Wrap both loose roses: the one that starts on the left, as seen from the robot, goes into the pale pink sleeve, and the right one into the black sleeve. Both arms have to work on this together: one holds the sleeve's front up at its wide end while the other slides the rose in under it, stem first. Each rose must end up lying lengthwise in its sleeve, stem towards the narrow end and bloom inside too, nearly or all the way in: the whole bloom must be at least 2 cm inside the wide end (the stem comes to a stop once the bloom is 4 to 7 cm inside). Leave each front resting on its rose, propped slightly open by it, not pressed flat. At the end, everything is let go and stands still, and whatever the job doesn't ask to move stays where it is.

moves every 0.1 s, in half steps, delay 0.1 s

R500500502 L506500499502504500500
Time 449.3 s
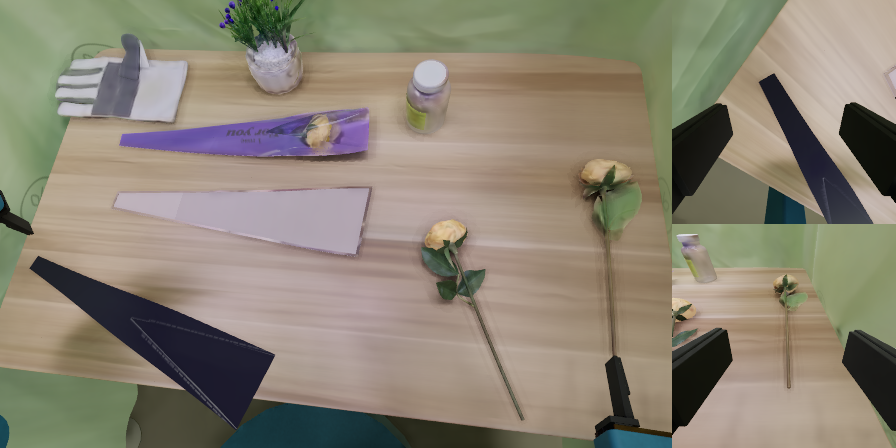C569 R576630254513537592599501486072e559614110 L366630298498600501581501558073e376604242

R500500502 L512494503504508498500
R501498508496502498500 L524496497505518495500
R502498514494504499500e537508524 L536496496507528495500
R500496520494506499500e540512533 L549496492511536493500
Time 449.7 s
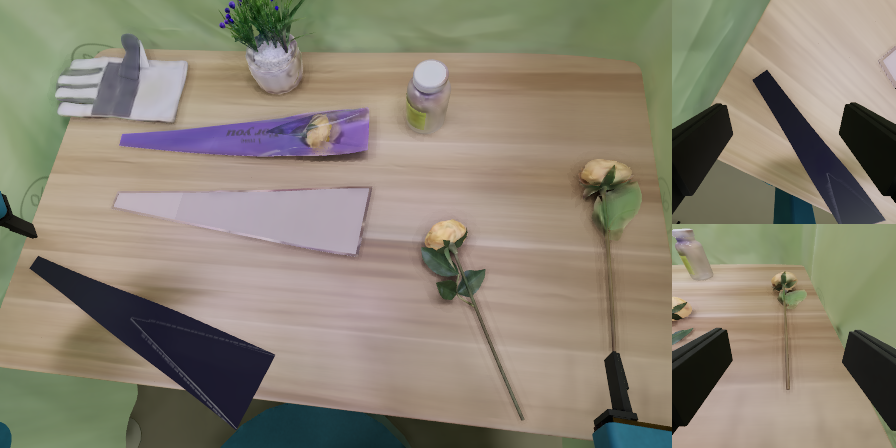C569 R575631257514539591599503484072e561615114 L370630296501600504589498546073e376606239

R501494524494506497500 L557494489513542490500e489520477
R500494532492508499500 L559496487513546490500e482520480
R499494538490508501500 L559496487513548490500
R499490542490510501500e508528586 L561496487513546490500
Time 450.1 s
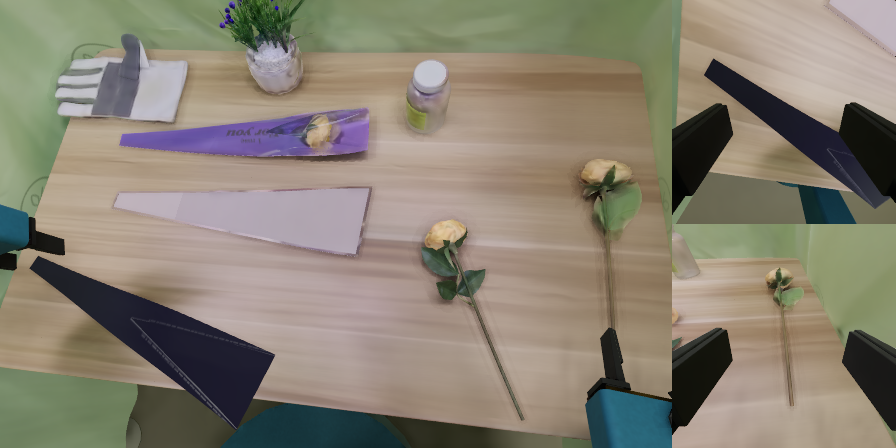C569 R576631263520546586597501477072e564620127 L384630292511599510599488511073e375610234

R499490546488512499500e506526598 L561496487513546490500
R500490550486510500500 L561496485513546490500
R502490550486510502500 L561496487513546490500e477512489
R502492550486510502500 L561498485513546490500e471510491
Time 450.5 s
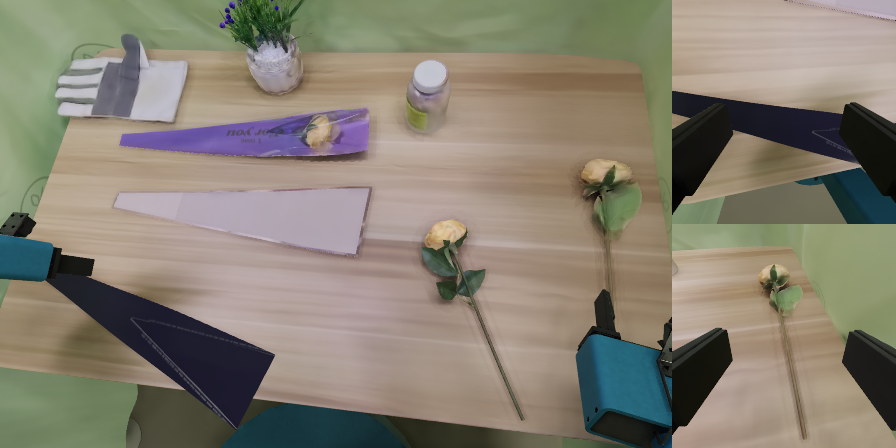C569 R576630273526556579595499468072e564625149 L398630288524596513594481473073e376613229

R504492548484508500500 L556498481513546492500
R506492548482504500500e519494612 L558498477511546491500
R507494545480504502500e529486609 L562498477511546489500e589496465
R513496545480504500500 L559498473513544490500e598490462
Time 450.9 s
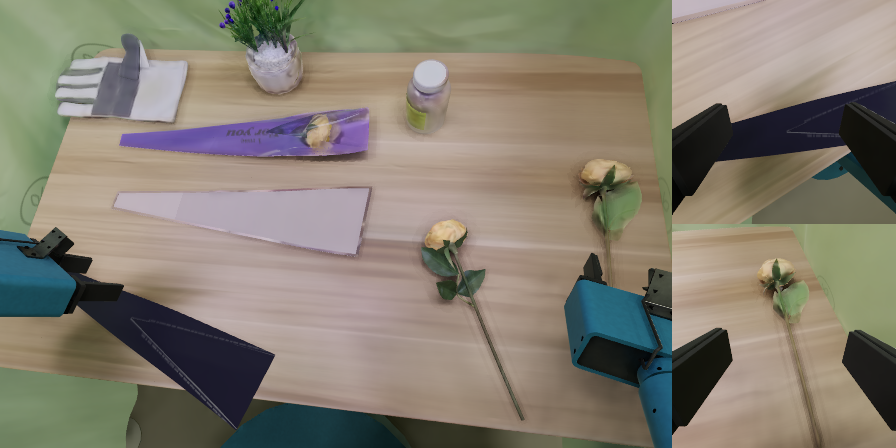C569 R576630285528569566593496465072e564623175 L411631282535593510572480434073e384614223

R513496543478502501500 L563498468511542489500
R513498541478500503500 L562500466511544489500e557492469
R513496541478500503500e533462591 L558500465513544490500
R514500537476500503500e540458586 L558500463511542489500
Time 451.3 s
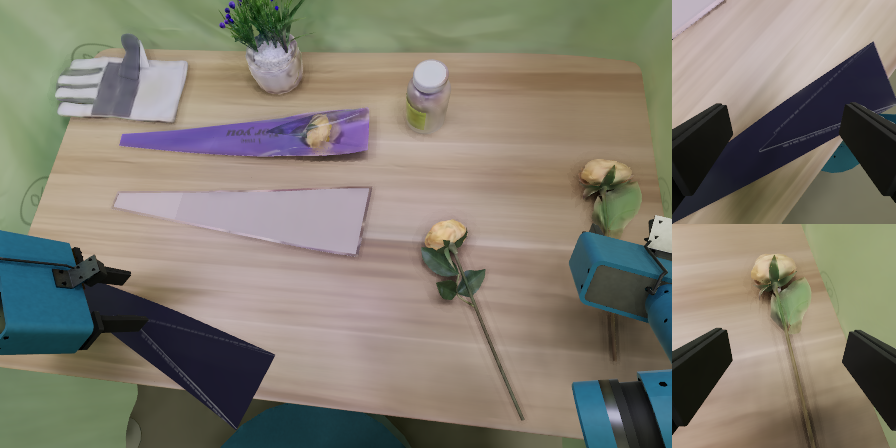C569 R577631292526580554594493465072e567618193 L423632274544590504548480415073e395614216

R520498536476498501500 L554502461513544490500
R518498534476498503500 L554502459513544490500
R516500534478498503500 L554502459513544490500
R514500531480498502500e529452561 L554504461513544490500
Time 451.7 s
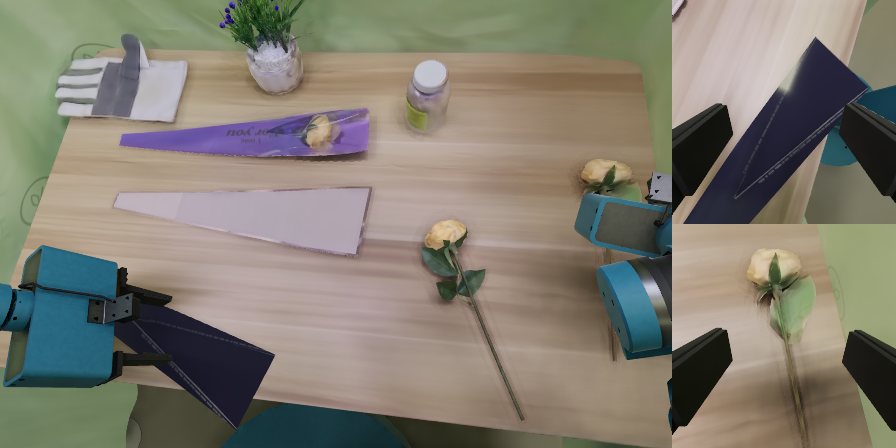C569 R581631300524589539594489469072e572608210 L434634264550586495513486402073e394616212

R513500529480500502500e533450555 L554504461511544491500e454516505
R519500524484500500500 L552504462511542491500e442518517
R512500519486498500500 L546506462511544493500
R510502513488498501500 L541502469509536495500
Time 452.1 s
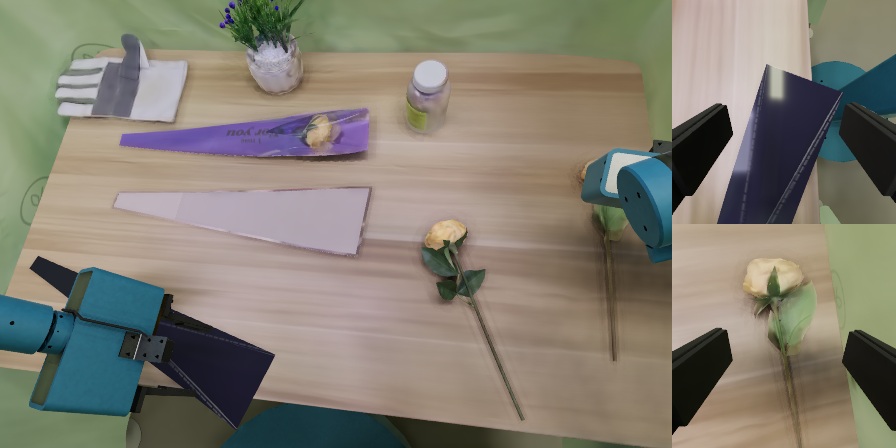C569 R583632305521594527595487470072e576599221 L445635254553584484478495403073e387619212

R507500511492500501500e521472522 L534500478509528495500e461502527
R505500507e524478513 L525500487505520495500e448502534
R510500503496500498500 L509502495504512500500
R506502499 L504498503
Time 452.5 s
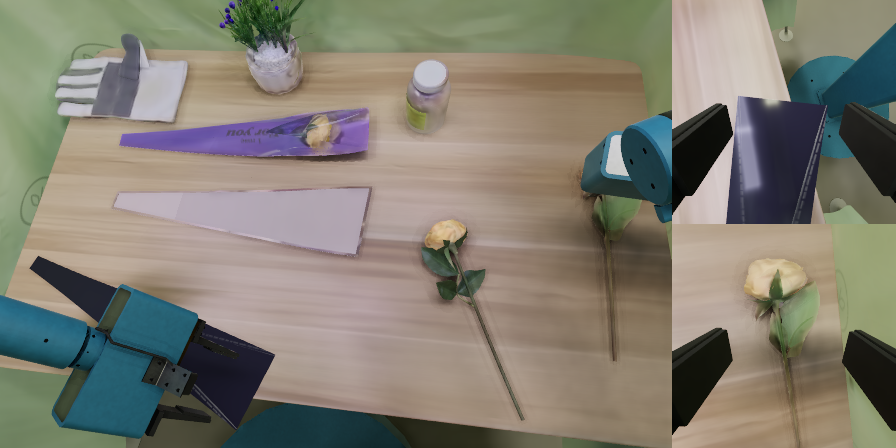C569 R583632307519596522595487472072e578595224 L450637249552583478463498407073e381620215

R504502500 L503496506e487498512
R504502498 L503494508e489498511
R504502498 L501496508
L501496506
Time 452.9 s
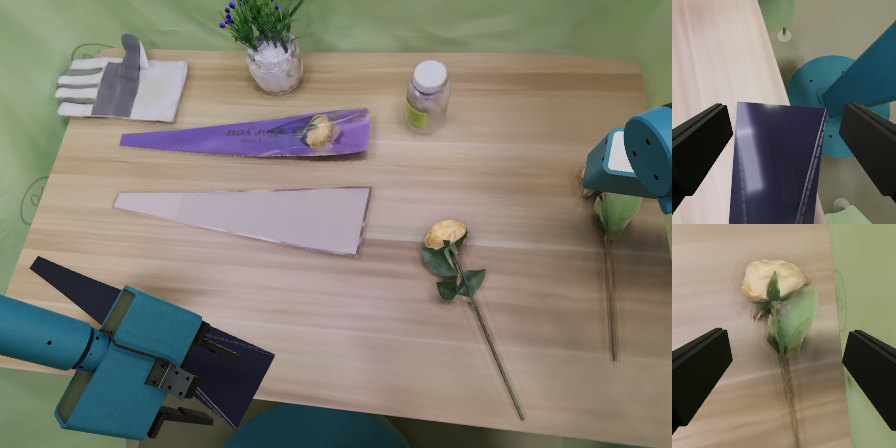C569 R583632307519596522595487471072e578594225 L451637248552583478462499408073e380619216

L501496506
L503496506
L500498504
hold
hold
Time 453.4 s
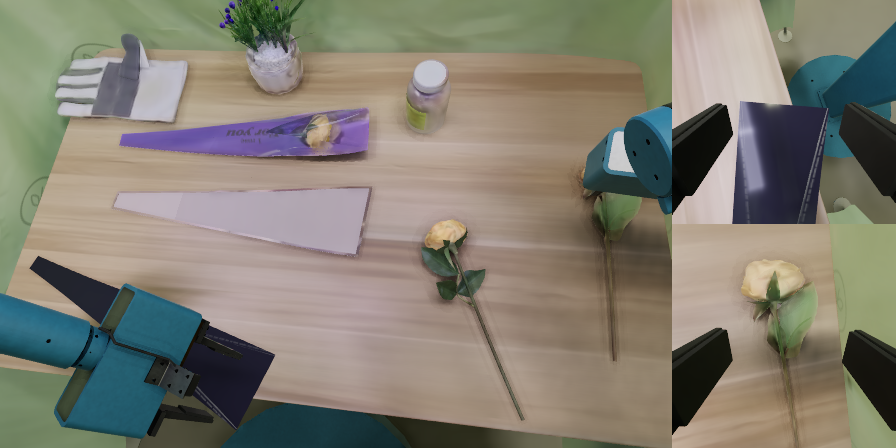C569 R583632307519596522595487472072e578594225 L451636249552583478462499408073e380619216

R501504508 L504506500500500500493
R502510518500498500500 L508512499500500500493
R500520536500496500500 L514526496500500500477e467504508
R502528552500496498500 L519540494500500500479e459506509
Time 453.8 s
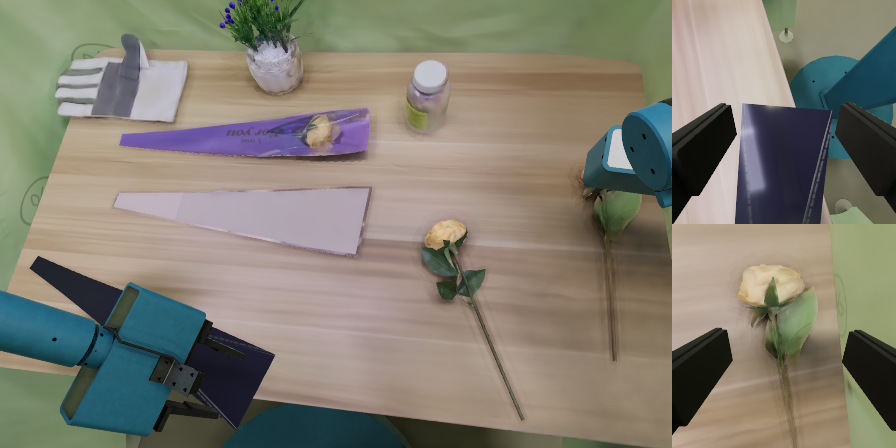C569 R585635311520596522595487473072e578592227 L454638249553582479463500407056e379620216

R503534546e502474520 L511542495500502502477
R506538536500498500500e508478513 L512534497500500500484
R511540523 L508530497500500500493
R511544511 L504528498e469500512
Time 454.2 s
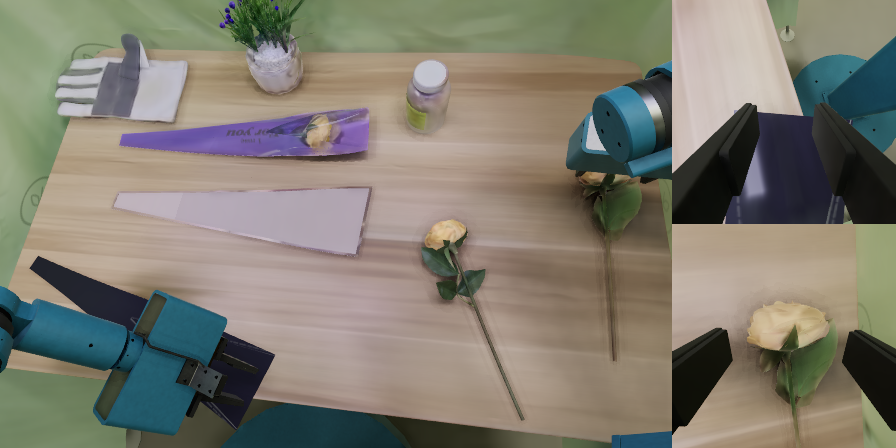C569 R585643320519595523596486475072e577588230 L456646249552582479462500407035e373620216

R507536505 L502522500e464498516
R505524505 L494520501
R502512504 L498510500
Re508496501
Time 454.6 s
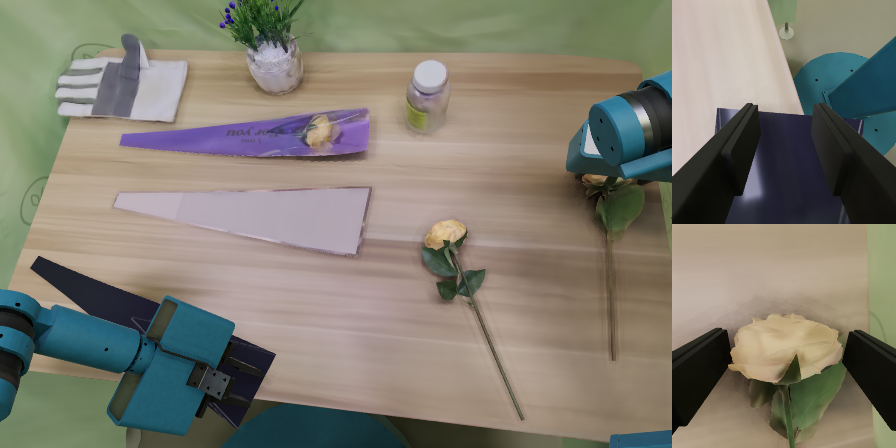C569 R587648321520595523596486474072e577588230 L456650248552582478462500407034e370621217

R500500500500500500468e510496499 L500500500500500500466
R502500500500500500468 L498500500500500500466
R500500500500500500479 L500500500500500500480
R500500500500500500479 L500500500500500500495
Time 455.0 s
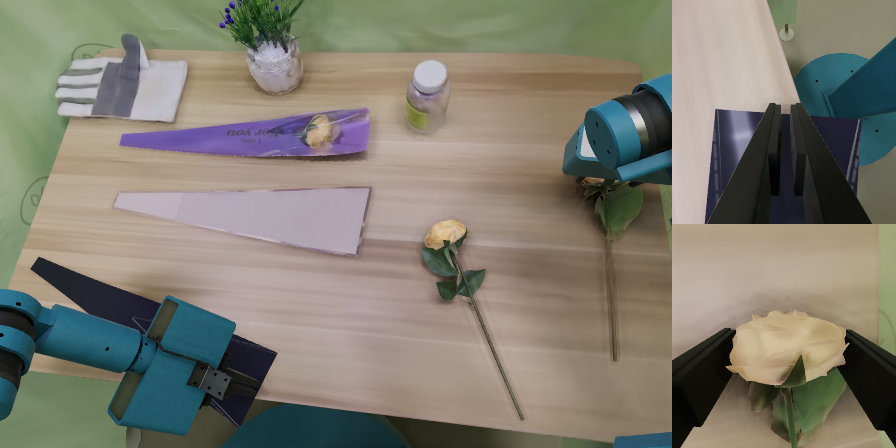C569 R586649321519596522596486475061e578588230 L457650248553582478462500408006e370621217

R500500500500500500479
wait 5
R500490500 L500494500500500498496
R500478500 L500488500498500496496
R498464496500502500490 L498480502495500493496
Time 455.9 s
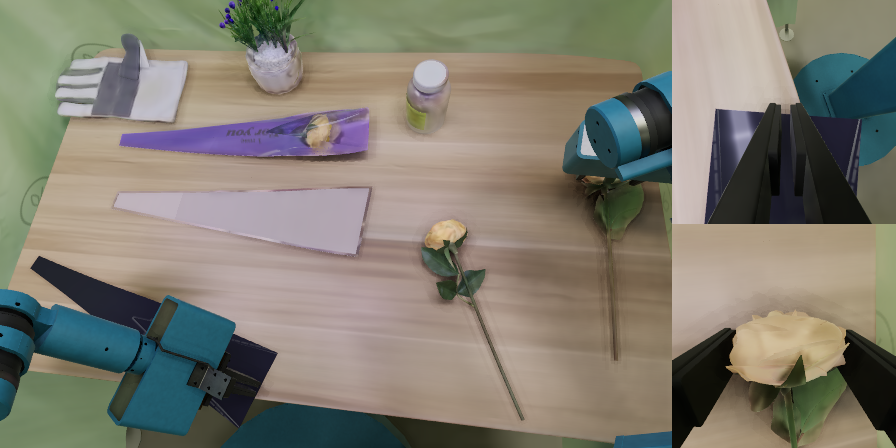C569 R586647321520595522596486476061e578588230 L457649248553582477462499408006e369621217

R493456493500504500490 L498472502495500489496e477496513
R480470480502514500490 L498472502495500489496e474496515
R468484466502524500490 L494472503495500491496
R456494449500530500490 L494470503495500489496
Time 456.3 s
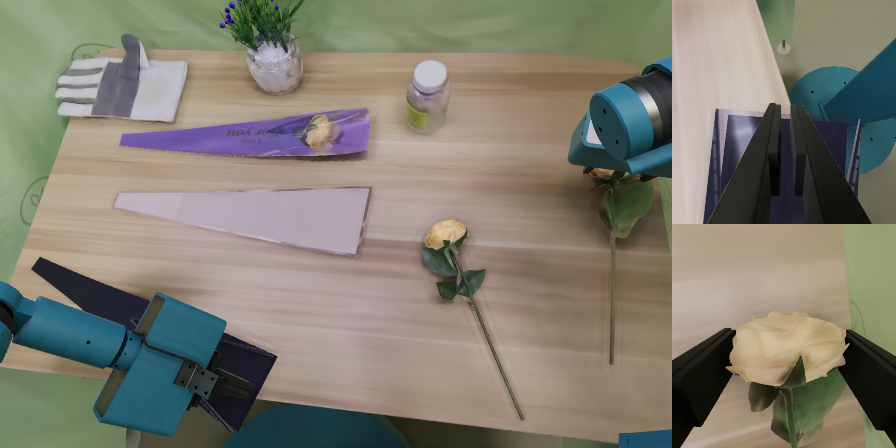C569 R582639316522595521592486464061e576589230 L456643248560576473461498408006e366620219

R445498440502536498490 L496470502495500489496
R440502437502538498490 L495470505495498491496
R438502437500538500490 L495470505497498490496
R436500437502538500490 L496478502497500492496e483496510
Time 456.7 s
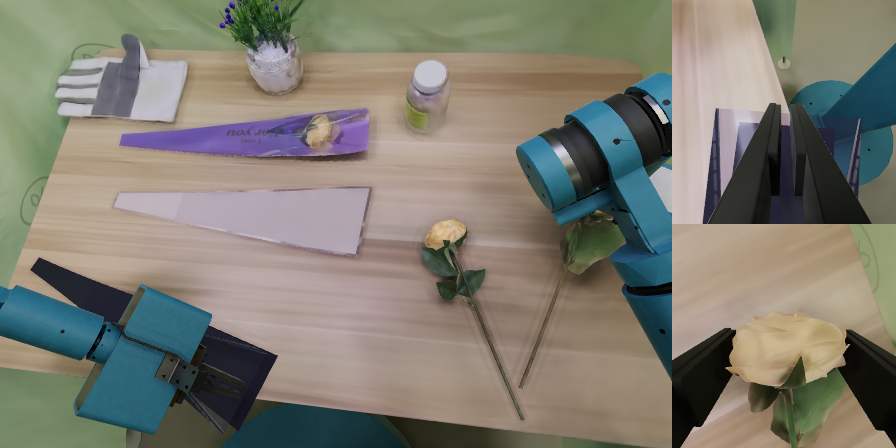C569 R570639303529595513577485438061e568595226 L455636248566569471462498408006e364620220

R438500437502538500490 L496484502497500494496e485496510
R438502435500538500490 L496494502
R438500435500538500490
R436500435502538500490
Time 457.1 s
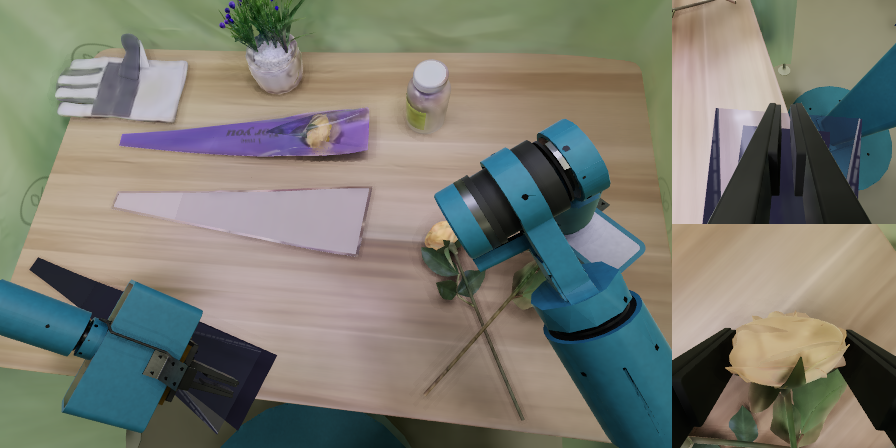C569 R558638288533594505554486417061e556601222 L455634248568567470462498408006e362620220

R438502437502538498490
R438500437500540500490e453512481
R436500435500538500490e457510481
R440500437502538498490
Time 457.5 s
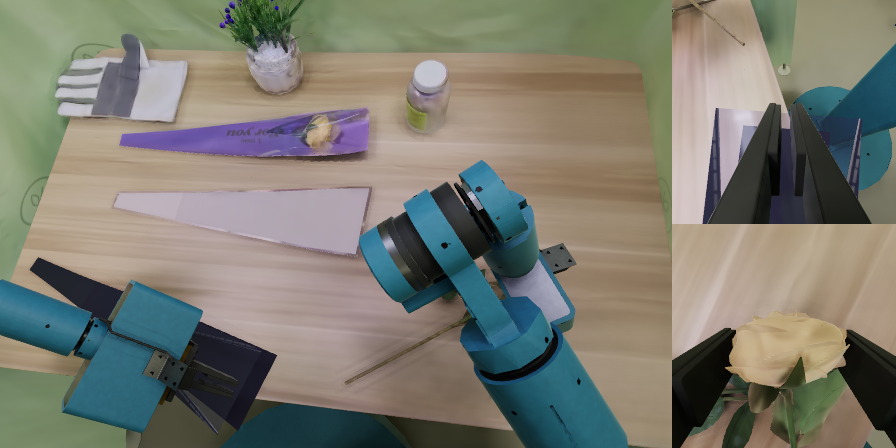C569 R545638274533594495525486404061e544604218 L455634248568567470462498408006e362620220

R440500437502538500490
R447500446500530500490
R456500455500526500490
R470500471500518500490e495502493
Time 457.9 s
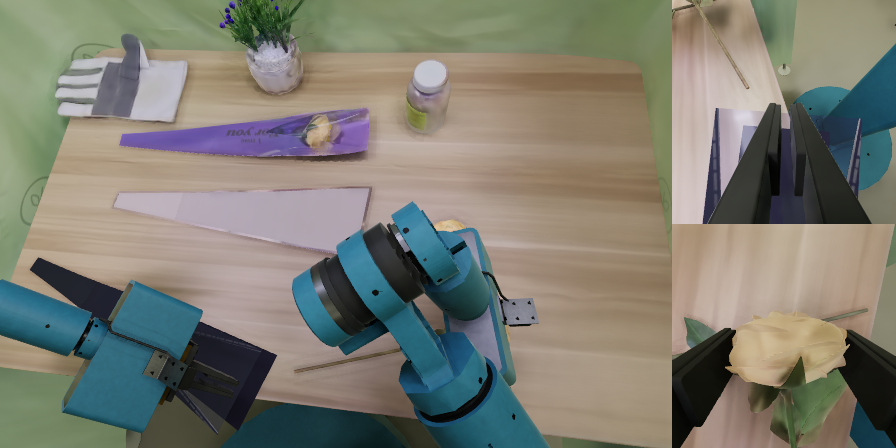C569 R534638262533594488499487401061e535606214 L455634248568567470462498408006e362620221

R482500484500508500490e512500503
R497500494 Le493498507
Le493498507
hold
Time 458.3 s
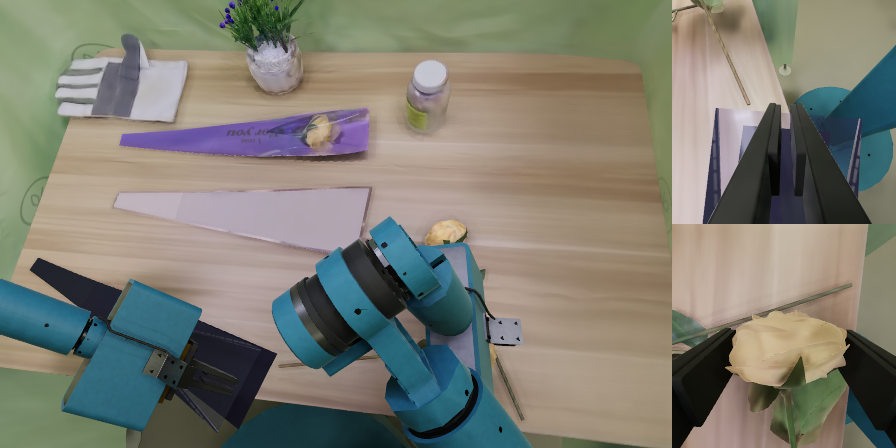C569 R531638260532594486495487401061e534606213 L455634249568567471462498407006e361619221

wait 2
R488500499
R478502499
R456504499
R434506500500502502490e475486509
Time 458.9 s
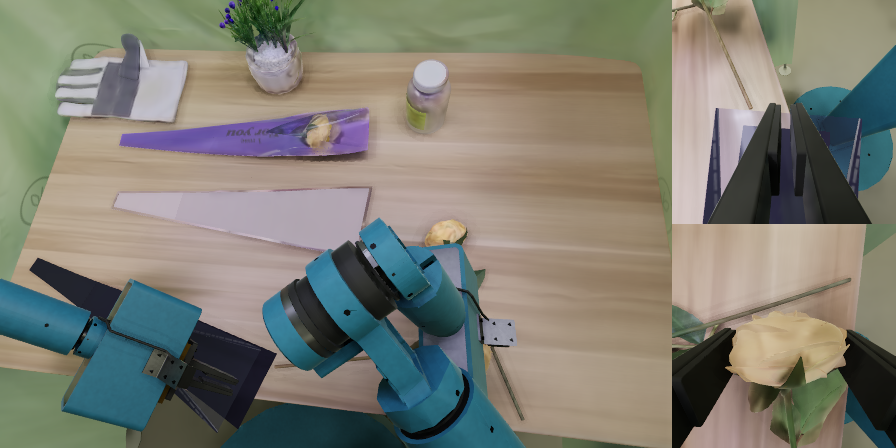C569 R527639259532594486495487401061e531605213 L455634249568567471462498407006e361619221

R409508499e472478515
R395510498500502500490
R399512498500502502490
R411512500500502502490
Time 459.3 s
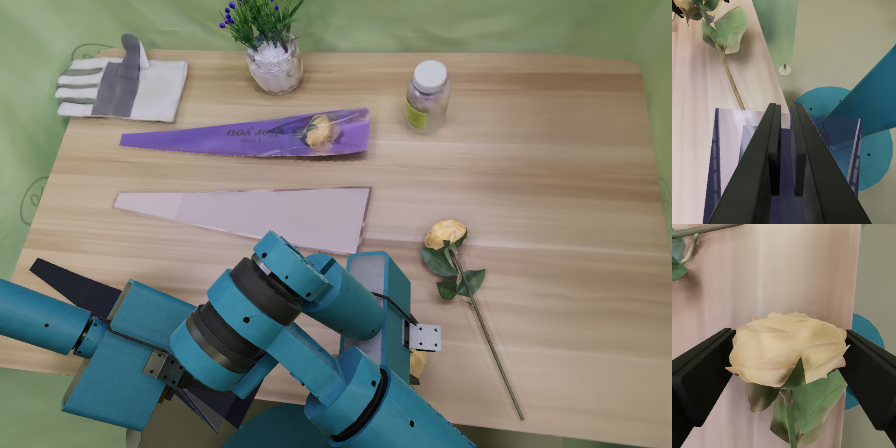C569 R503642258529594485492487401061e526598218 L455634249568567471462498407006e361619221

R420514502500504502490e502454548
R426514503500504504490
R444514505
R460514501500502502490e499468526
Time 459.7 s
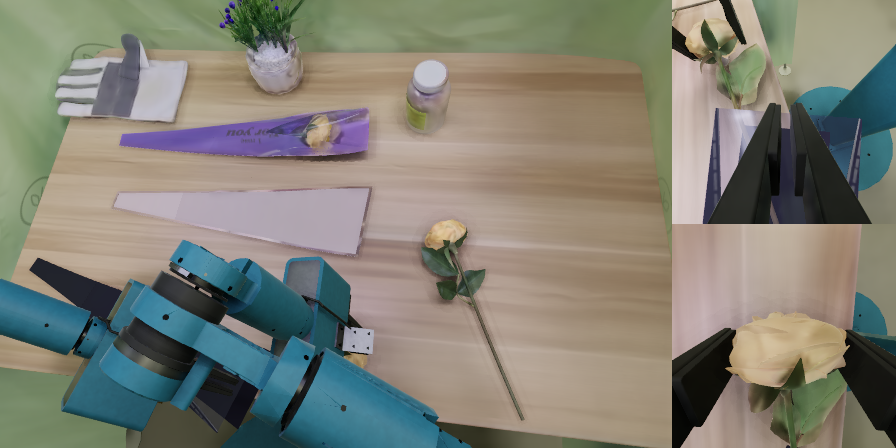C569 R489646259527595484490486401061e525591225 L455634249568567471462498407006e361619221

R476514501
R484516502500502502490
R492510501500502502514
R500500500500500500512e507494507
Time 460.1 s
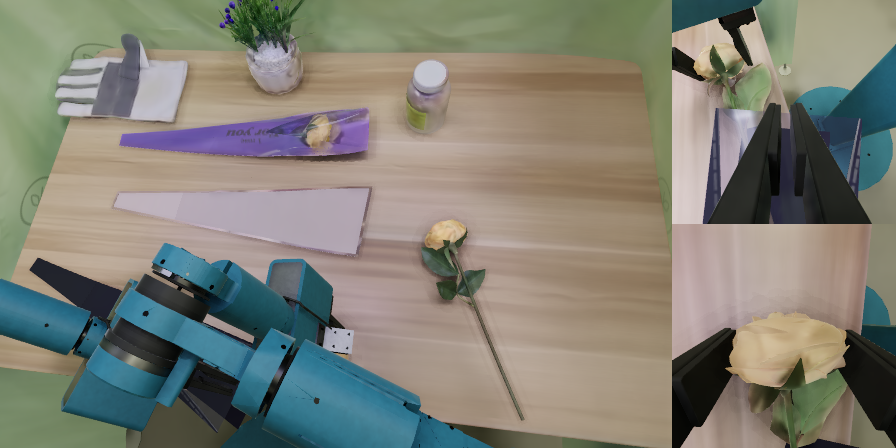C569 R484648259525596484488486402069e525588227 L455634249568567471462498407006e361619221

R500500500500500500506e507494507
hold
hold
hold
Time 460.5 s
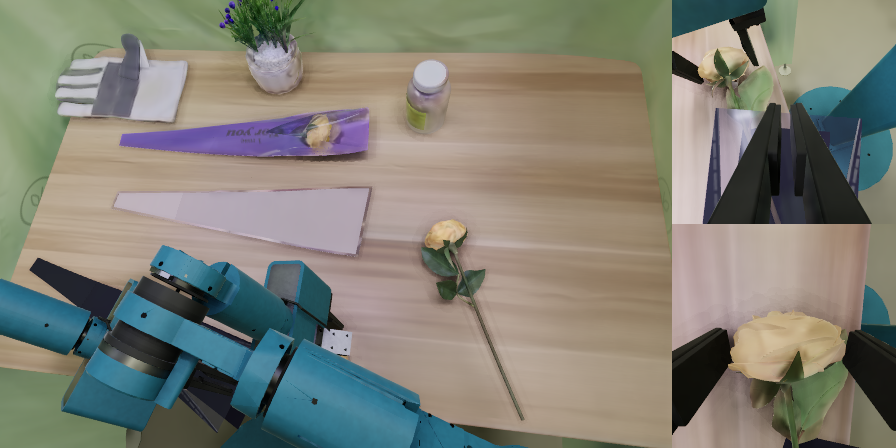C569 R484648258525595484488486402072e526589227 L455634249568567471462498407006e361619221

R498500500501500506500
R500500500501500512500
R502500502503500524500
R500502500506500534500e587530500
R502502500507502539500e600534492
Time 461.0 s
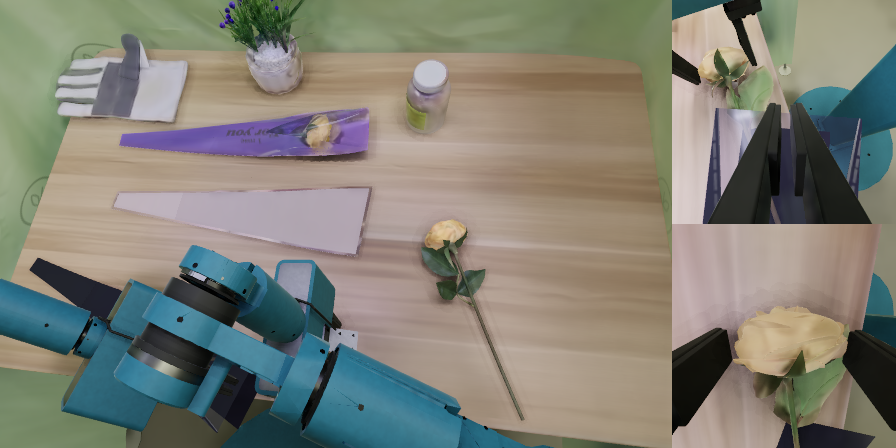C569 R483648259507599487491488401072e536593226 L455634249568567471462498407006e361619221

R506500501507500541500
R504500502507500543500
R504502500507502543500
R504504500505502544500
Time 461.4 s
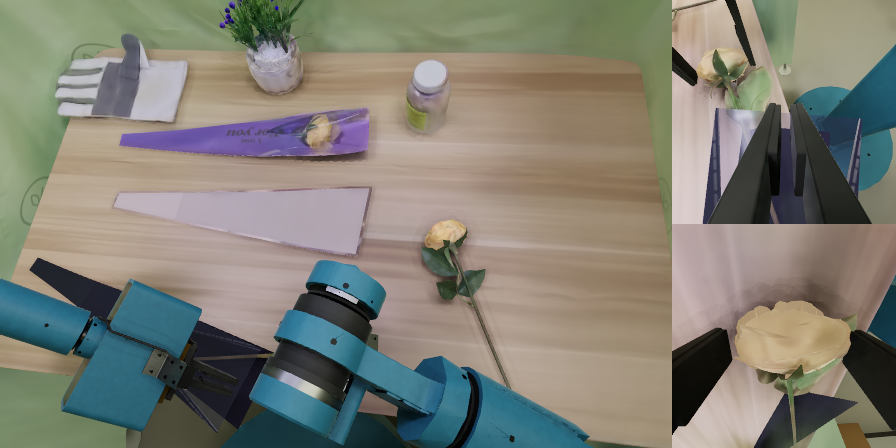C569 R483648260474596493495491401072e554602219 L455634249568567471462498407006e361619221

R504504498505500544500
R504504498507502541500
R504504498507502541500
R504506498505502542500
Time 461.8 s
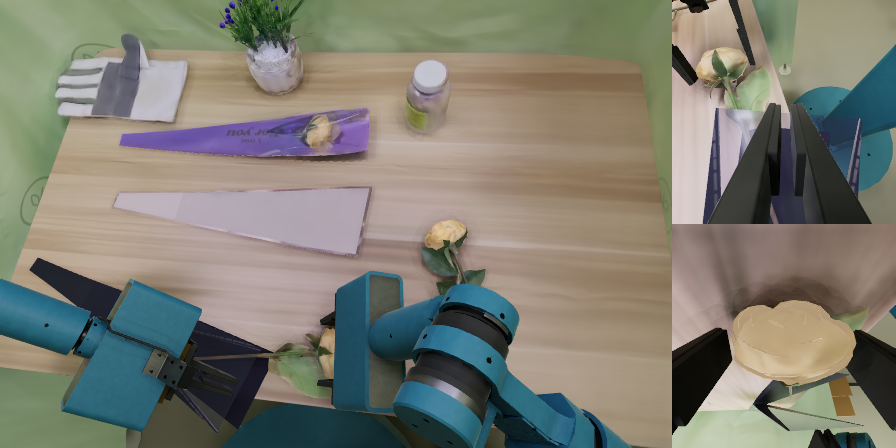C569 R482648260443582498498496400072e567611206 L455634249568567471462498407006e361619221

R504506498505502542500
R502506498505502540500
R502504498504502538500
R504504498503500526500
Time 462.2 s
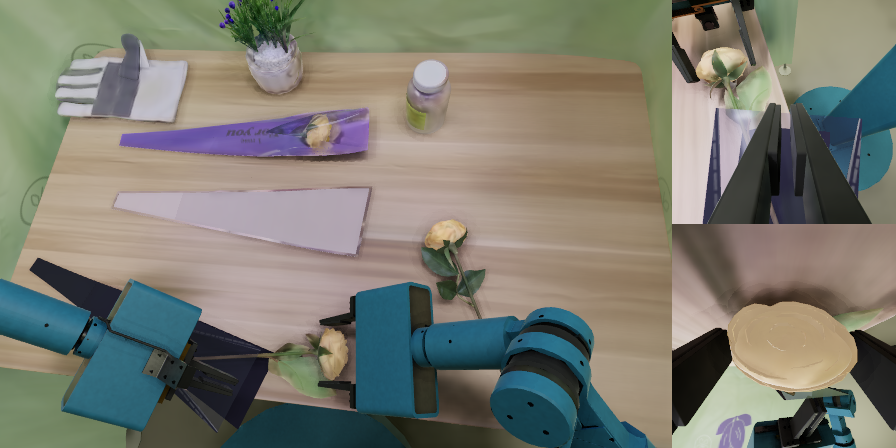C569 R482648259420561501498500400072e574616193 L455634249568567471462498407006e361619221

R502504498500502516500
R500500500499502508500
hold
hold
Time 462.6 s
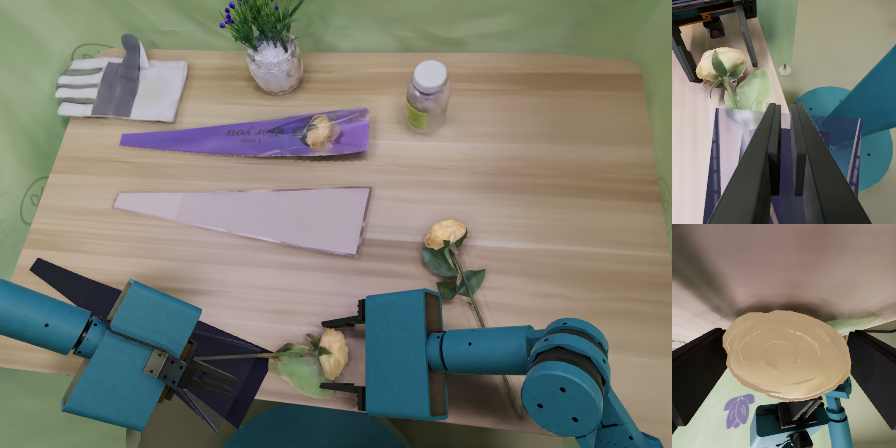C569 R482649259416555502498500400072e575618189 L455634249568567471462498407006e361619221

hold
R504502500
R508502501
R510502503
R510502503500498500500
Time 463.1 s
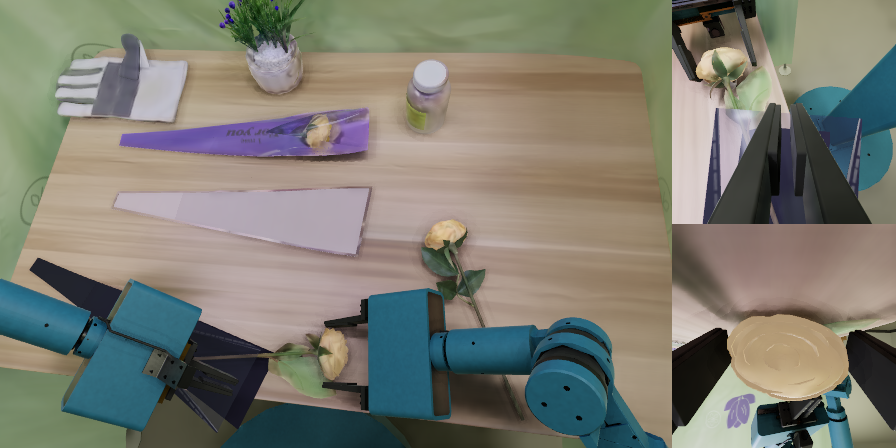C569 R484649259416554502498500400072e575618189 L455634249568567471462498407006e361619221

R506500501500498500467
R502498502500500500467
R500500502500500500480
R500500500500500500480
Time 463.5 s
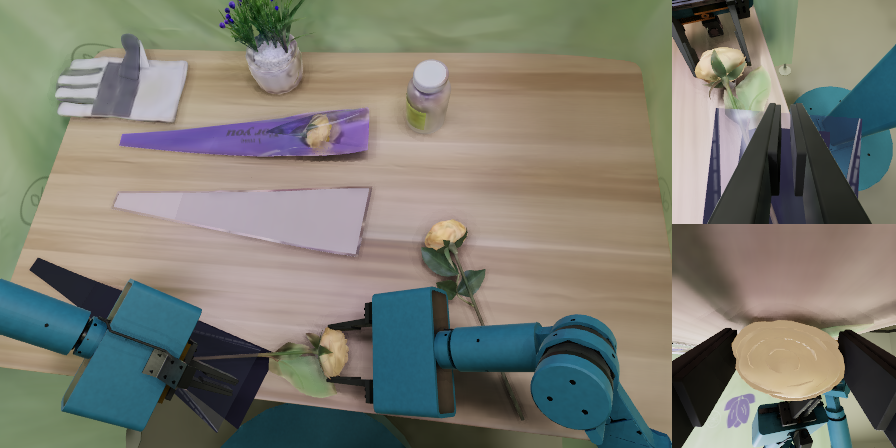C569 R484649260416555501498500400060e575618189 L455634249568567471462498407006e361619221

R500500500500500500480
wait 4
R492496499500502498490
R483494496500506498490
R468494484502514500490
R456496471500522498490
R449498460500526500490
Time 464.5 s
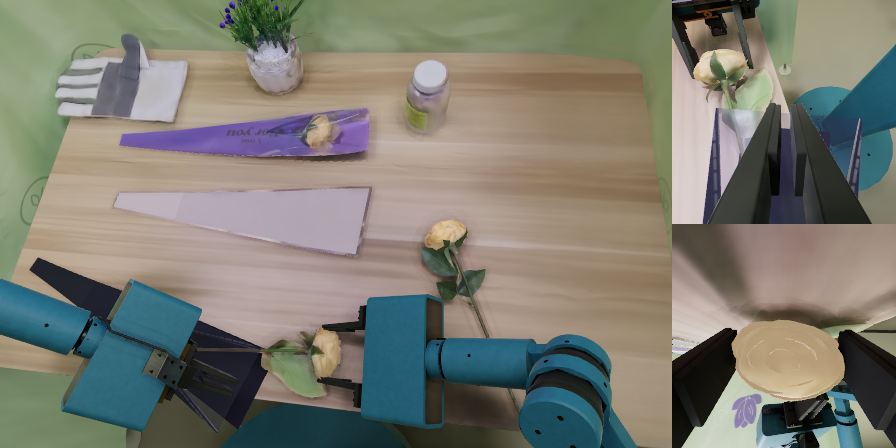C569 R480648258418556511487500401060e572620181 L455634249568567471462498407006e361619221

R444500456500528502490
R440502457498526500490
R437500461500526500490
R435498476500522502490
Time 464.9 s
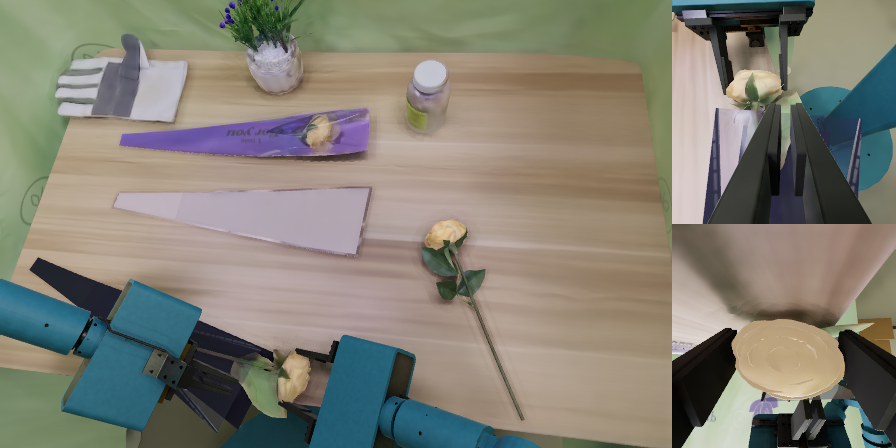C569 R466648249423556530464500407060e557625163 L455634249568567471462498407006e361619221

R432500488498518502490
R432498504500514502490
R433500510500510500490
R445500513500506500490
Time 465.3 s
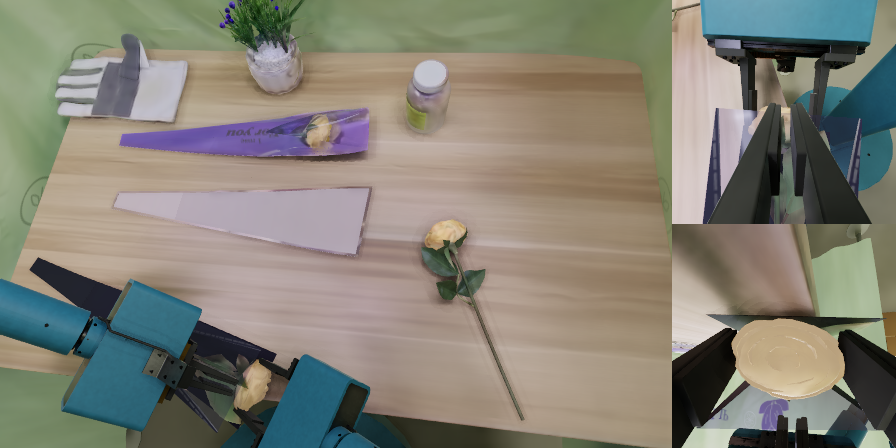C569 R454648250426556538455501411060e545625157 L455634249568567471462498407006e361619221

R457498515e486498522
R469500512e506500530
R479502511500500500490
R489502505
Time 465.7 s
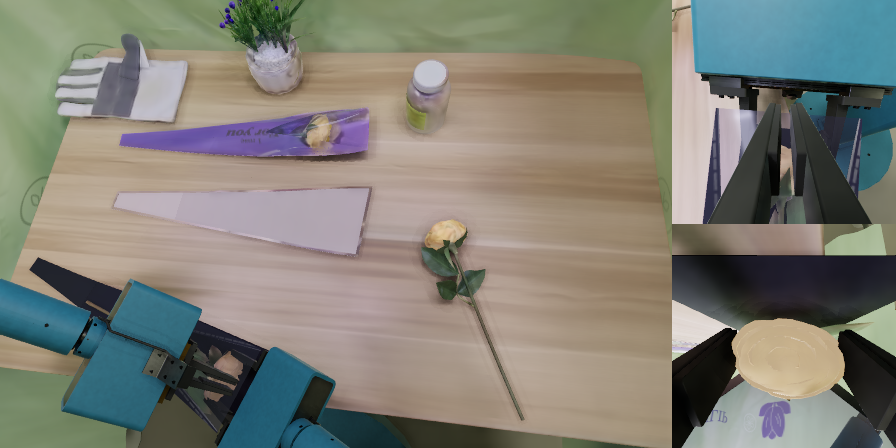C569 R446648252426555538454500411060e540625160 L455634249568567471462498408006e361619221

Re507500505
Re511502505
hold
hold
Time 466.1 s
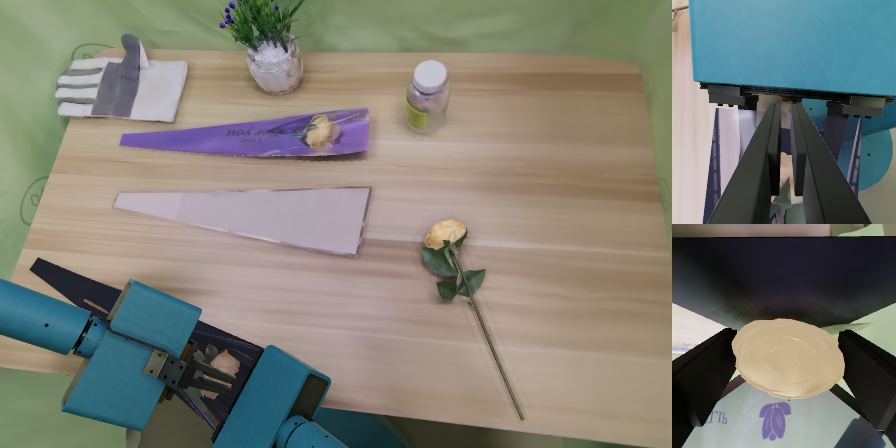C569 R445648253426555538454499411060e540624161 L455634249568567471462498407006e361619221

hold
R500500500500500500514
R500500500500500500512
R500500500500500500506
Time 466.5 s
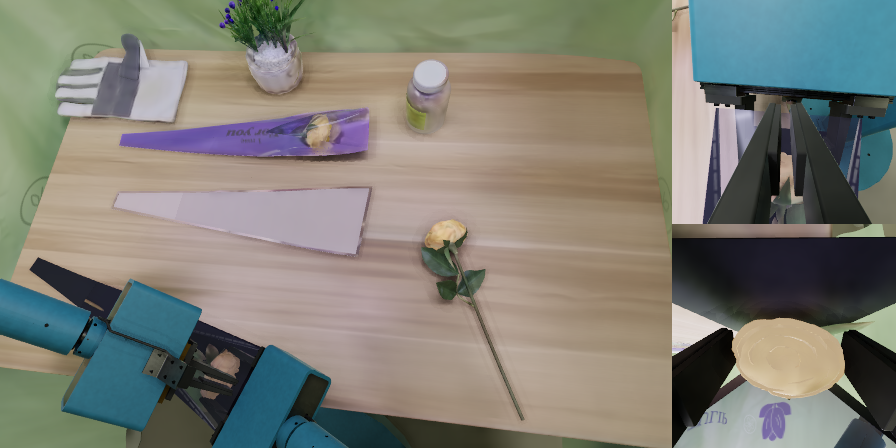C569 R445648253426555538454499411072e541624161 L455634249568567471462498407006e361619221

hold
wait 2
R507498495
R517494492500500498500
R538488481497500492500 L500504498500500502495
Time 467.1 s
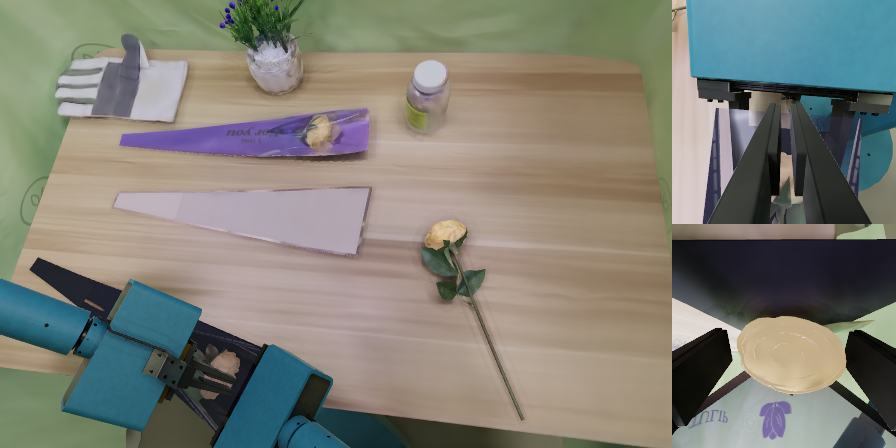C569 R447647252426555538454500411072e543625161 L455634249568567471462498407006e361619221

R553484472495500491500e542504499 L502510498502500504495
R559474469492500485500e538502512 L504512498502500504495
R565468468489500477500 L504512498500500504495
R550450478489500473500 L502508500500500504514
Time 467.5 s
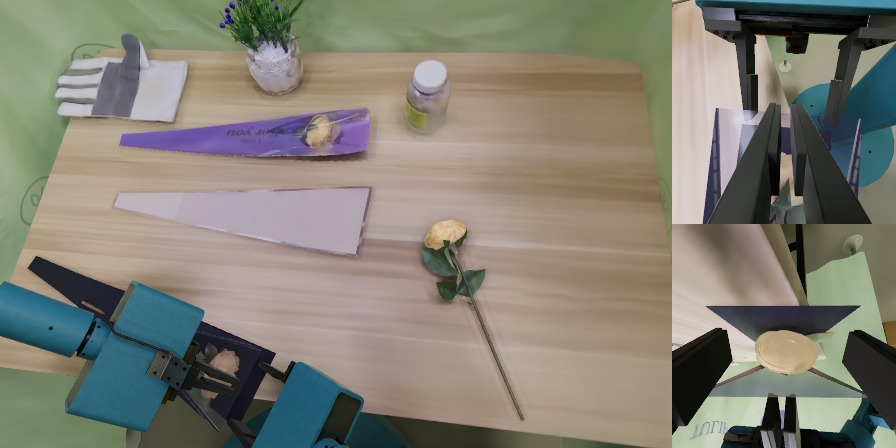C569 R461643245435568534453499412072e546625165 L455637249566570472462498408006e361619221

R540444481486498467500 L500502500500500502510
R534446496491492473500 L500500500500500500517
R531456508495484478500e498478605 L500500500500500500512
R537474520504472481500e534476601 L500488500500500500507
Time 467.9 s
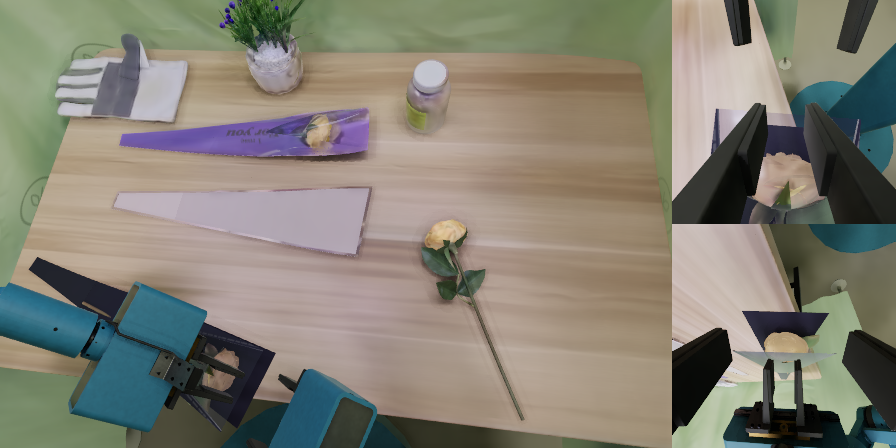C569 R469633242450583523459501409072e544622181 L455637249565570472462498407029e362619222

R540486533510464485500 L500478500
R547494539510460487500 L503466506500500500506
R547496543513456490500 L505454511500500500506
R549500542513454488500 L518468534502496500507
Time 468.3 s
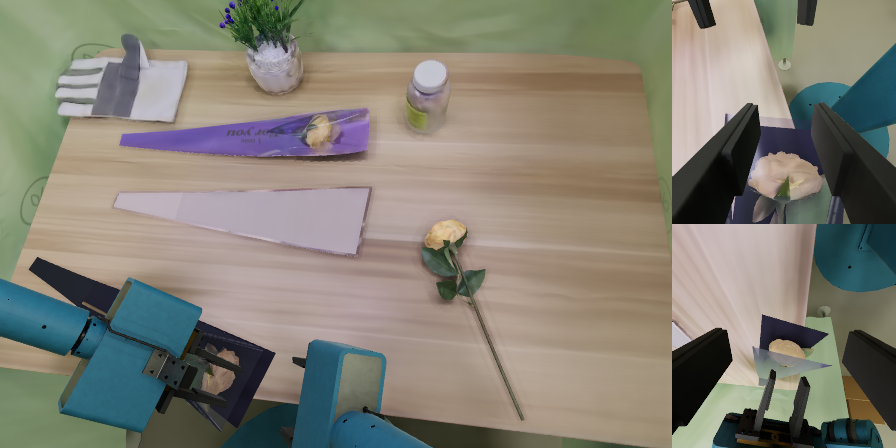C569 R479632250452587513496513401072e555615200 L456630251565571472463497407038e364617226

R552500544513454488500 L526486553502492500505
R550498544513454490500 L537494572500488500508e519476538
R549500542513456488500 L545498591502484500506e522468548
R550500544515456488500 L548500601502484500509
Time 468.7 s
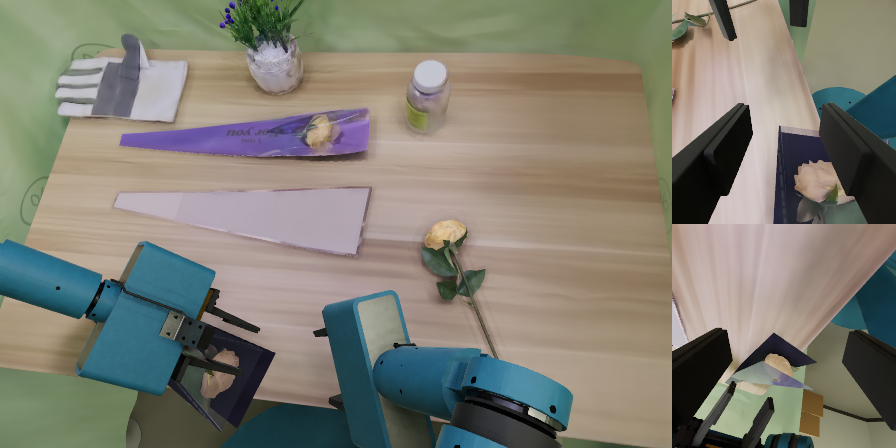C569 R488632258456589506529521407072e565608211 L463629265567571478471498404047e369612233

R549498542513454488500 L550500599500484500507
R549498542513456488500e525462539 L550502601502484500509
R547498543513456488500e520464536 L550508601502484500507
R547498541513454488500 L550518597500484502509e526450551
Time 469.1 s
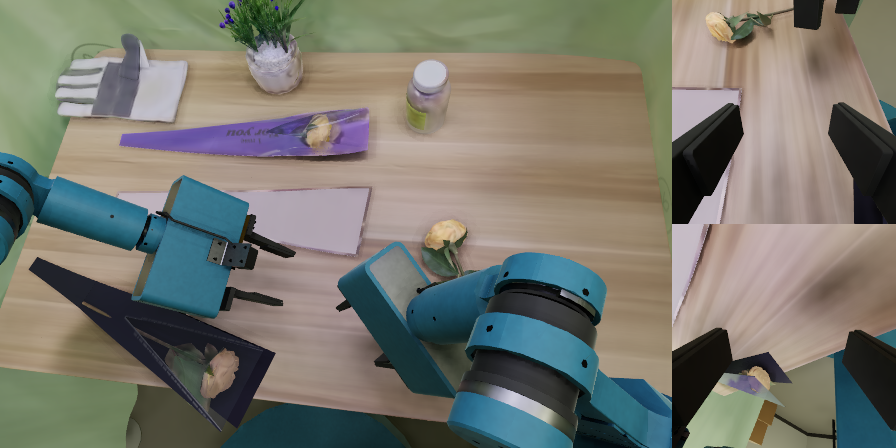C569 R498632266462592501562526426072e572599220 L474631287569571487483499401060e377604243

R549498542513454488500 L550524595500484502507e524444553
R549500540513456488500 L536522582500486502506
R547500541513456488500 L532516565500490500500
R547498541513454488500 L523510544500494500500
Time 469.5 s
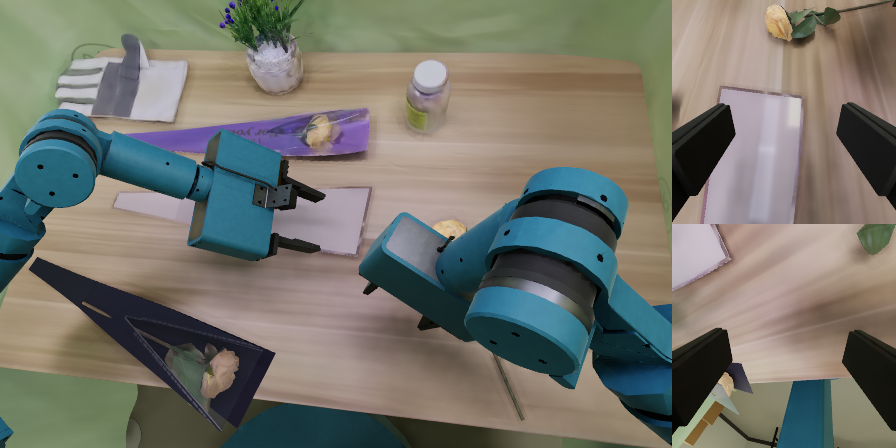C569 R509632275471596498586525457072e577591227 L483636305570571495494499400070e382594251

R549498542513454490500 L513506525e497474525
R549498542513456488500e502476518 L505502511e483482522
R547498541511456489500e496480517 L498500504
R543500539511454491500
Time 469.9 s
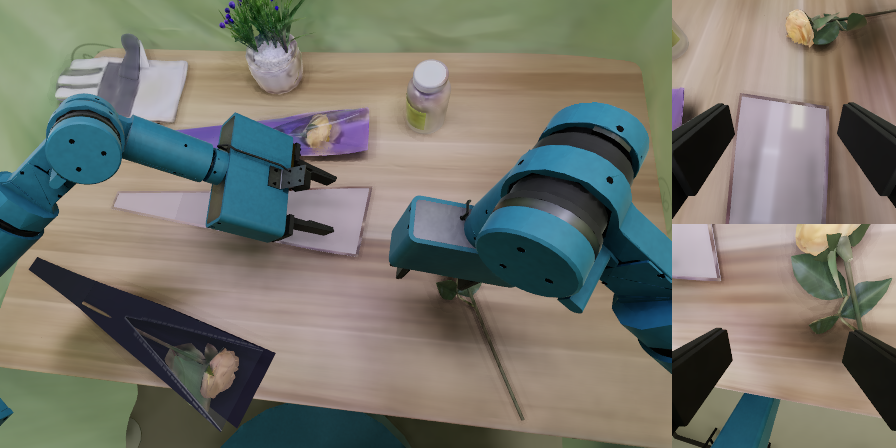C569 R520632284480598498598520493072e580584232 L485636309570571496495499400070e384590255

R545500541513456488500
R540500533511464491500 Le481494510
R531498526507472493500e498494504 Le478492515
R522498517505482495500e492502501
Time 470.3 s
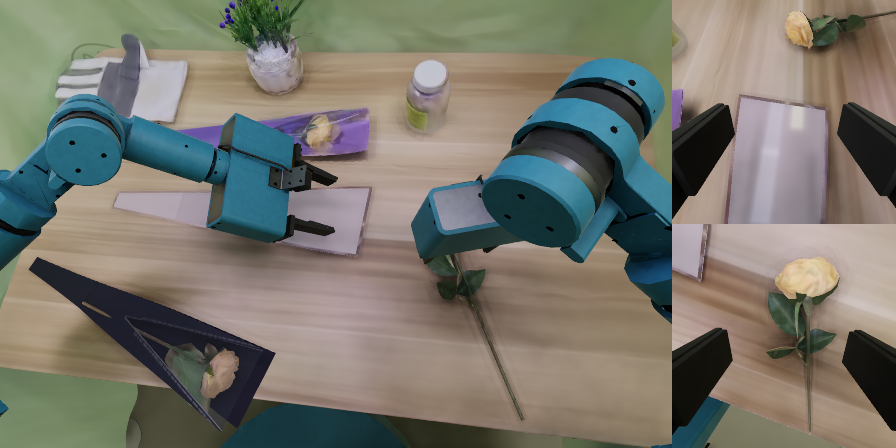C569 R529632291487599501596512524072e581580234 L485636309570571496495499400070e382589256

R509500511504488498500
R504502503502494498500
Le485496508
Le487496508
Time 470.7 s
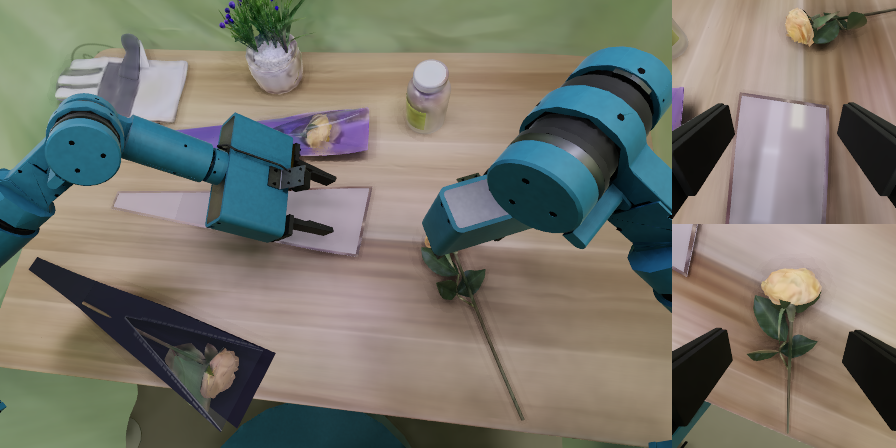C569 R530632293488599502595511529072e580580234 L486636309570571496495499400070e382589257

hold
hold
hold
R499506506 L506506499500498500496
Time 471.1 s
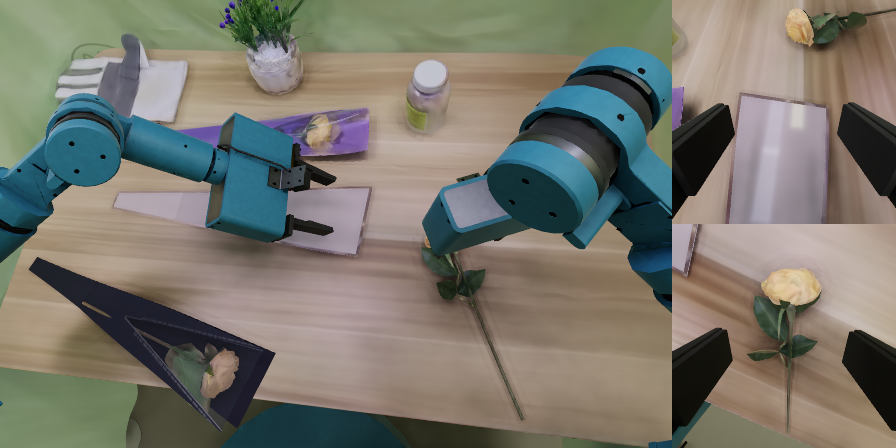C569 R530632293488599502595511529072e580580234 L485636309570571496495499400070e381588257

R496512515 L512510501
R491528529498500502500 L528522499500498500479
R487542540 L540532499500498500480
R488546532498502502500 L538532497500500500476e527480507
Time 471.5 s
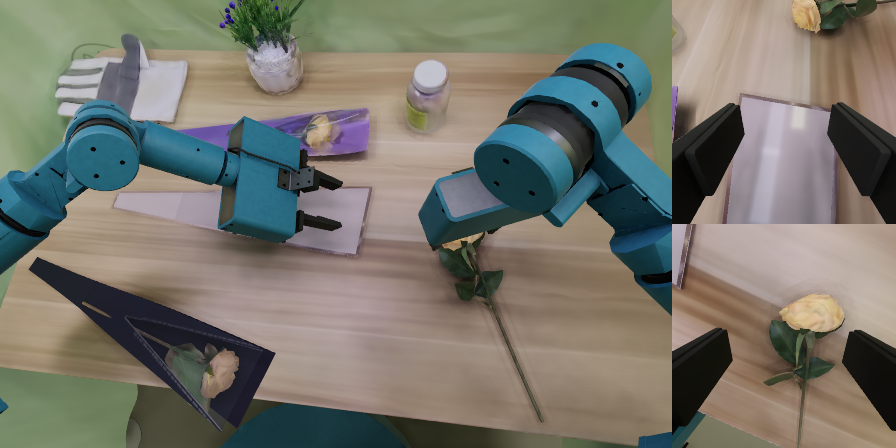C569 R528638298487599501595512528072e577580235 L490641309570571497497499400051e384587257

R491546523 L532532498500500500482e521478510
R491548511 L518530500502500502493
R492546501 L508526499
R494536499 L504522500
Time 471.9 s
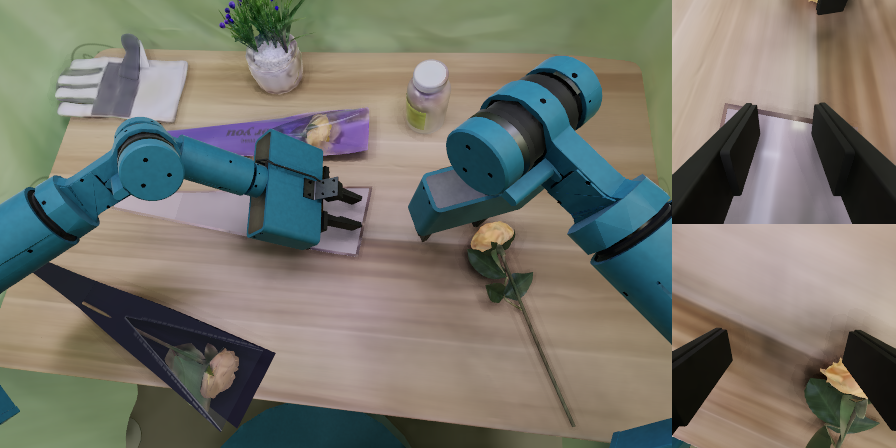C569 R526647302486599501595513528072e572581236 L495648309570572498497500400035e389584257

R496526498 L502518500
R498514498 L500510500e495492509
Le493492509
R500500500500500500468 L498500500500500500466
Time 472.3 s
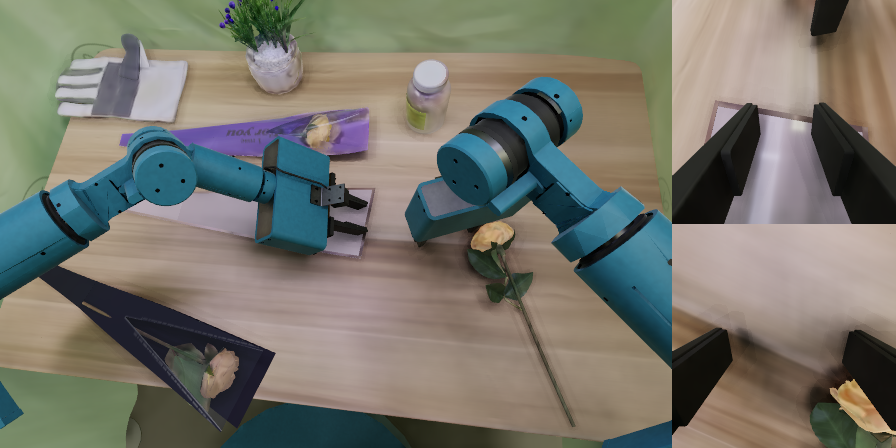C569 R526651302486599501595513528072e571582235 L496649308570571497497500400035e390584257

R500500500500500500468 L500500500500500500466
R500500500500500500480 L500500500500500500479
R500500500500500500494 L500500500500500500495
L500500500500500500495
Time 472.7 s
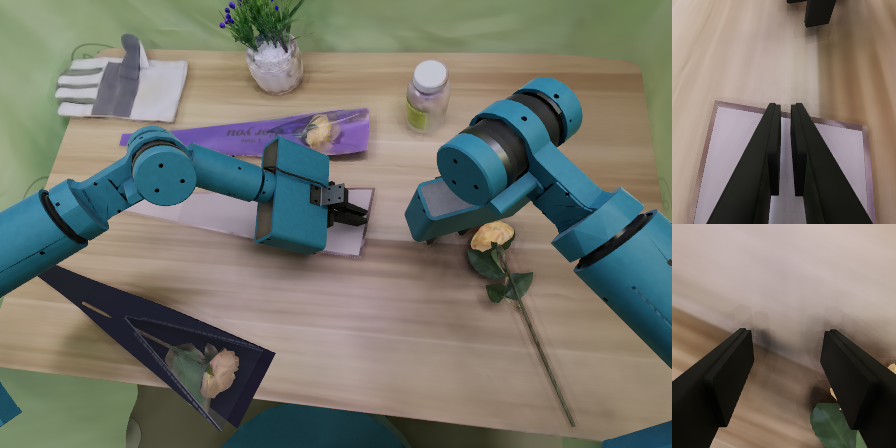C569 R526651302486599501595513528042e571582235 L496649308570571498497500400006e390584258

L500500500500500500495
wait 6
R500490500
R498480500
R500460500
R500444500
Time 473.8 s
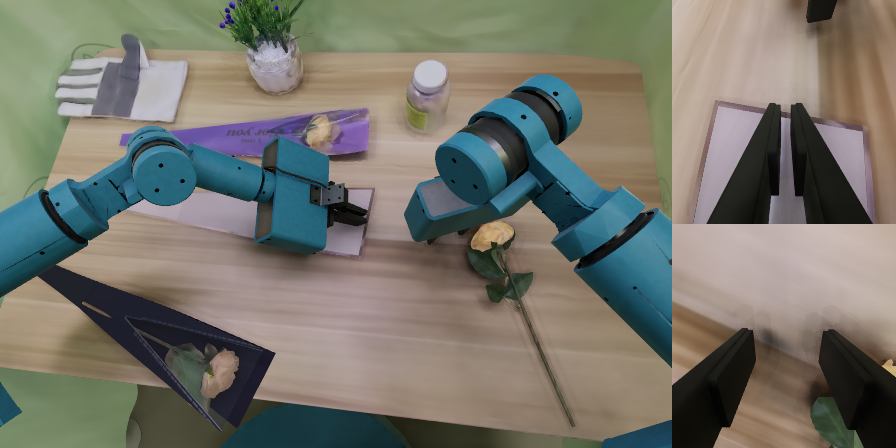C569 R525647302487599501595512529041e572581236 L496649308570571498497500400006e390584258

R506446497502510498500
R513454492501520494500
R521466489501518490500
R527474487503516490500
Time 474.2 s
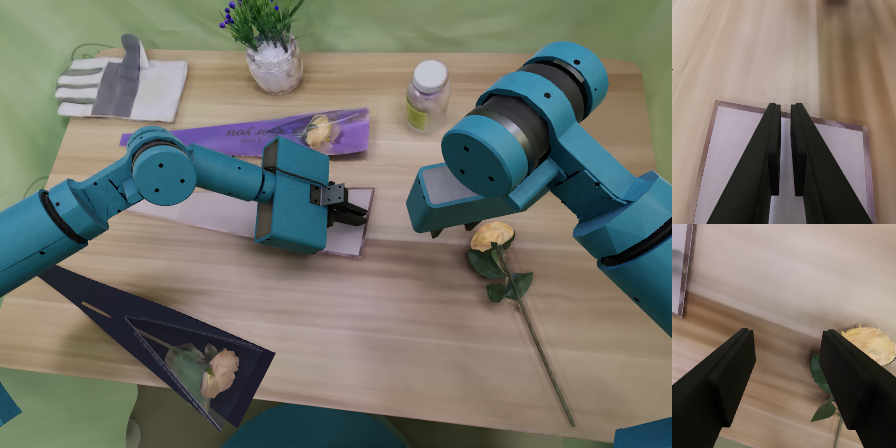C569 R528637300491600502598508518041e574579237 L496649308570571498497500400006e390584258

R540480481503506490514
R550486480501492490514e520514485
R552492482501486490518e522516483
R546498482501482492513
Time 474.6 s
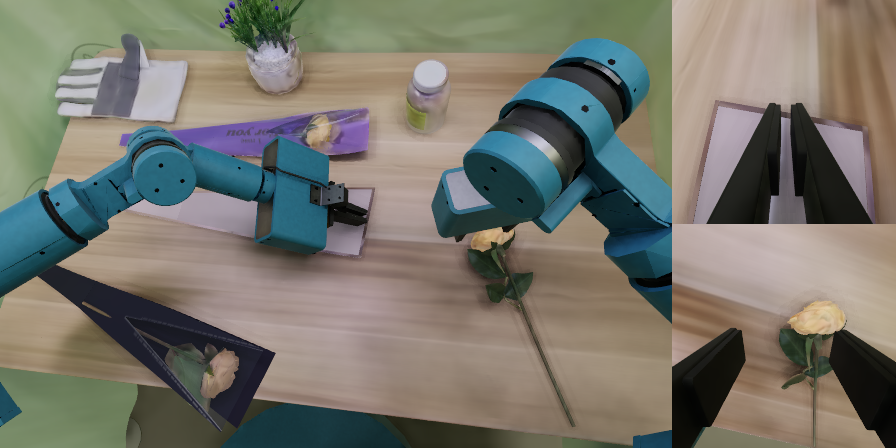C569 R539633296499600504598500522065e579580235 L496649308570571498497500400006e390584258

R537498488501488494508
R521498493502494498500
R510500497
hold
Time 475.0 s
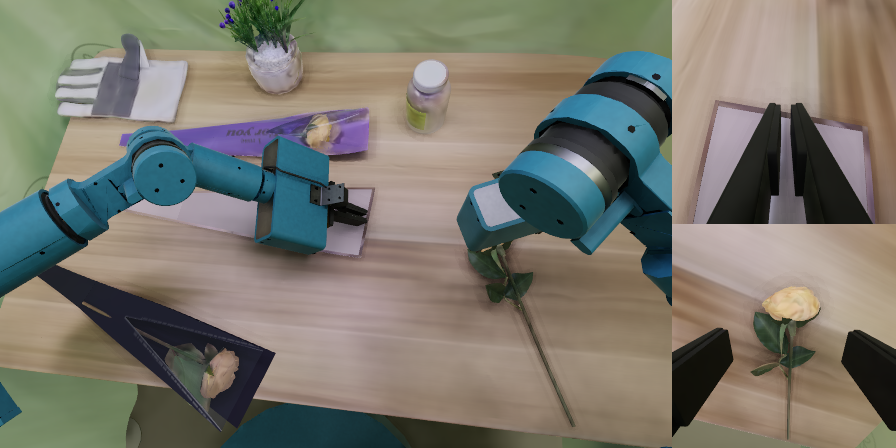C569 R543633294501600505596498526071e583581233 L496649308570571498497500400006e390584258

hold
hold
R498506504
R499514510
R498530518
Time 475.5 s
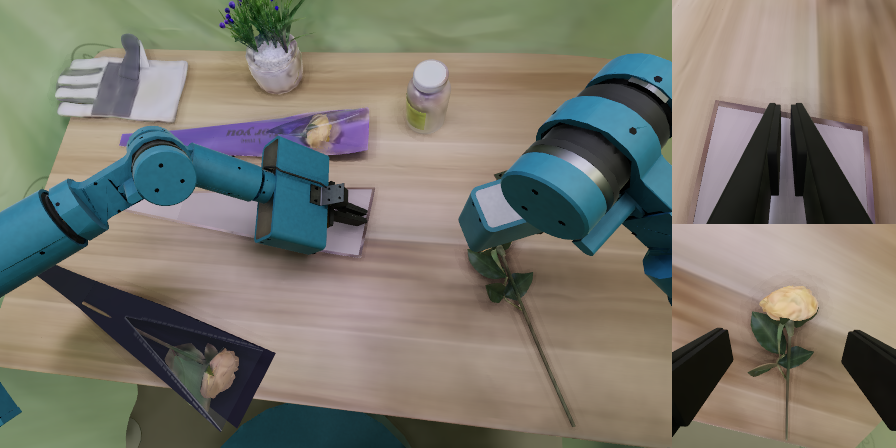C569 R544635296501600505596497526071e582581233 L496649308570571498497500400006e390584258

R499542526
R498544518
R497544512
R499544506
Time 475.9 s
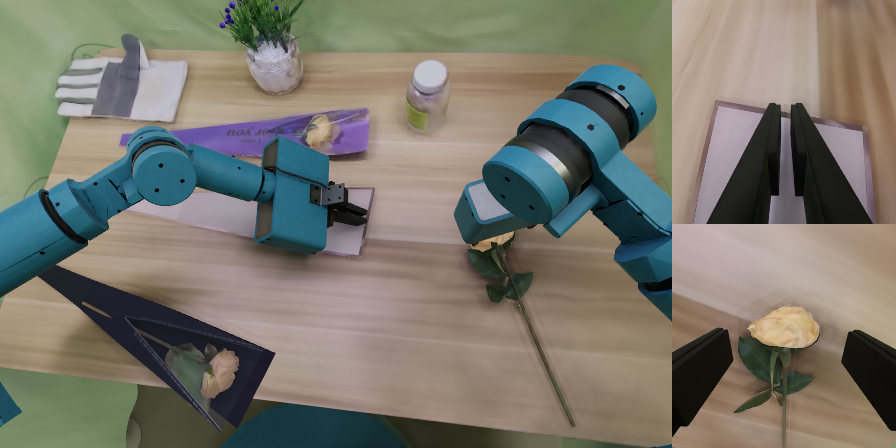C569 R543643300501600505596498526071e580582233 L496649308570571498497500400006e390584258

R500544502
R502534500
R500522500
R500510500e504492503
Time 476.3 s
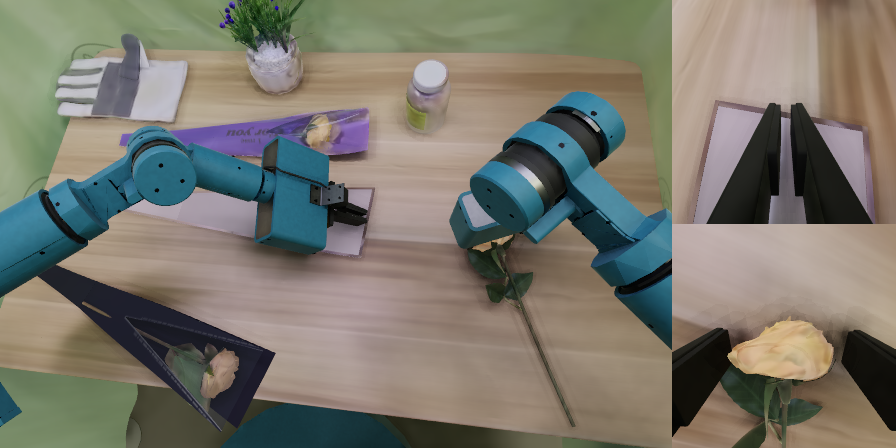C569 R543650300501600505597498526071e579584232 L496649308570571498497500400006e390584258

Re507490505
R502500500500500498468
R500500500500500500468
R500500500500500500481
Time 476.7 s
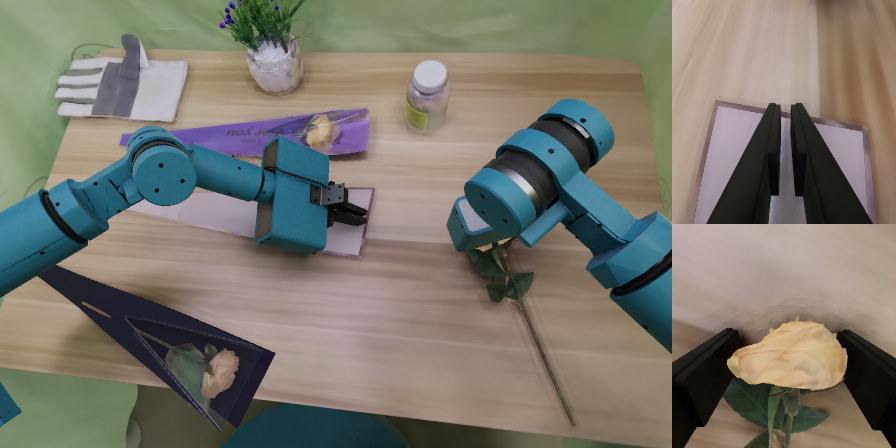C569 R543651300502600505596497527056e579584232 L496649308570571498497500400006e390584258

R500500500500500500484
R500500500500500500484
R500500500500500500484
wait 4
R500490500 L500494500500500496495
R500478500 L500488500497500494495
R502466500500502500490 L498480500497500492495
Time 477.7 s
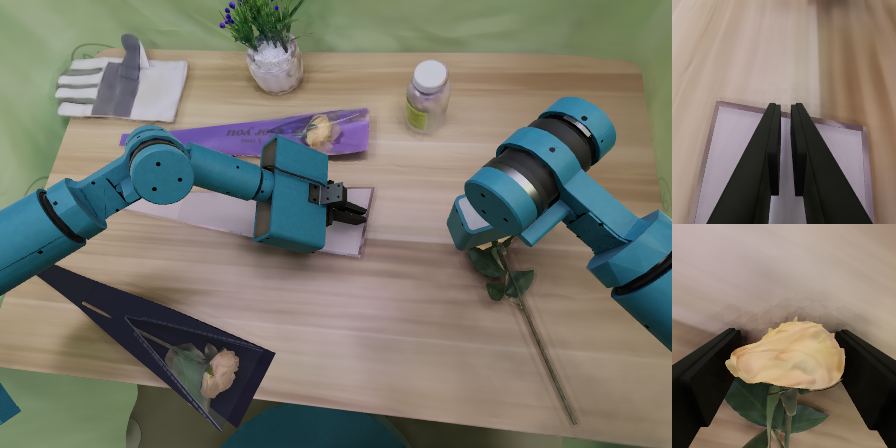C569 R543649300502600505596497527056e579583233 L496648309571570497497499400006e389584258

R504456502500506500490 L498472502499500488495
R508468503500520500490 L496472502499500488495
R514484502502534498490 L494472501499500488495e467502508
R518492500502546498490 L494470501499500488495e467502510
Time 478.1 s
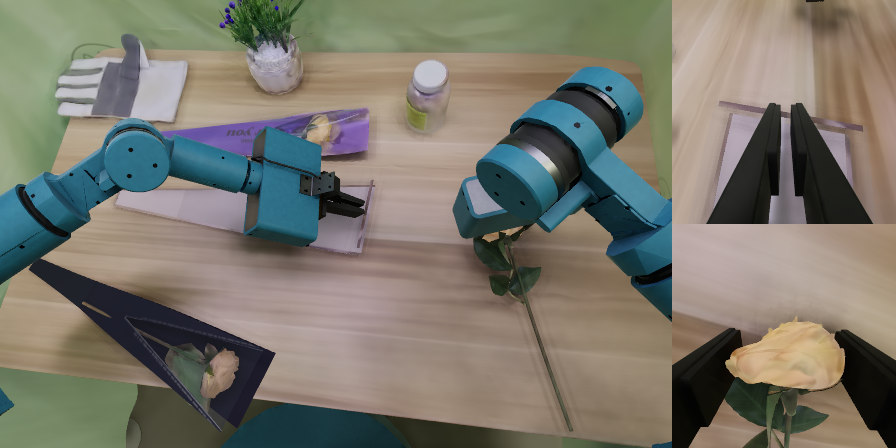C569 R545642300503600505599496512056e580581234 L496641309578563496497498400006e385585258

R520498500502554500490 L492474503499500490495
R522500501502556500490 L494472503499500488495
R524500501502556498490e481518494 L492470501499500488495
R522498499500556498490e477520495 L494478501497500492495
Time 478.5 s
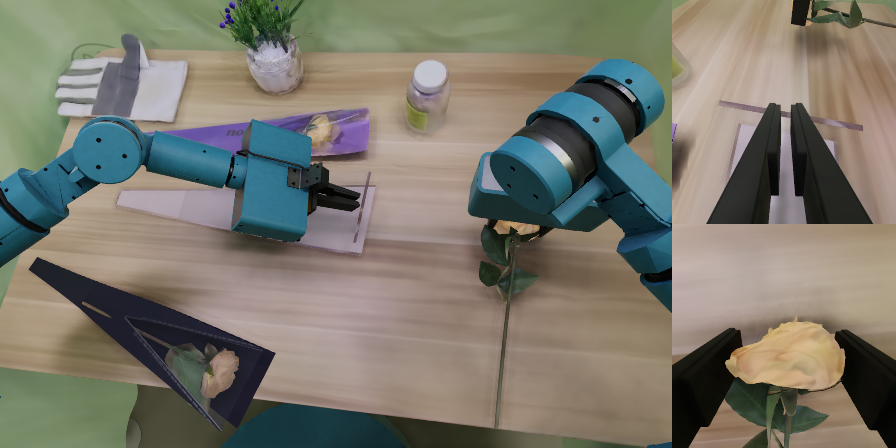C569 R551641301507600505595495468056e579583233 L494634310583556496497497400006e380586259

R520500500502558500490 L496486502499500494495
R522500501502558500490 L498492502
R522500499502558500490 Le489492509
R522498501502558500490 Le489490511
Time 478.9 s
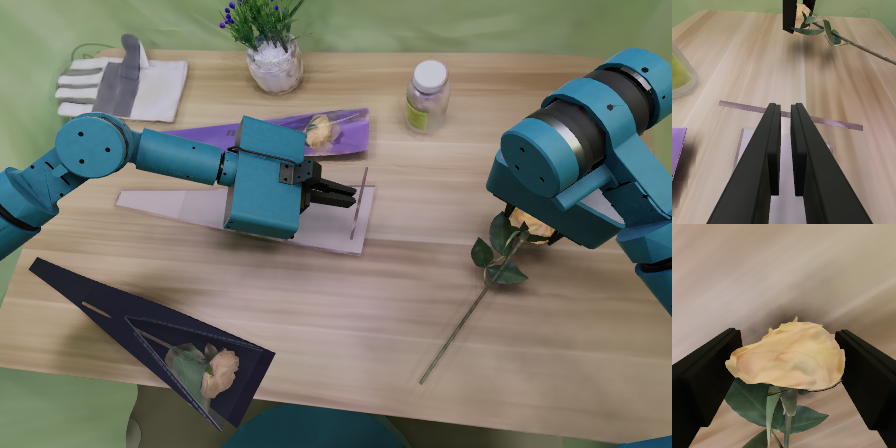C569 R555641301509600503570496429056e576585232 L494633309585553495496497400006e378587259

R524500501502558500490
R522498499502556498490e480508500
R522498499500556498490e476508503
R518500500500556500490
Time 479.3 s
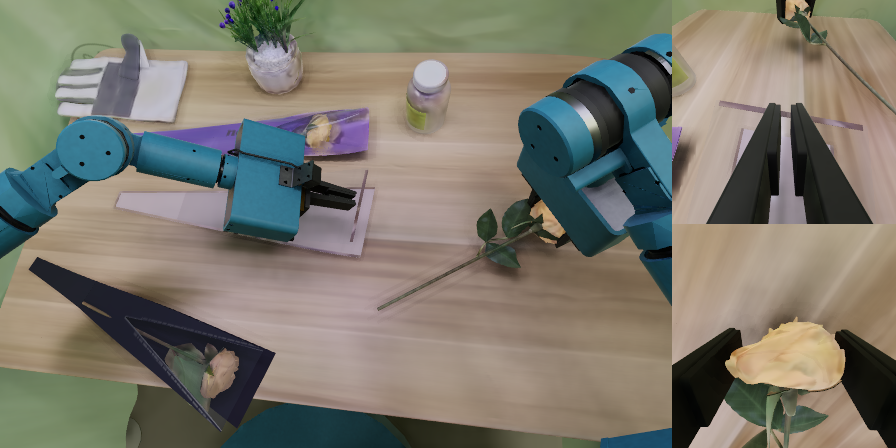C569 R561641301510599499531496405056e574586232 L494633309585553495496496400006e377587259

R520500502502556500490
R518500502502548500490
R516498500502538500490
R510498501500524500490 Le493490509
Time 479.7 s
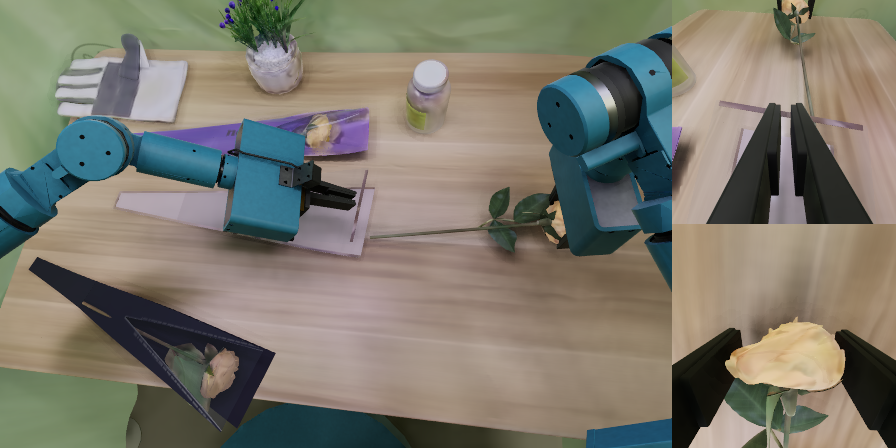C569 R565642301509599497493497400056e572586233 L494633309585553495496496400006e377586260

R506500499500514500490 Le491490509
R502500500500508500490
hold
hold
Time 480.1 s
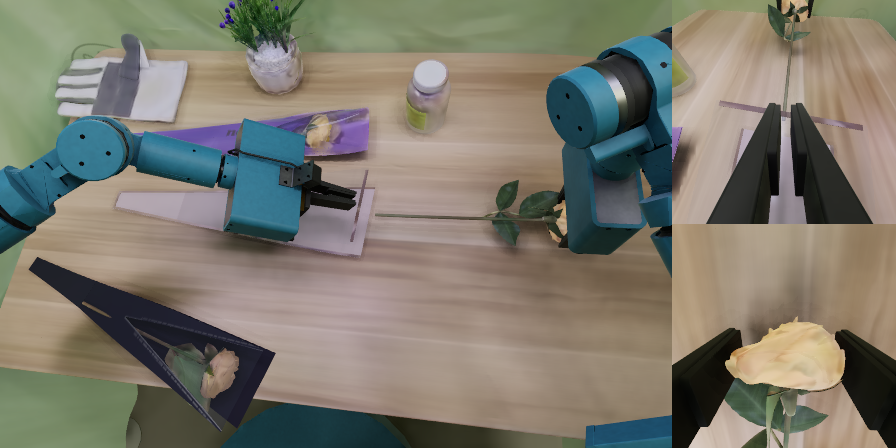C569 R566642301509599496487497401056e572586233 L494633309585553495496496400006e376585260

hold
hold
hold
hold
R490500501
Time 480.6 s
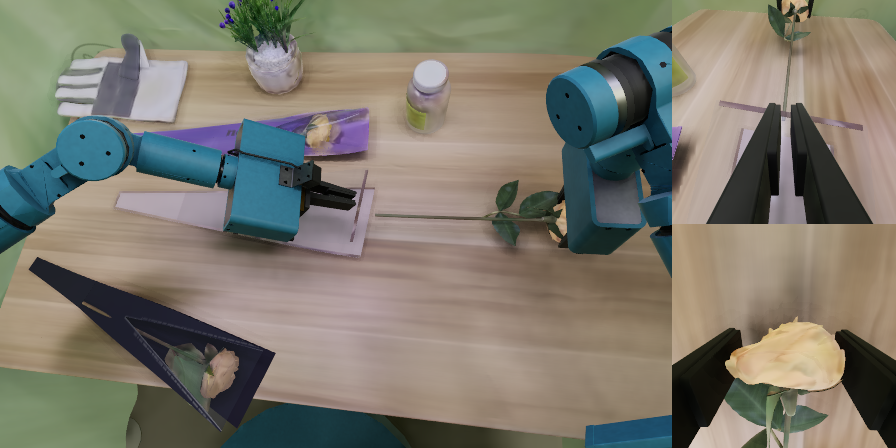C569 R566642301509599496487497401056e571586233 L494633309585553495496496400006e376585260

R480502502502498500490
R457504507506498499490
R439506509506500499490
R413508510506498499490
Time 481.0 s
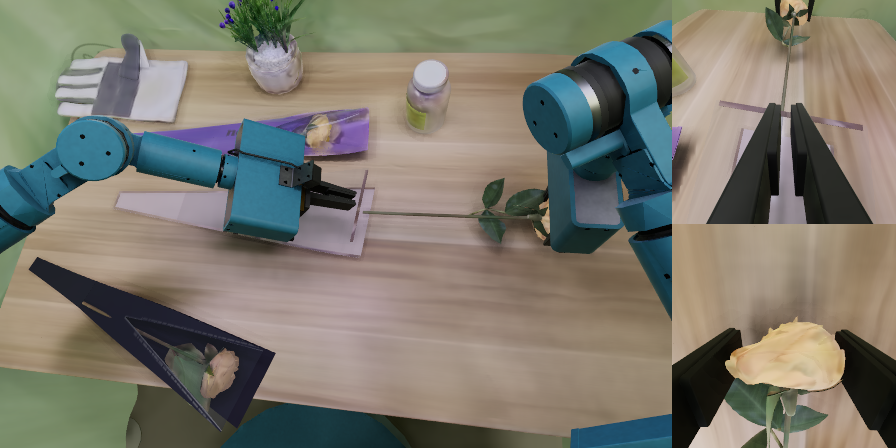C569 R557642302509600498487500401056e566587233 L494633309585553495496496400006e376585261

R397508514508496499490
R395510515510496501490
R397510512508498501490
R404514509506498501490
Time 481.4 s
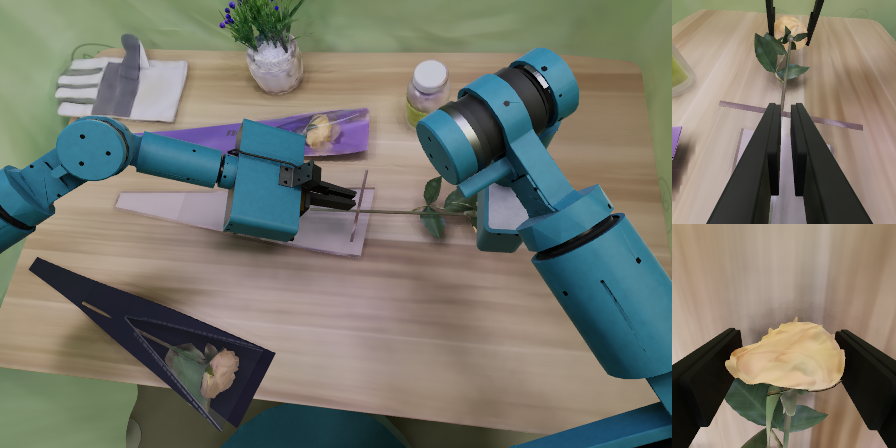C569 R535644305509599505488506401056e554588234 L494633309585553495496496400006e376585261

R411514511508498503490
R421516509506498503490
R425516509506498501490
R442514507504500502490
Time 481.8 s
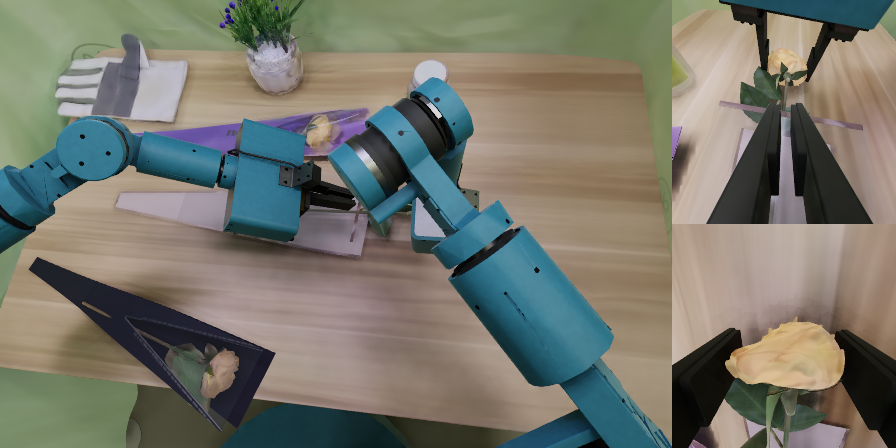C569 R516647308507599512489512401056e543588233 L494633309585553495496496400006e376585261

R458516503502500504490
R472516503
R482516502500498502490e507494505
R492508501500498502517e513494507
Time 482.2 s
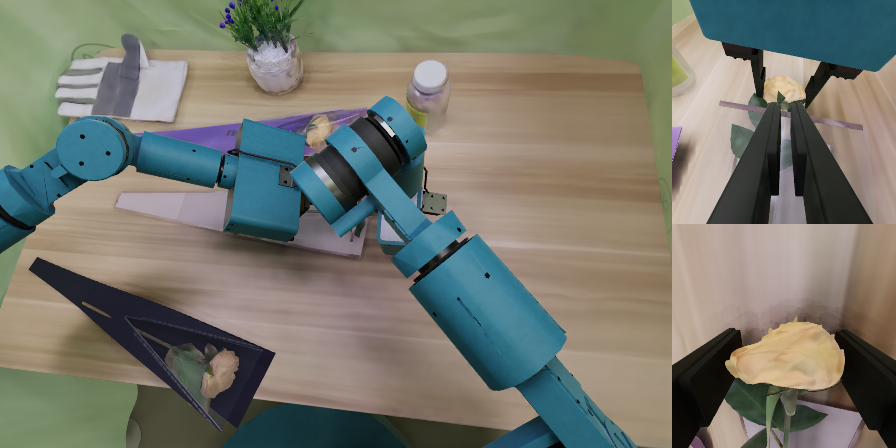C569 R509651308505599512489513401056e540587233 L494633309585553495496496400006e376585261

R504502500500500500517
R500500500500500500509
hold
hold
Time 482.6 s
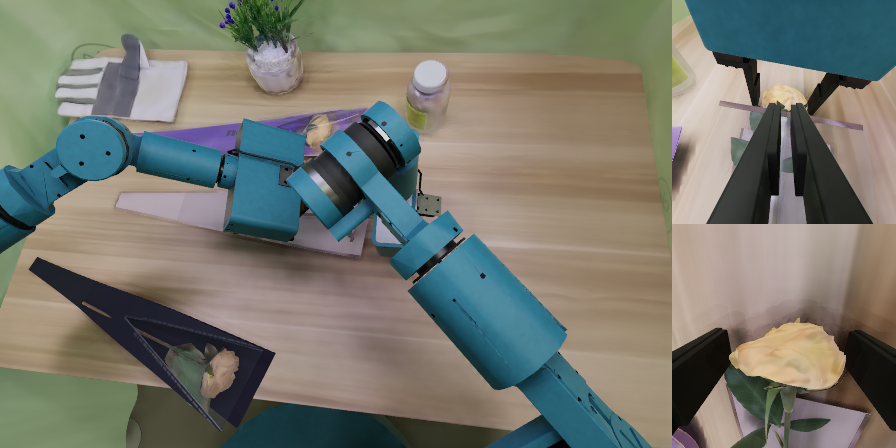C569 R510651308505599512489513401072e541587233 L494633309585553495496496400006e376585261

hold
R500500500501500506500
R500500500501502510500
R500500500501504522500
R496498500502502534500
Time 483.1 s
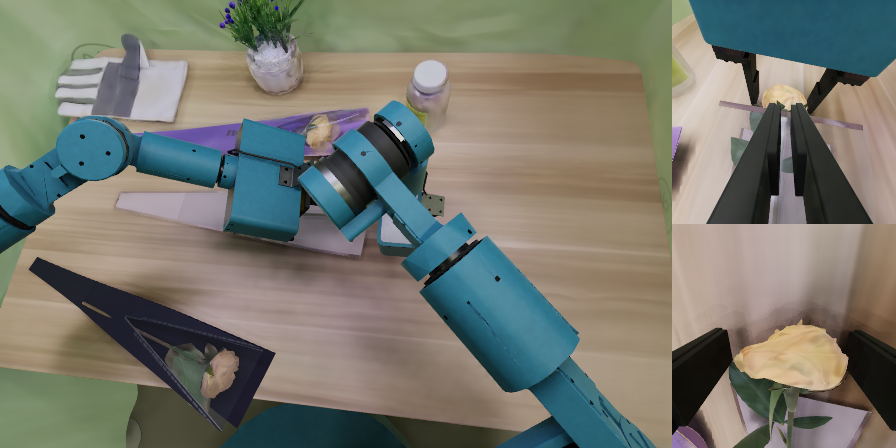C569 R510650309496599514487513402072e545589232 L494633309585553495496496400006e376585261

R500498500504504538500
R500498498503506540500e567532474
R500500496503504542500e565530472
R506500499503504542500
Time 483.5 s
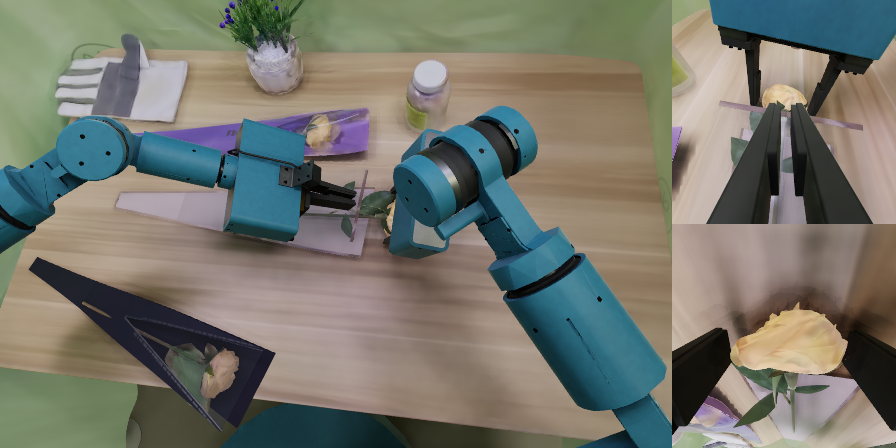C569 R508650309466593517481511402072e556596227 L494633309585553495496496400006e376585261

R502502498503506542500
R500502498503506542500
R500504498503504542500
R502504500503504542500
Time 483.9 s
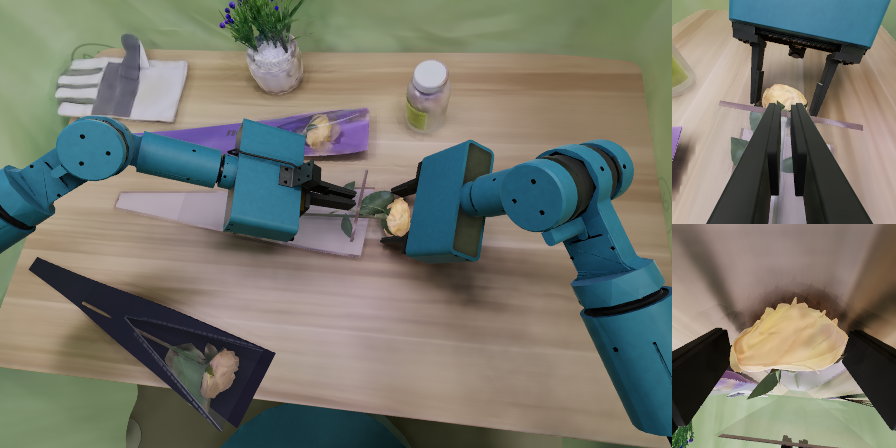C569 R507649309438576520476506403072e564602220 L494633309585553495496496400006e376585261

R500502498503504538500
R500502498502506534500
R500502498501504526500
R502504498500502514500
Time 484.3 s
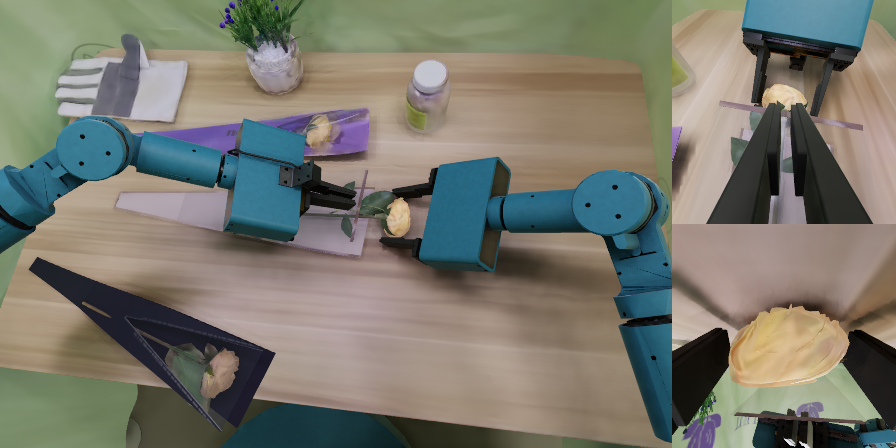C569 R507650308421557523472501404072e567606216 L494633309585553495496496400006e376585261

R500502500499500506500
hold
hold
hold
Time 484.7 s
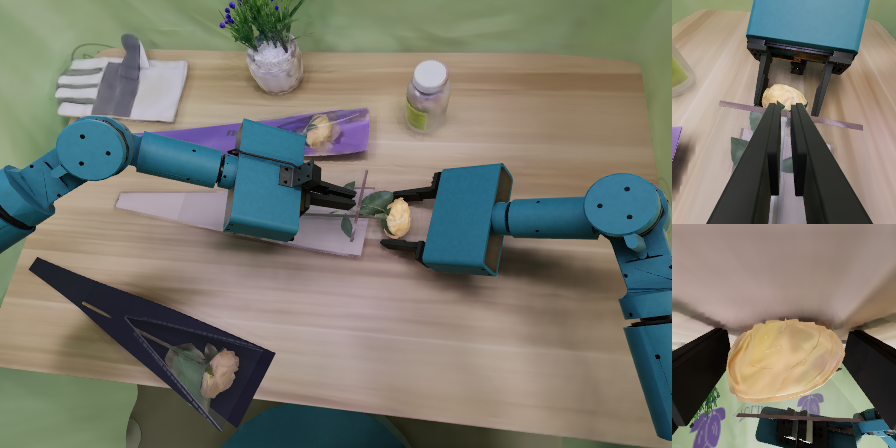C569 R507650308420555523472500404072e567606215 L494633309585553495496496400006e376585261

hold
R502496502
R504494502
R502496502500500500468
R500500500500500500468
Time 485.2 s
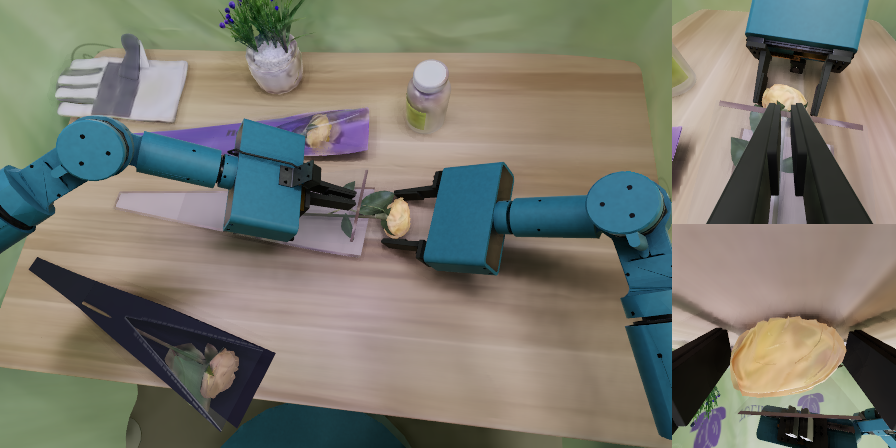C569 R507650308420555523472500404060e567606216 L494633309585553495496496400006e376585261

R500500500500500500480
R500500500500500500483
R500500500500500500483
R500500500500500500483
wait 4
R492496501
R482492502500500498490
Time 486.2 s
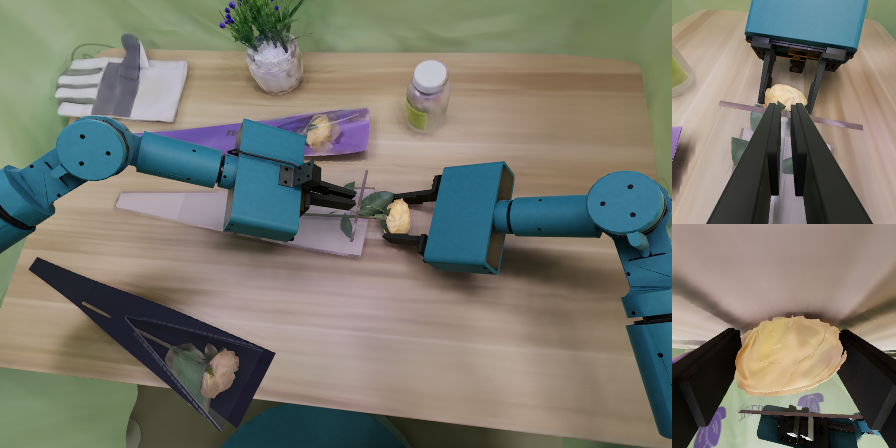C569 R507649309420555523472499404057e566606216 L494633309585553495496496400006e376585261

R460494503
R440498503502502500490
R432500502
R432500502
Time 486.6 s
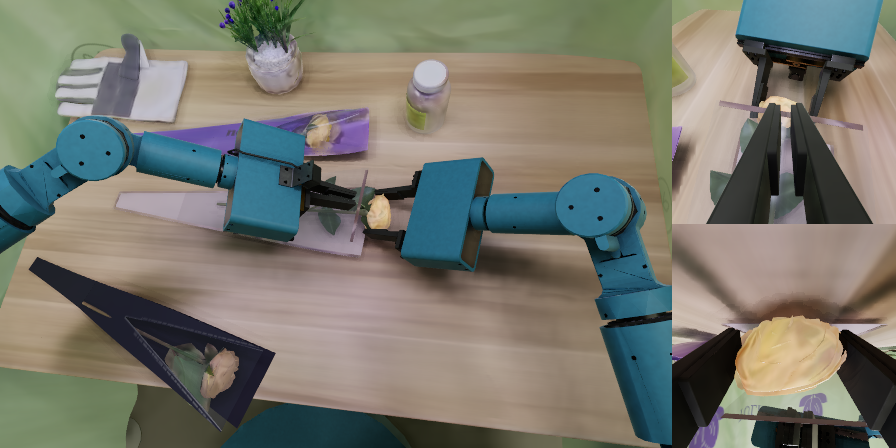C569 R496648310420555525470500404057e561606216 L494633309585553495496496400006e376585261

R444500503
R456502503
R468502504
R476502501
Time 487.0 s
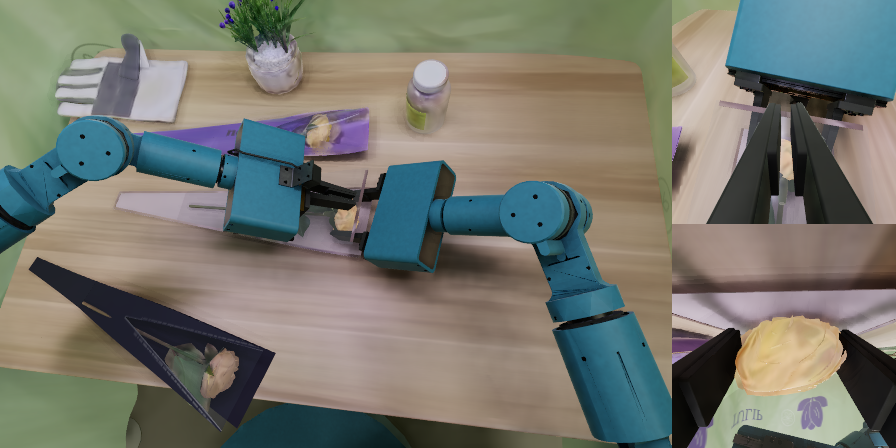C569 R486649310420555525471500404057e556606216 L494633309585553495496496400006e376585261

R486500502
R496500500
hold
hold
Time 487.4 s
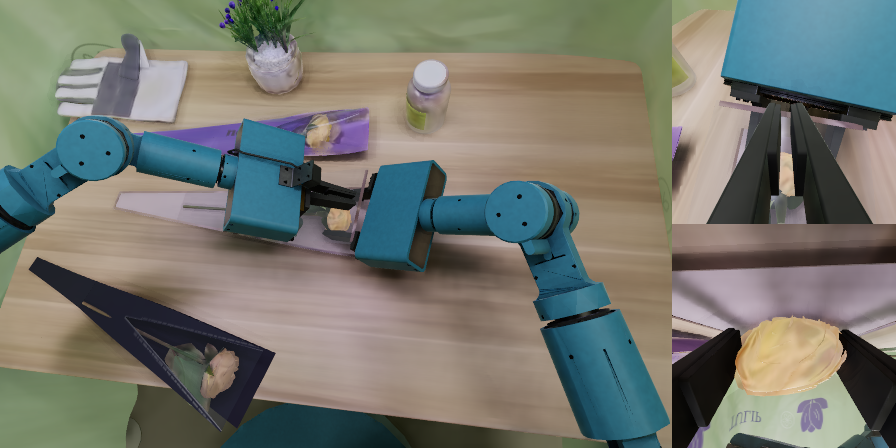C569 R485649310420555525471500404057e554606217 L494633309585553495496496400006e376585261

R500500500500500500516
R500500500500500500516
R500500500500500500508
hold
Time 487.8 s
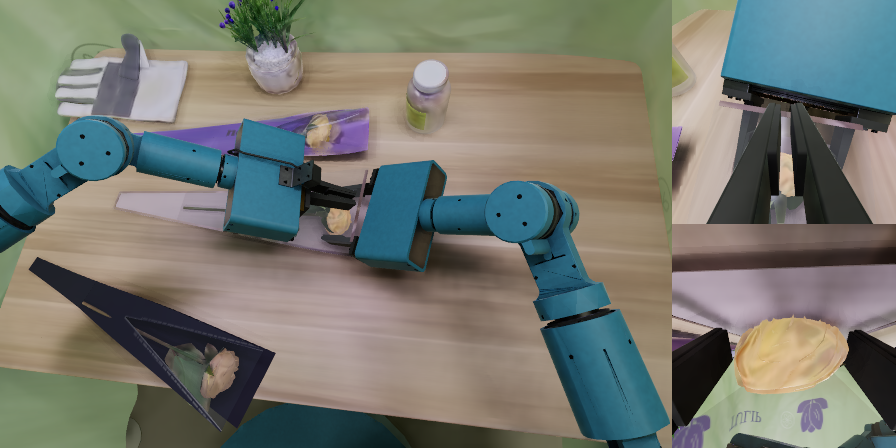C569 R485649310420555525471500404072e554606217 L494633309585553495496496400006e376585261

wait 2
R508498497
R517494494498500498500
R535488488497502492500 L502506500500500502495
R555484485497500490500 L502512500501500506495
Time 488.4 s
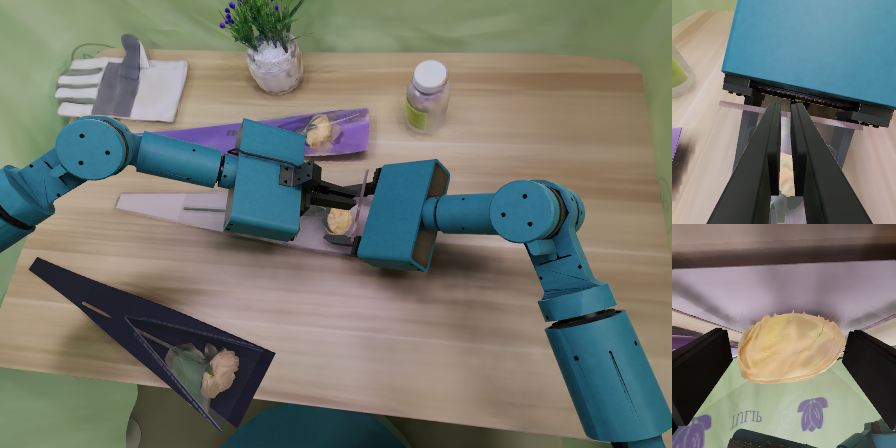C569 R488646309422557525470500405072e557606216 L493634309584554495497496400006e376585261

R564478482496500484500 L504516498501500506495
R570472482493502479500 L504516500501500506495
R556460483493500473500 L504516500501500506495
R545452489490500467500 L504514500501500506495
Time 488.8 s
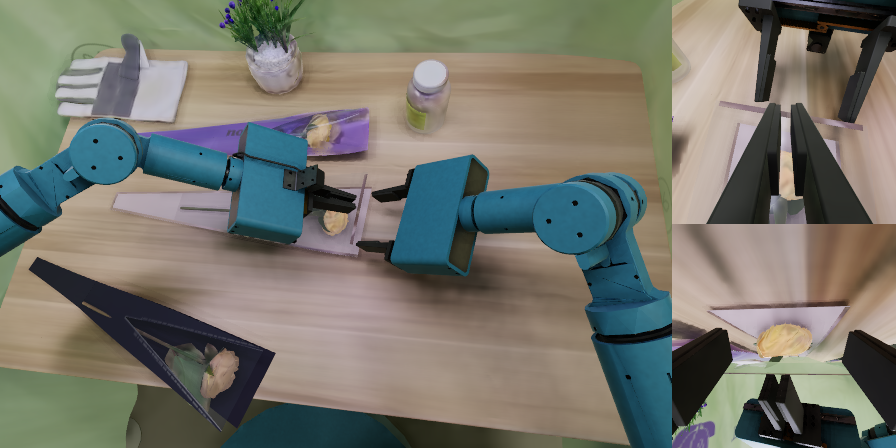C569 R503641304432571521469499405072e563605217 L494638309581558495497497400006e377584261

R536452494492498471500 L502508500500500502514
R528458495495498474500 L500500500500500500510
R518474496496500482500 L500500500500500500517
R510484499499500490500 L500500500500500500512
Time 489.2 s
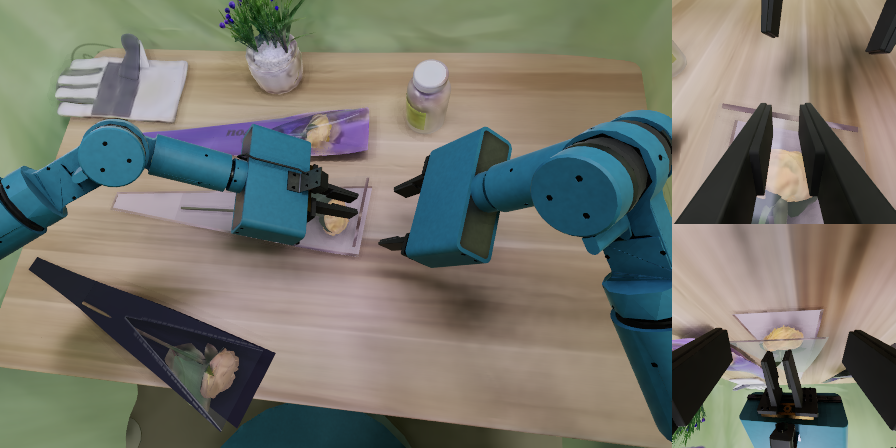C569 R508632303446583516470499404072e565599223 L494639309581559496497497400025e378584261

R506492499 L500490500500500500507
L500482500
L494466501500500500508
L488452501500500500507
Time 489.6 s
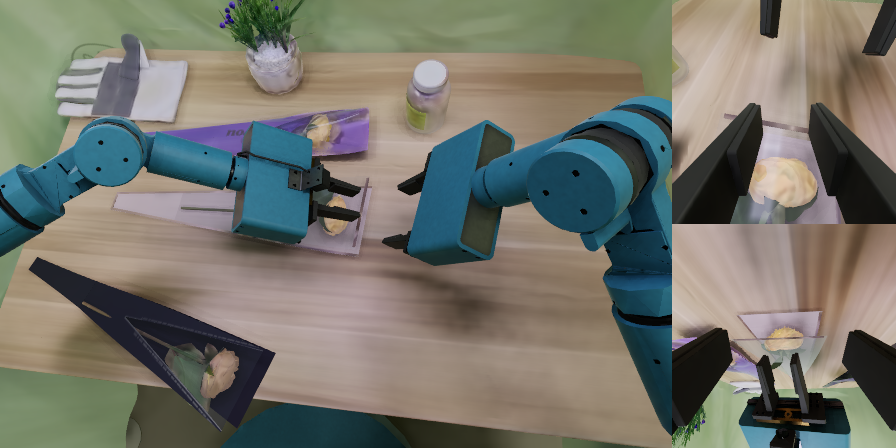C569 R508632302448584516471500404072e565598224 L494634309581558495497496400036e377583262

L474454505500500500512e472502503
L463460506500500500510e466508500
L472472505500498500506
L480484504
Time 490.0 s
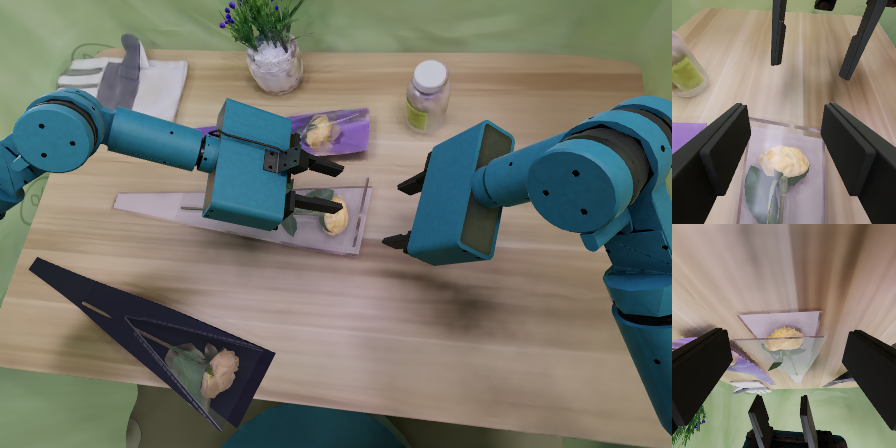C569 R508632302448584516471500404072e565598224 L488624310581559496497497400050e371582263

L490494501
hold
hold
hold
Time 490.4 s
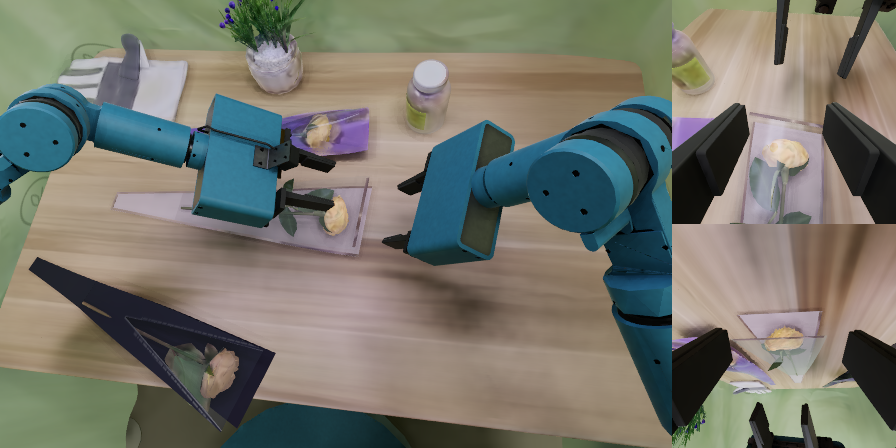C569 R508632302448584516471500404072e565598224 L487624311581559496497497400050e370582264

hold
hold
hold
hold
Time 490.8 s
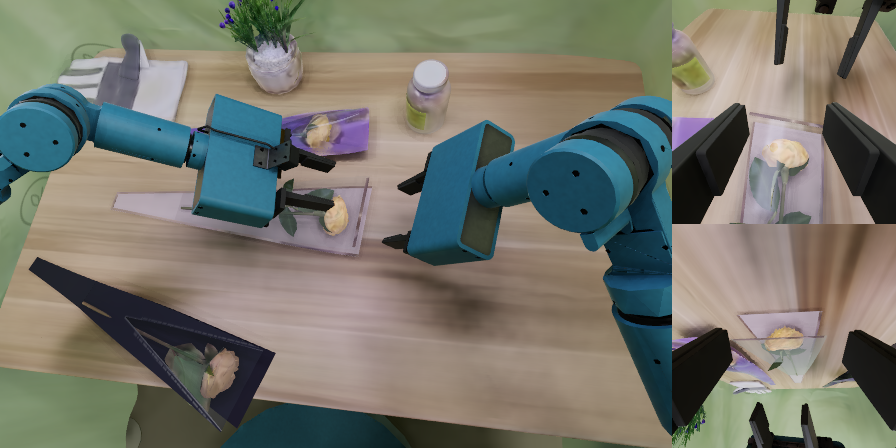C569 R508632302448584516471500404072e565598224 L487624311581559496497497400050e370582264

hold
hold
hold
hold
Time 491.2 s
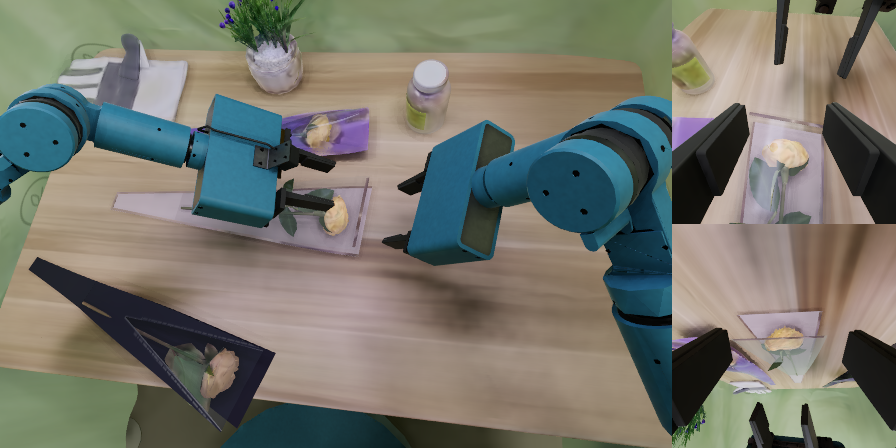C569 R508632302448584516471500404072e565598224 L487624311581559496497497400050e370582264

hold
hold
hold
hold
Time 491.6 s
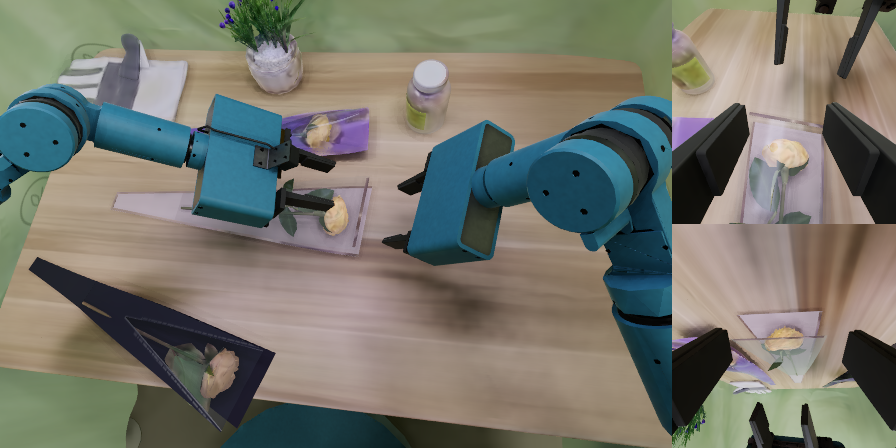C569 R508632302448584516471500404072e565598224 L487624311581559496497497400050e370582264

done
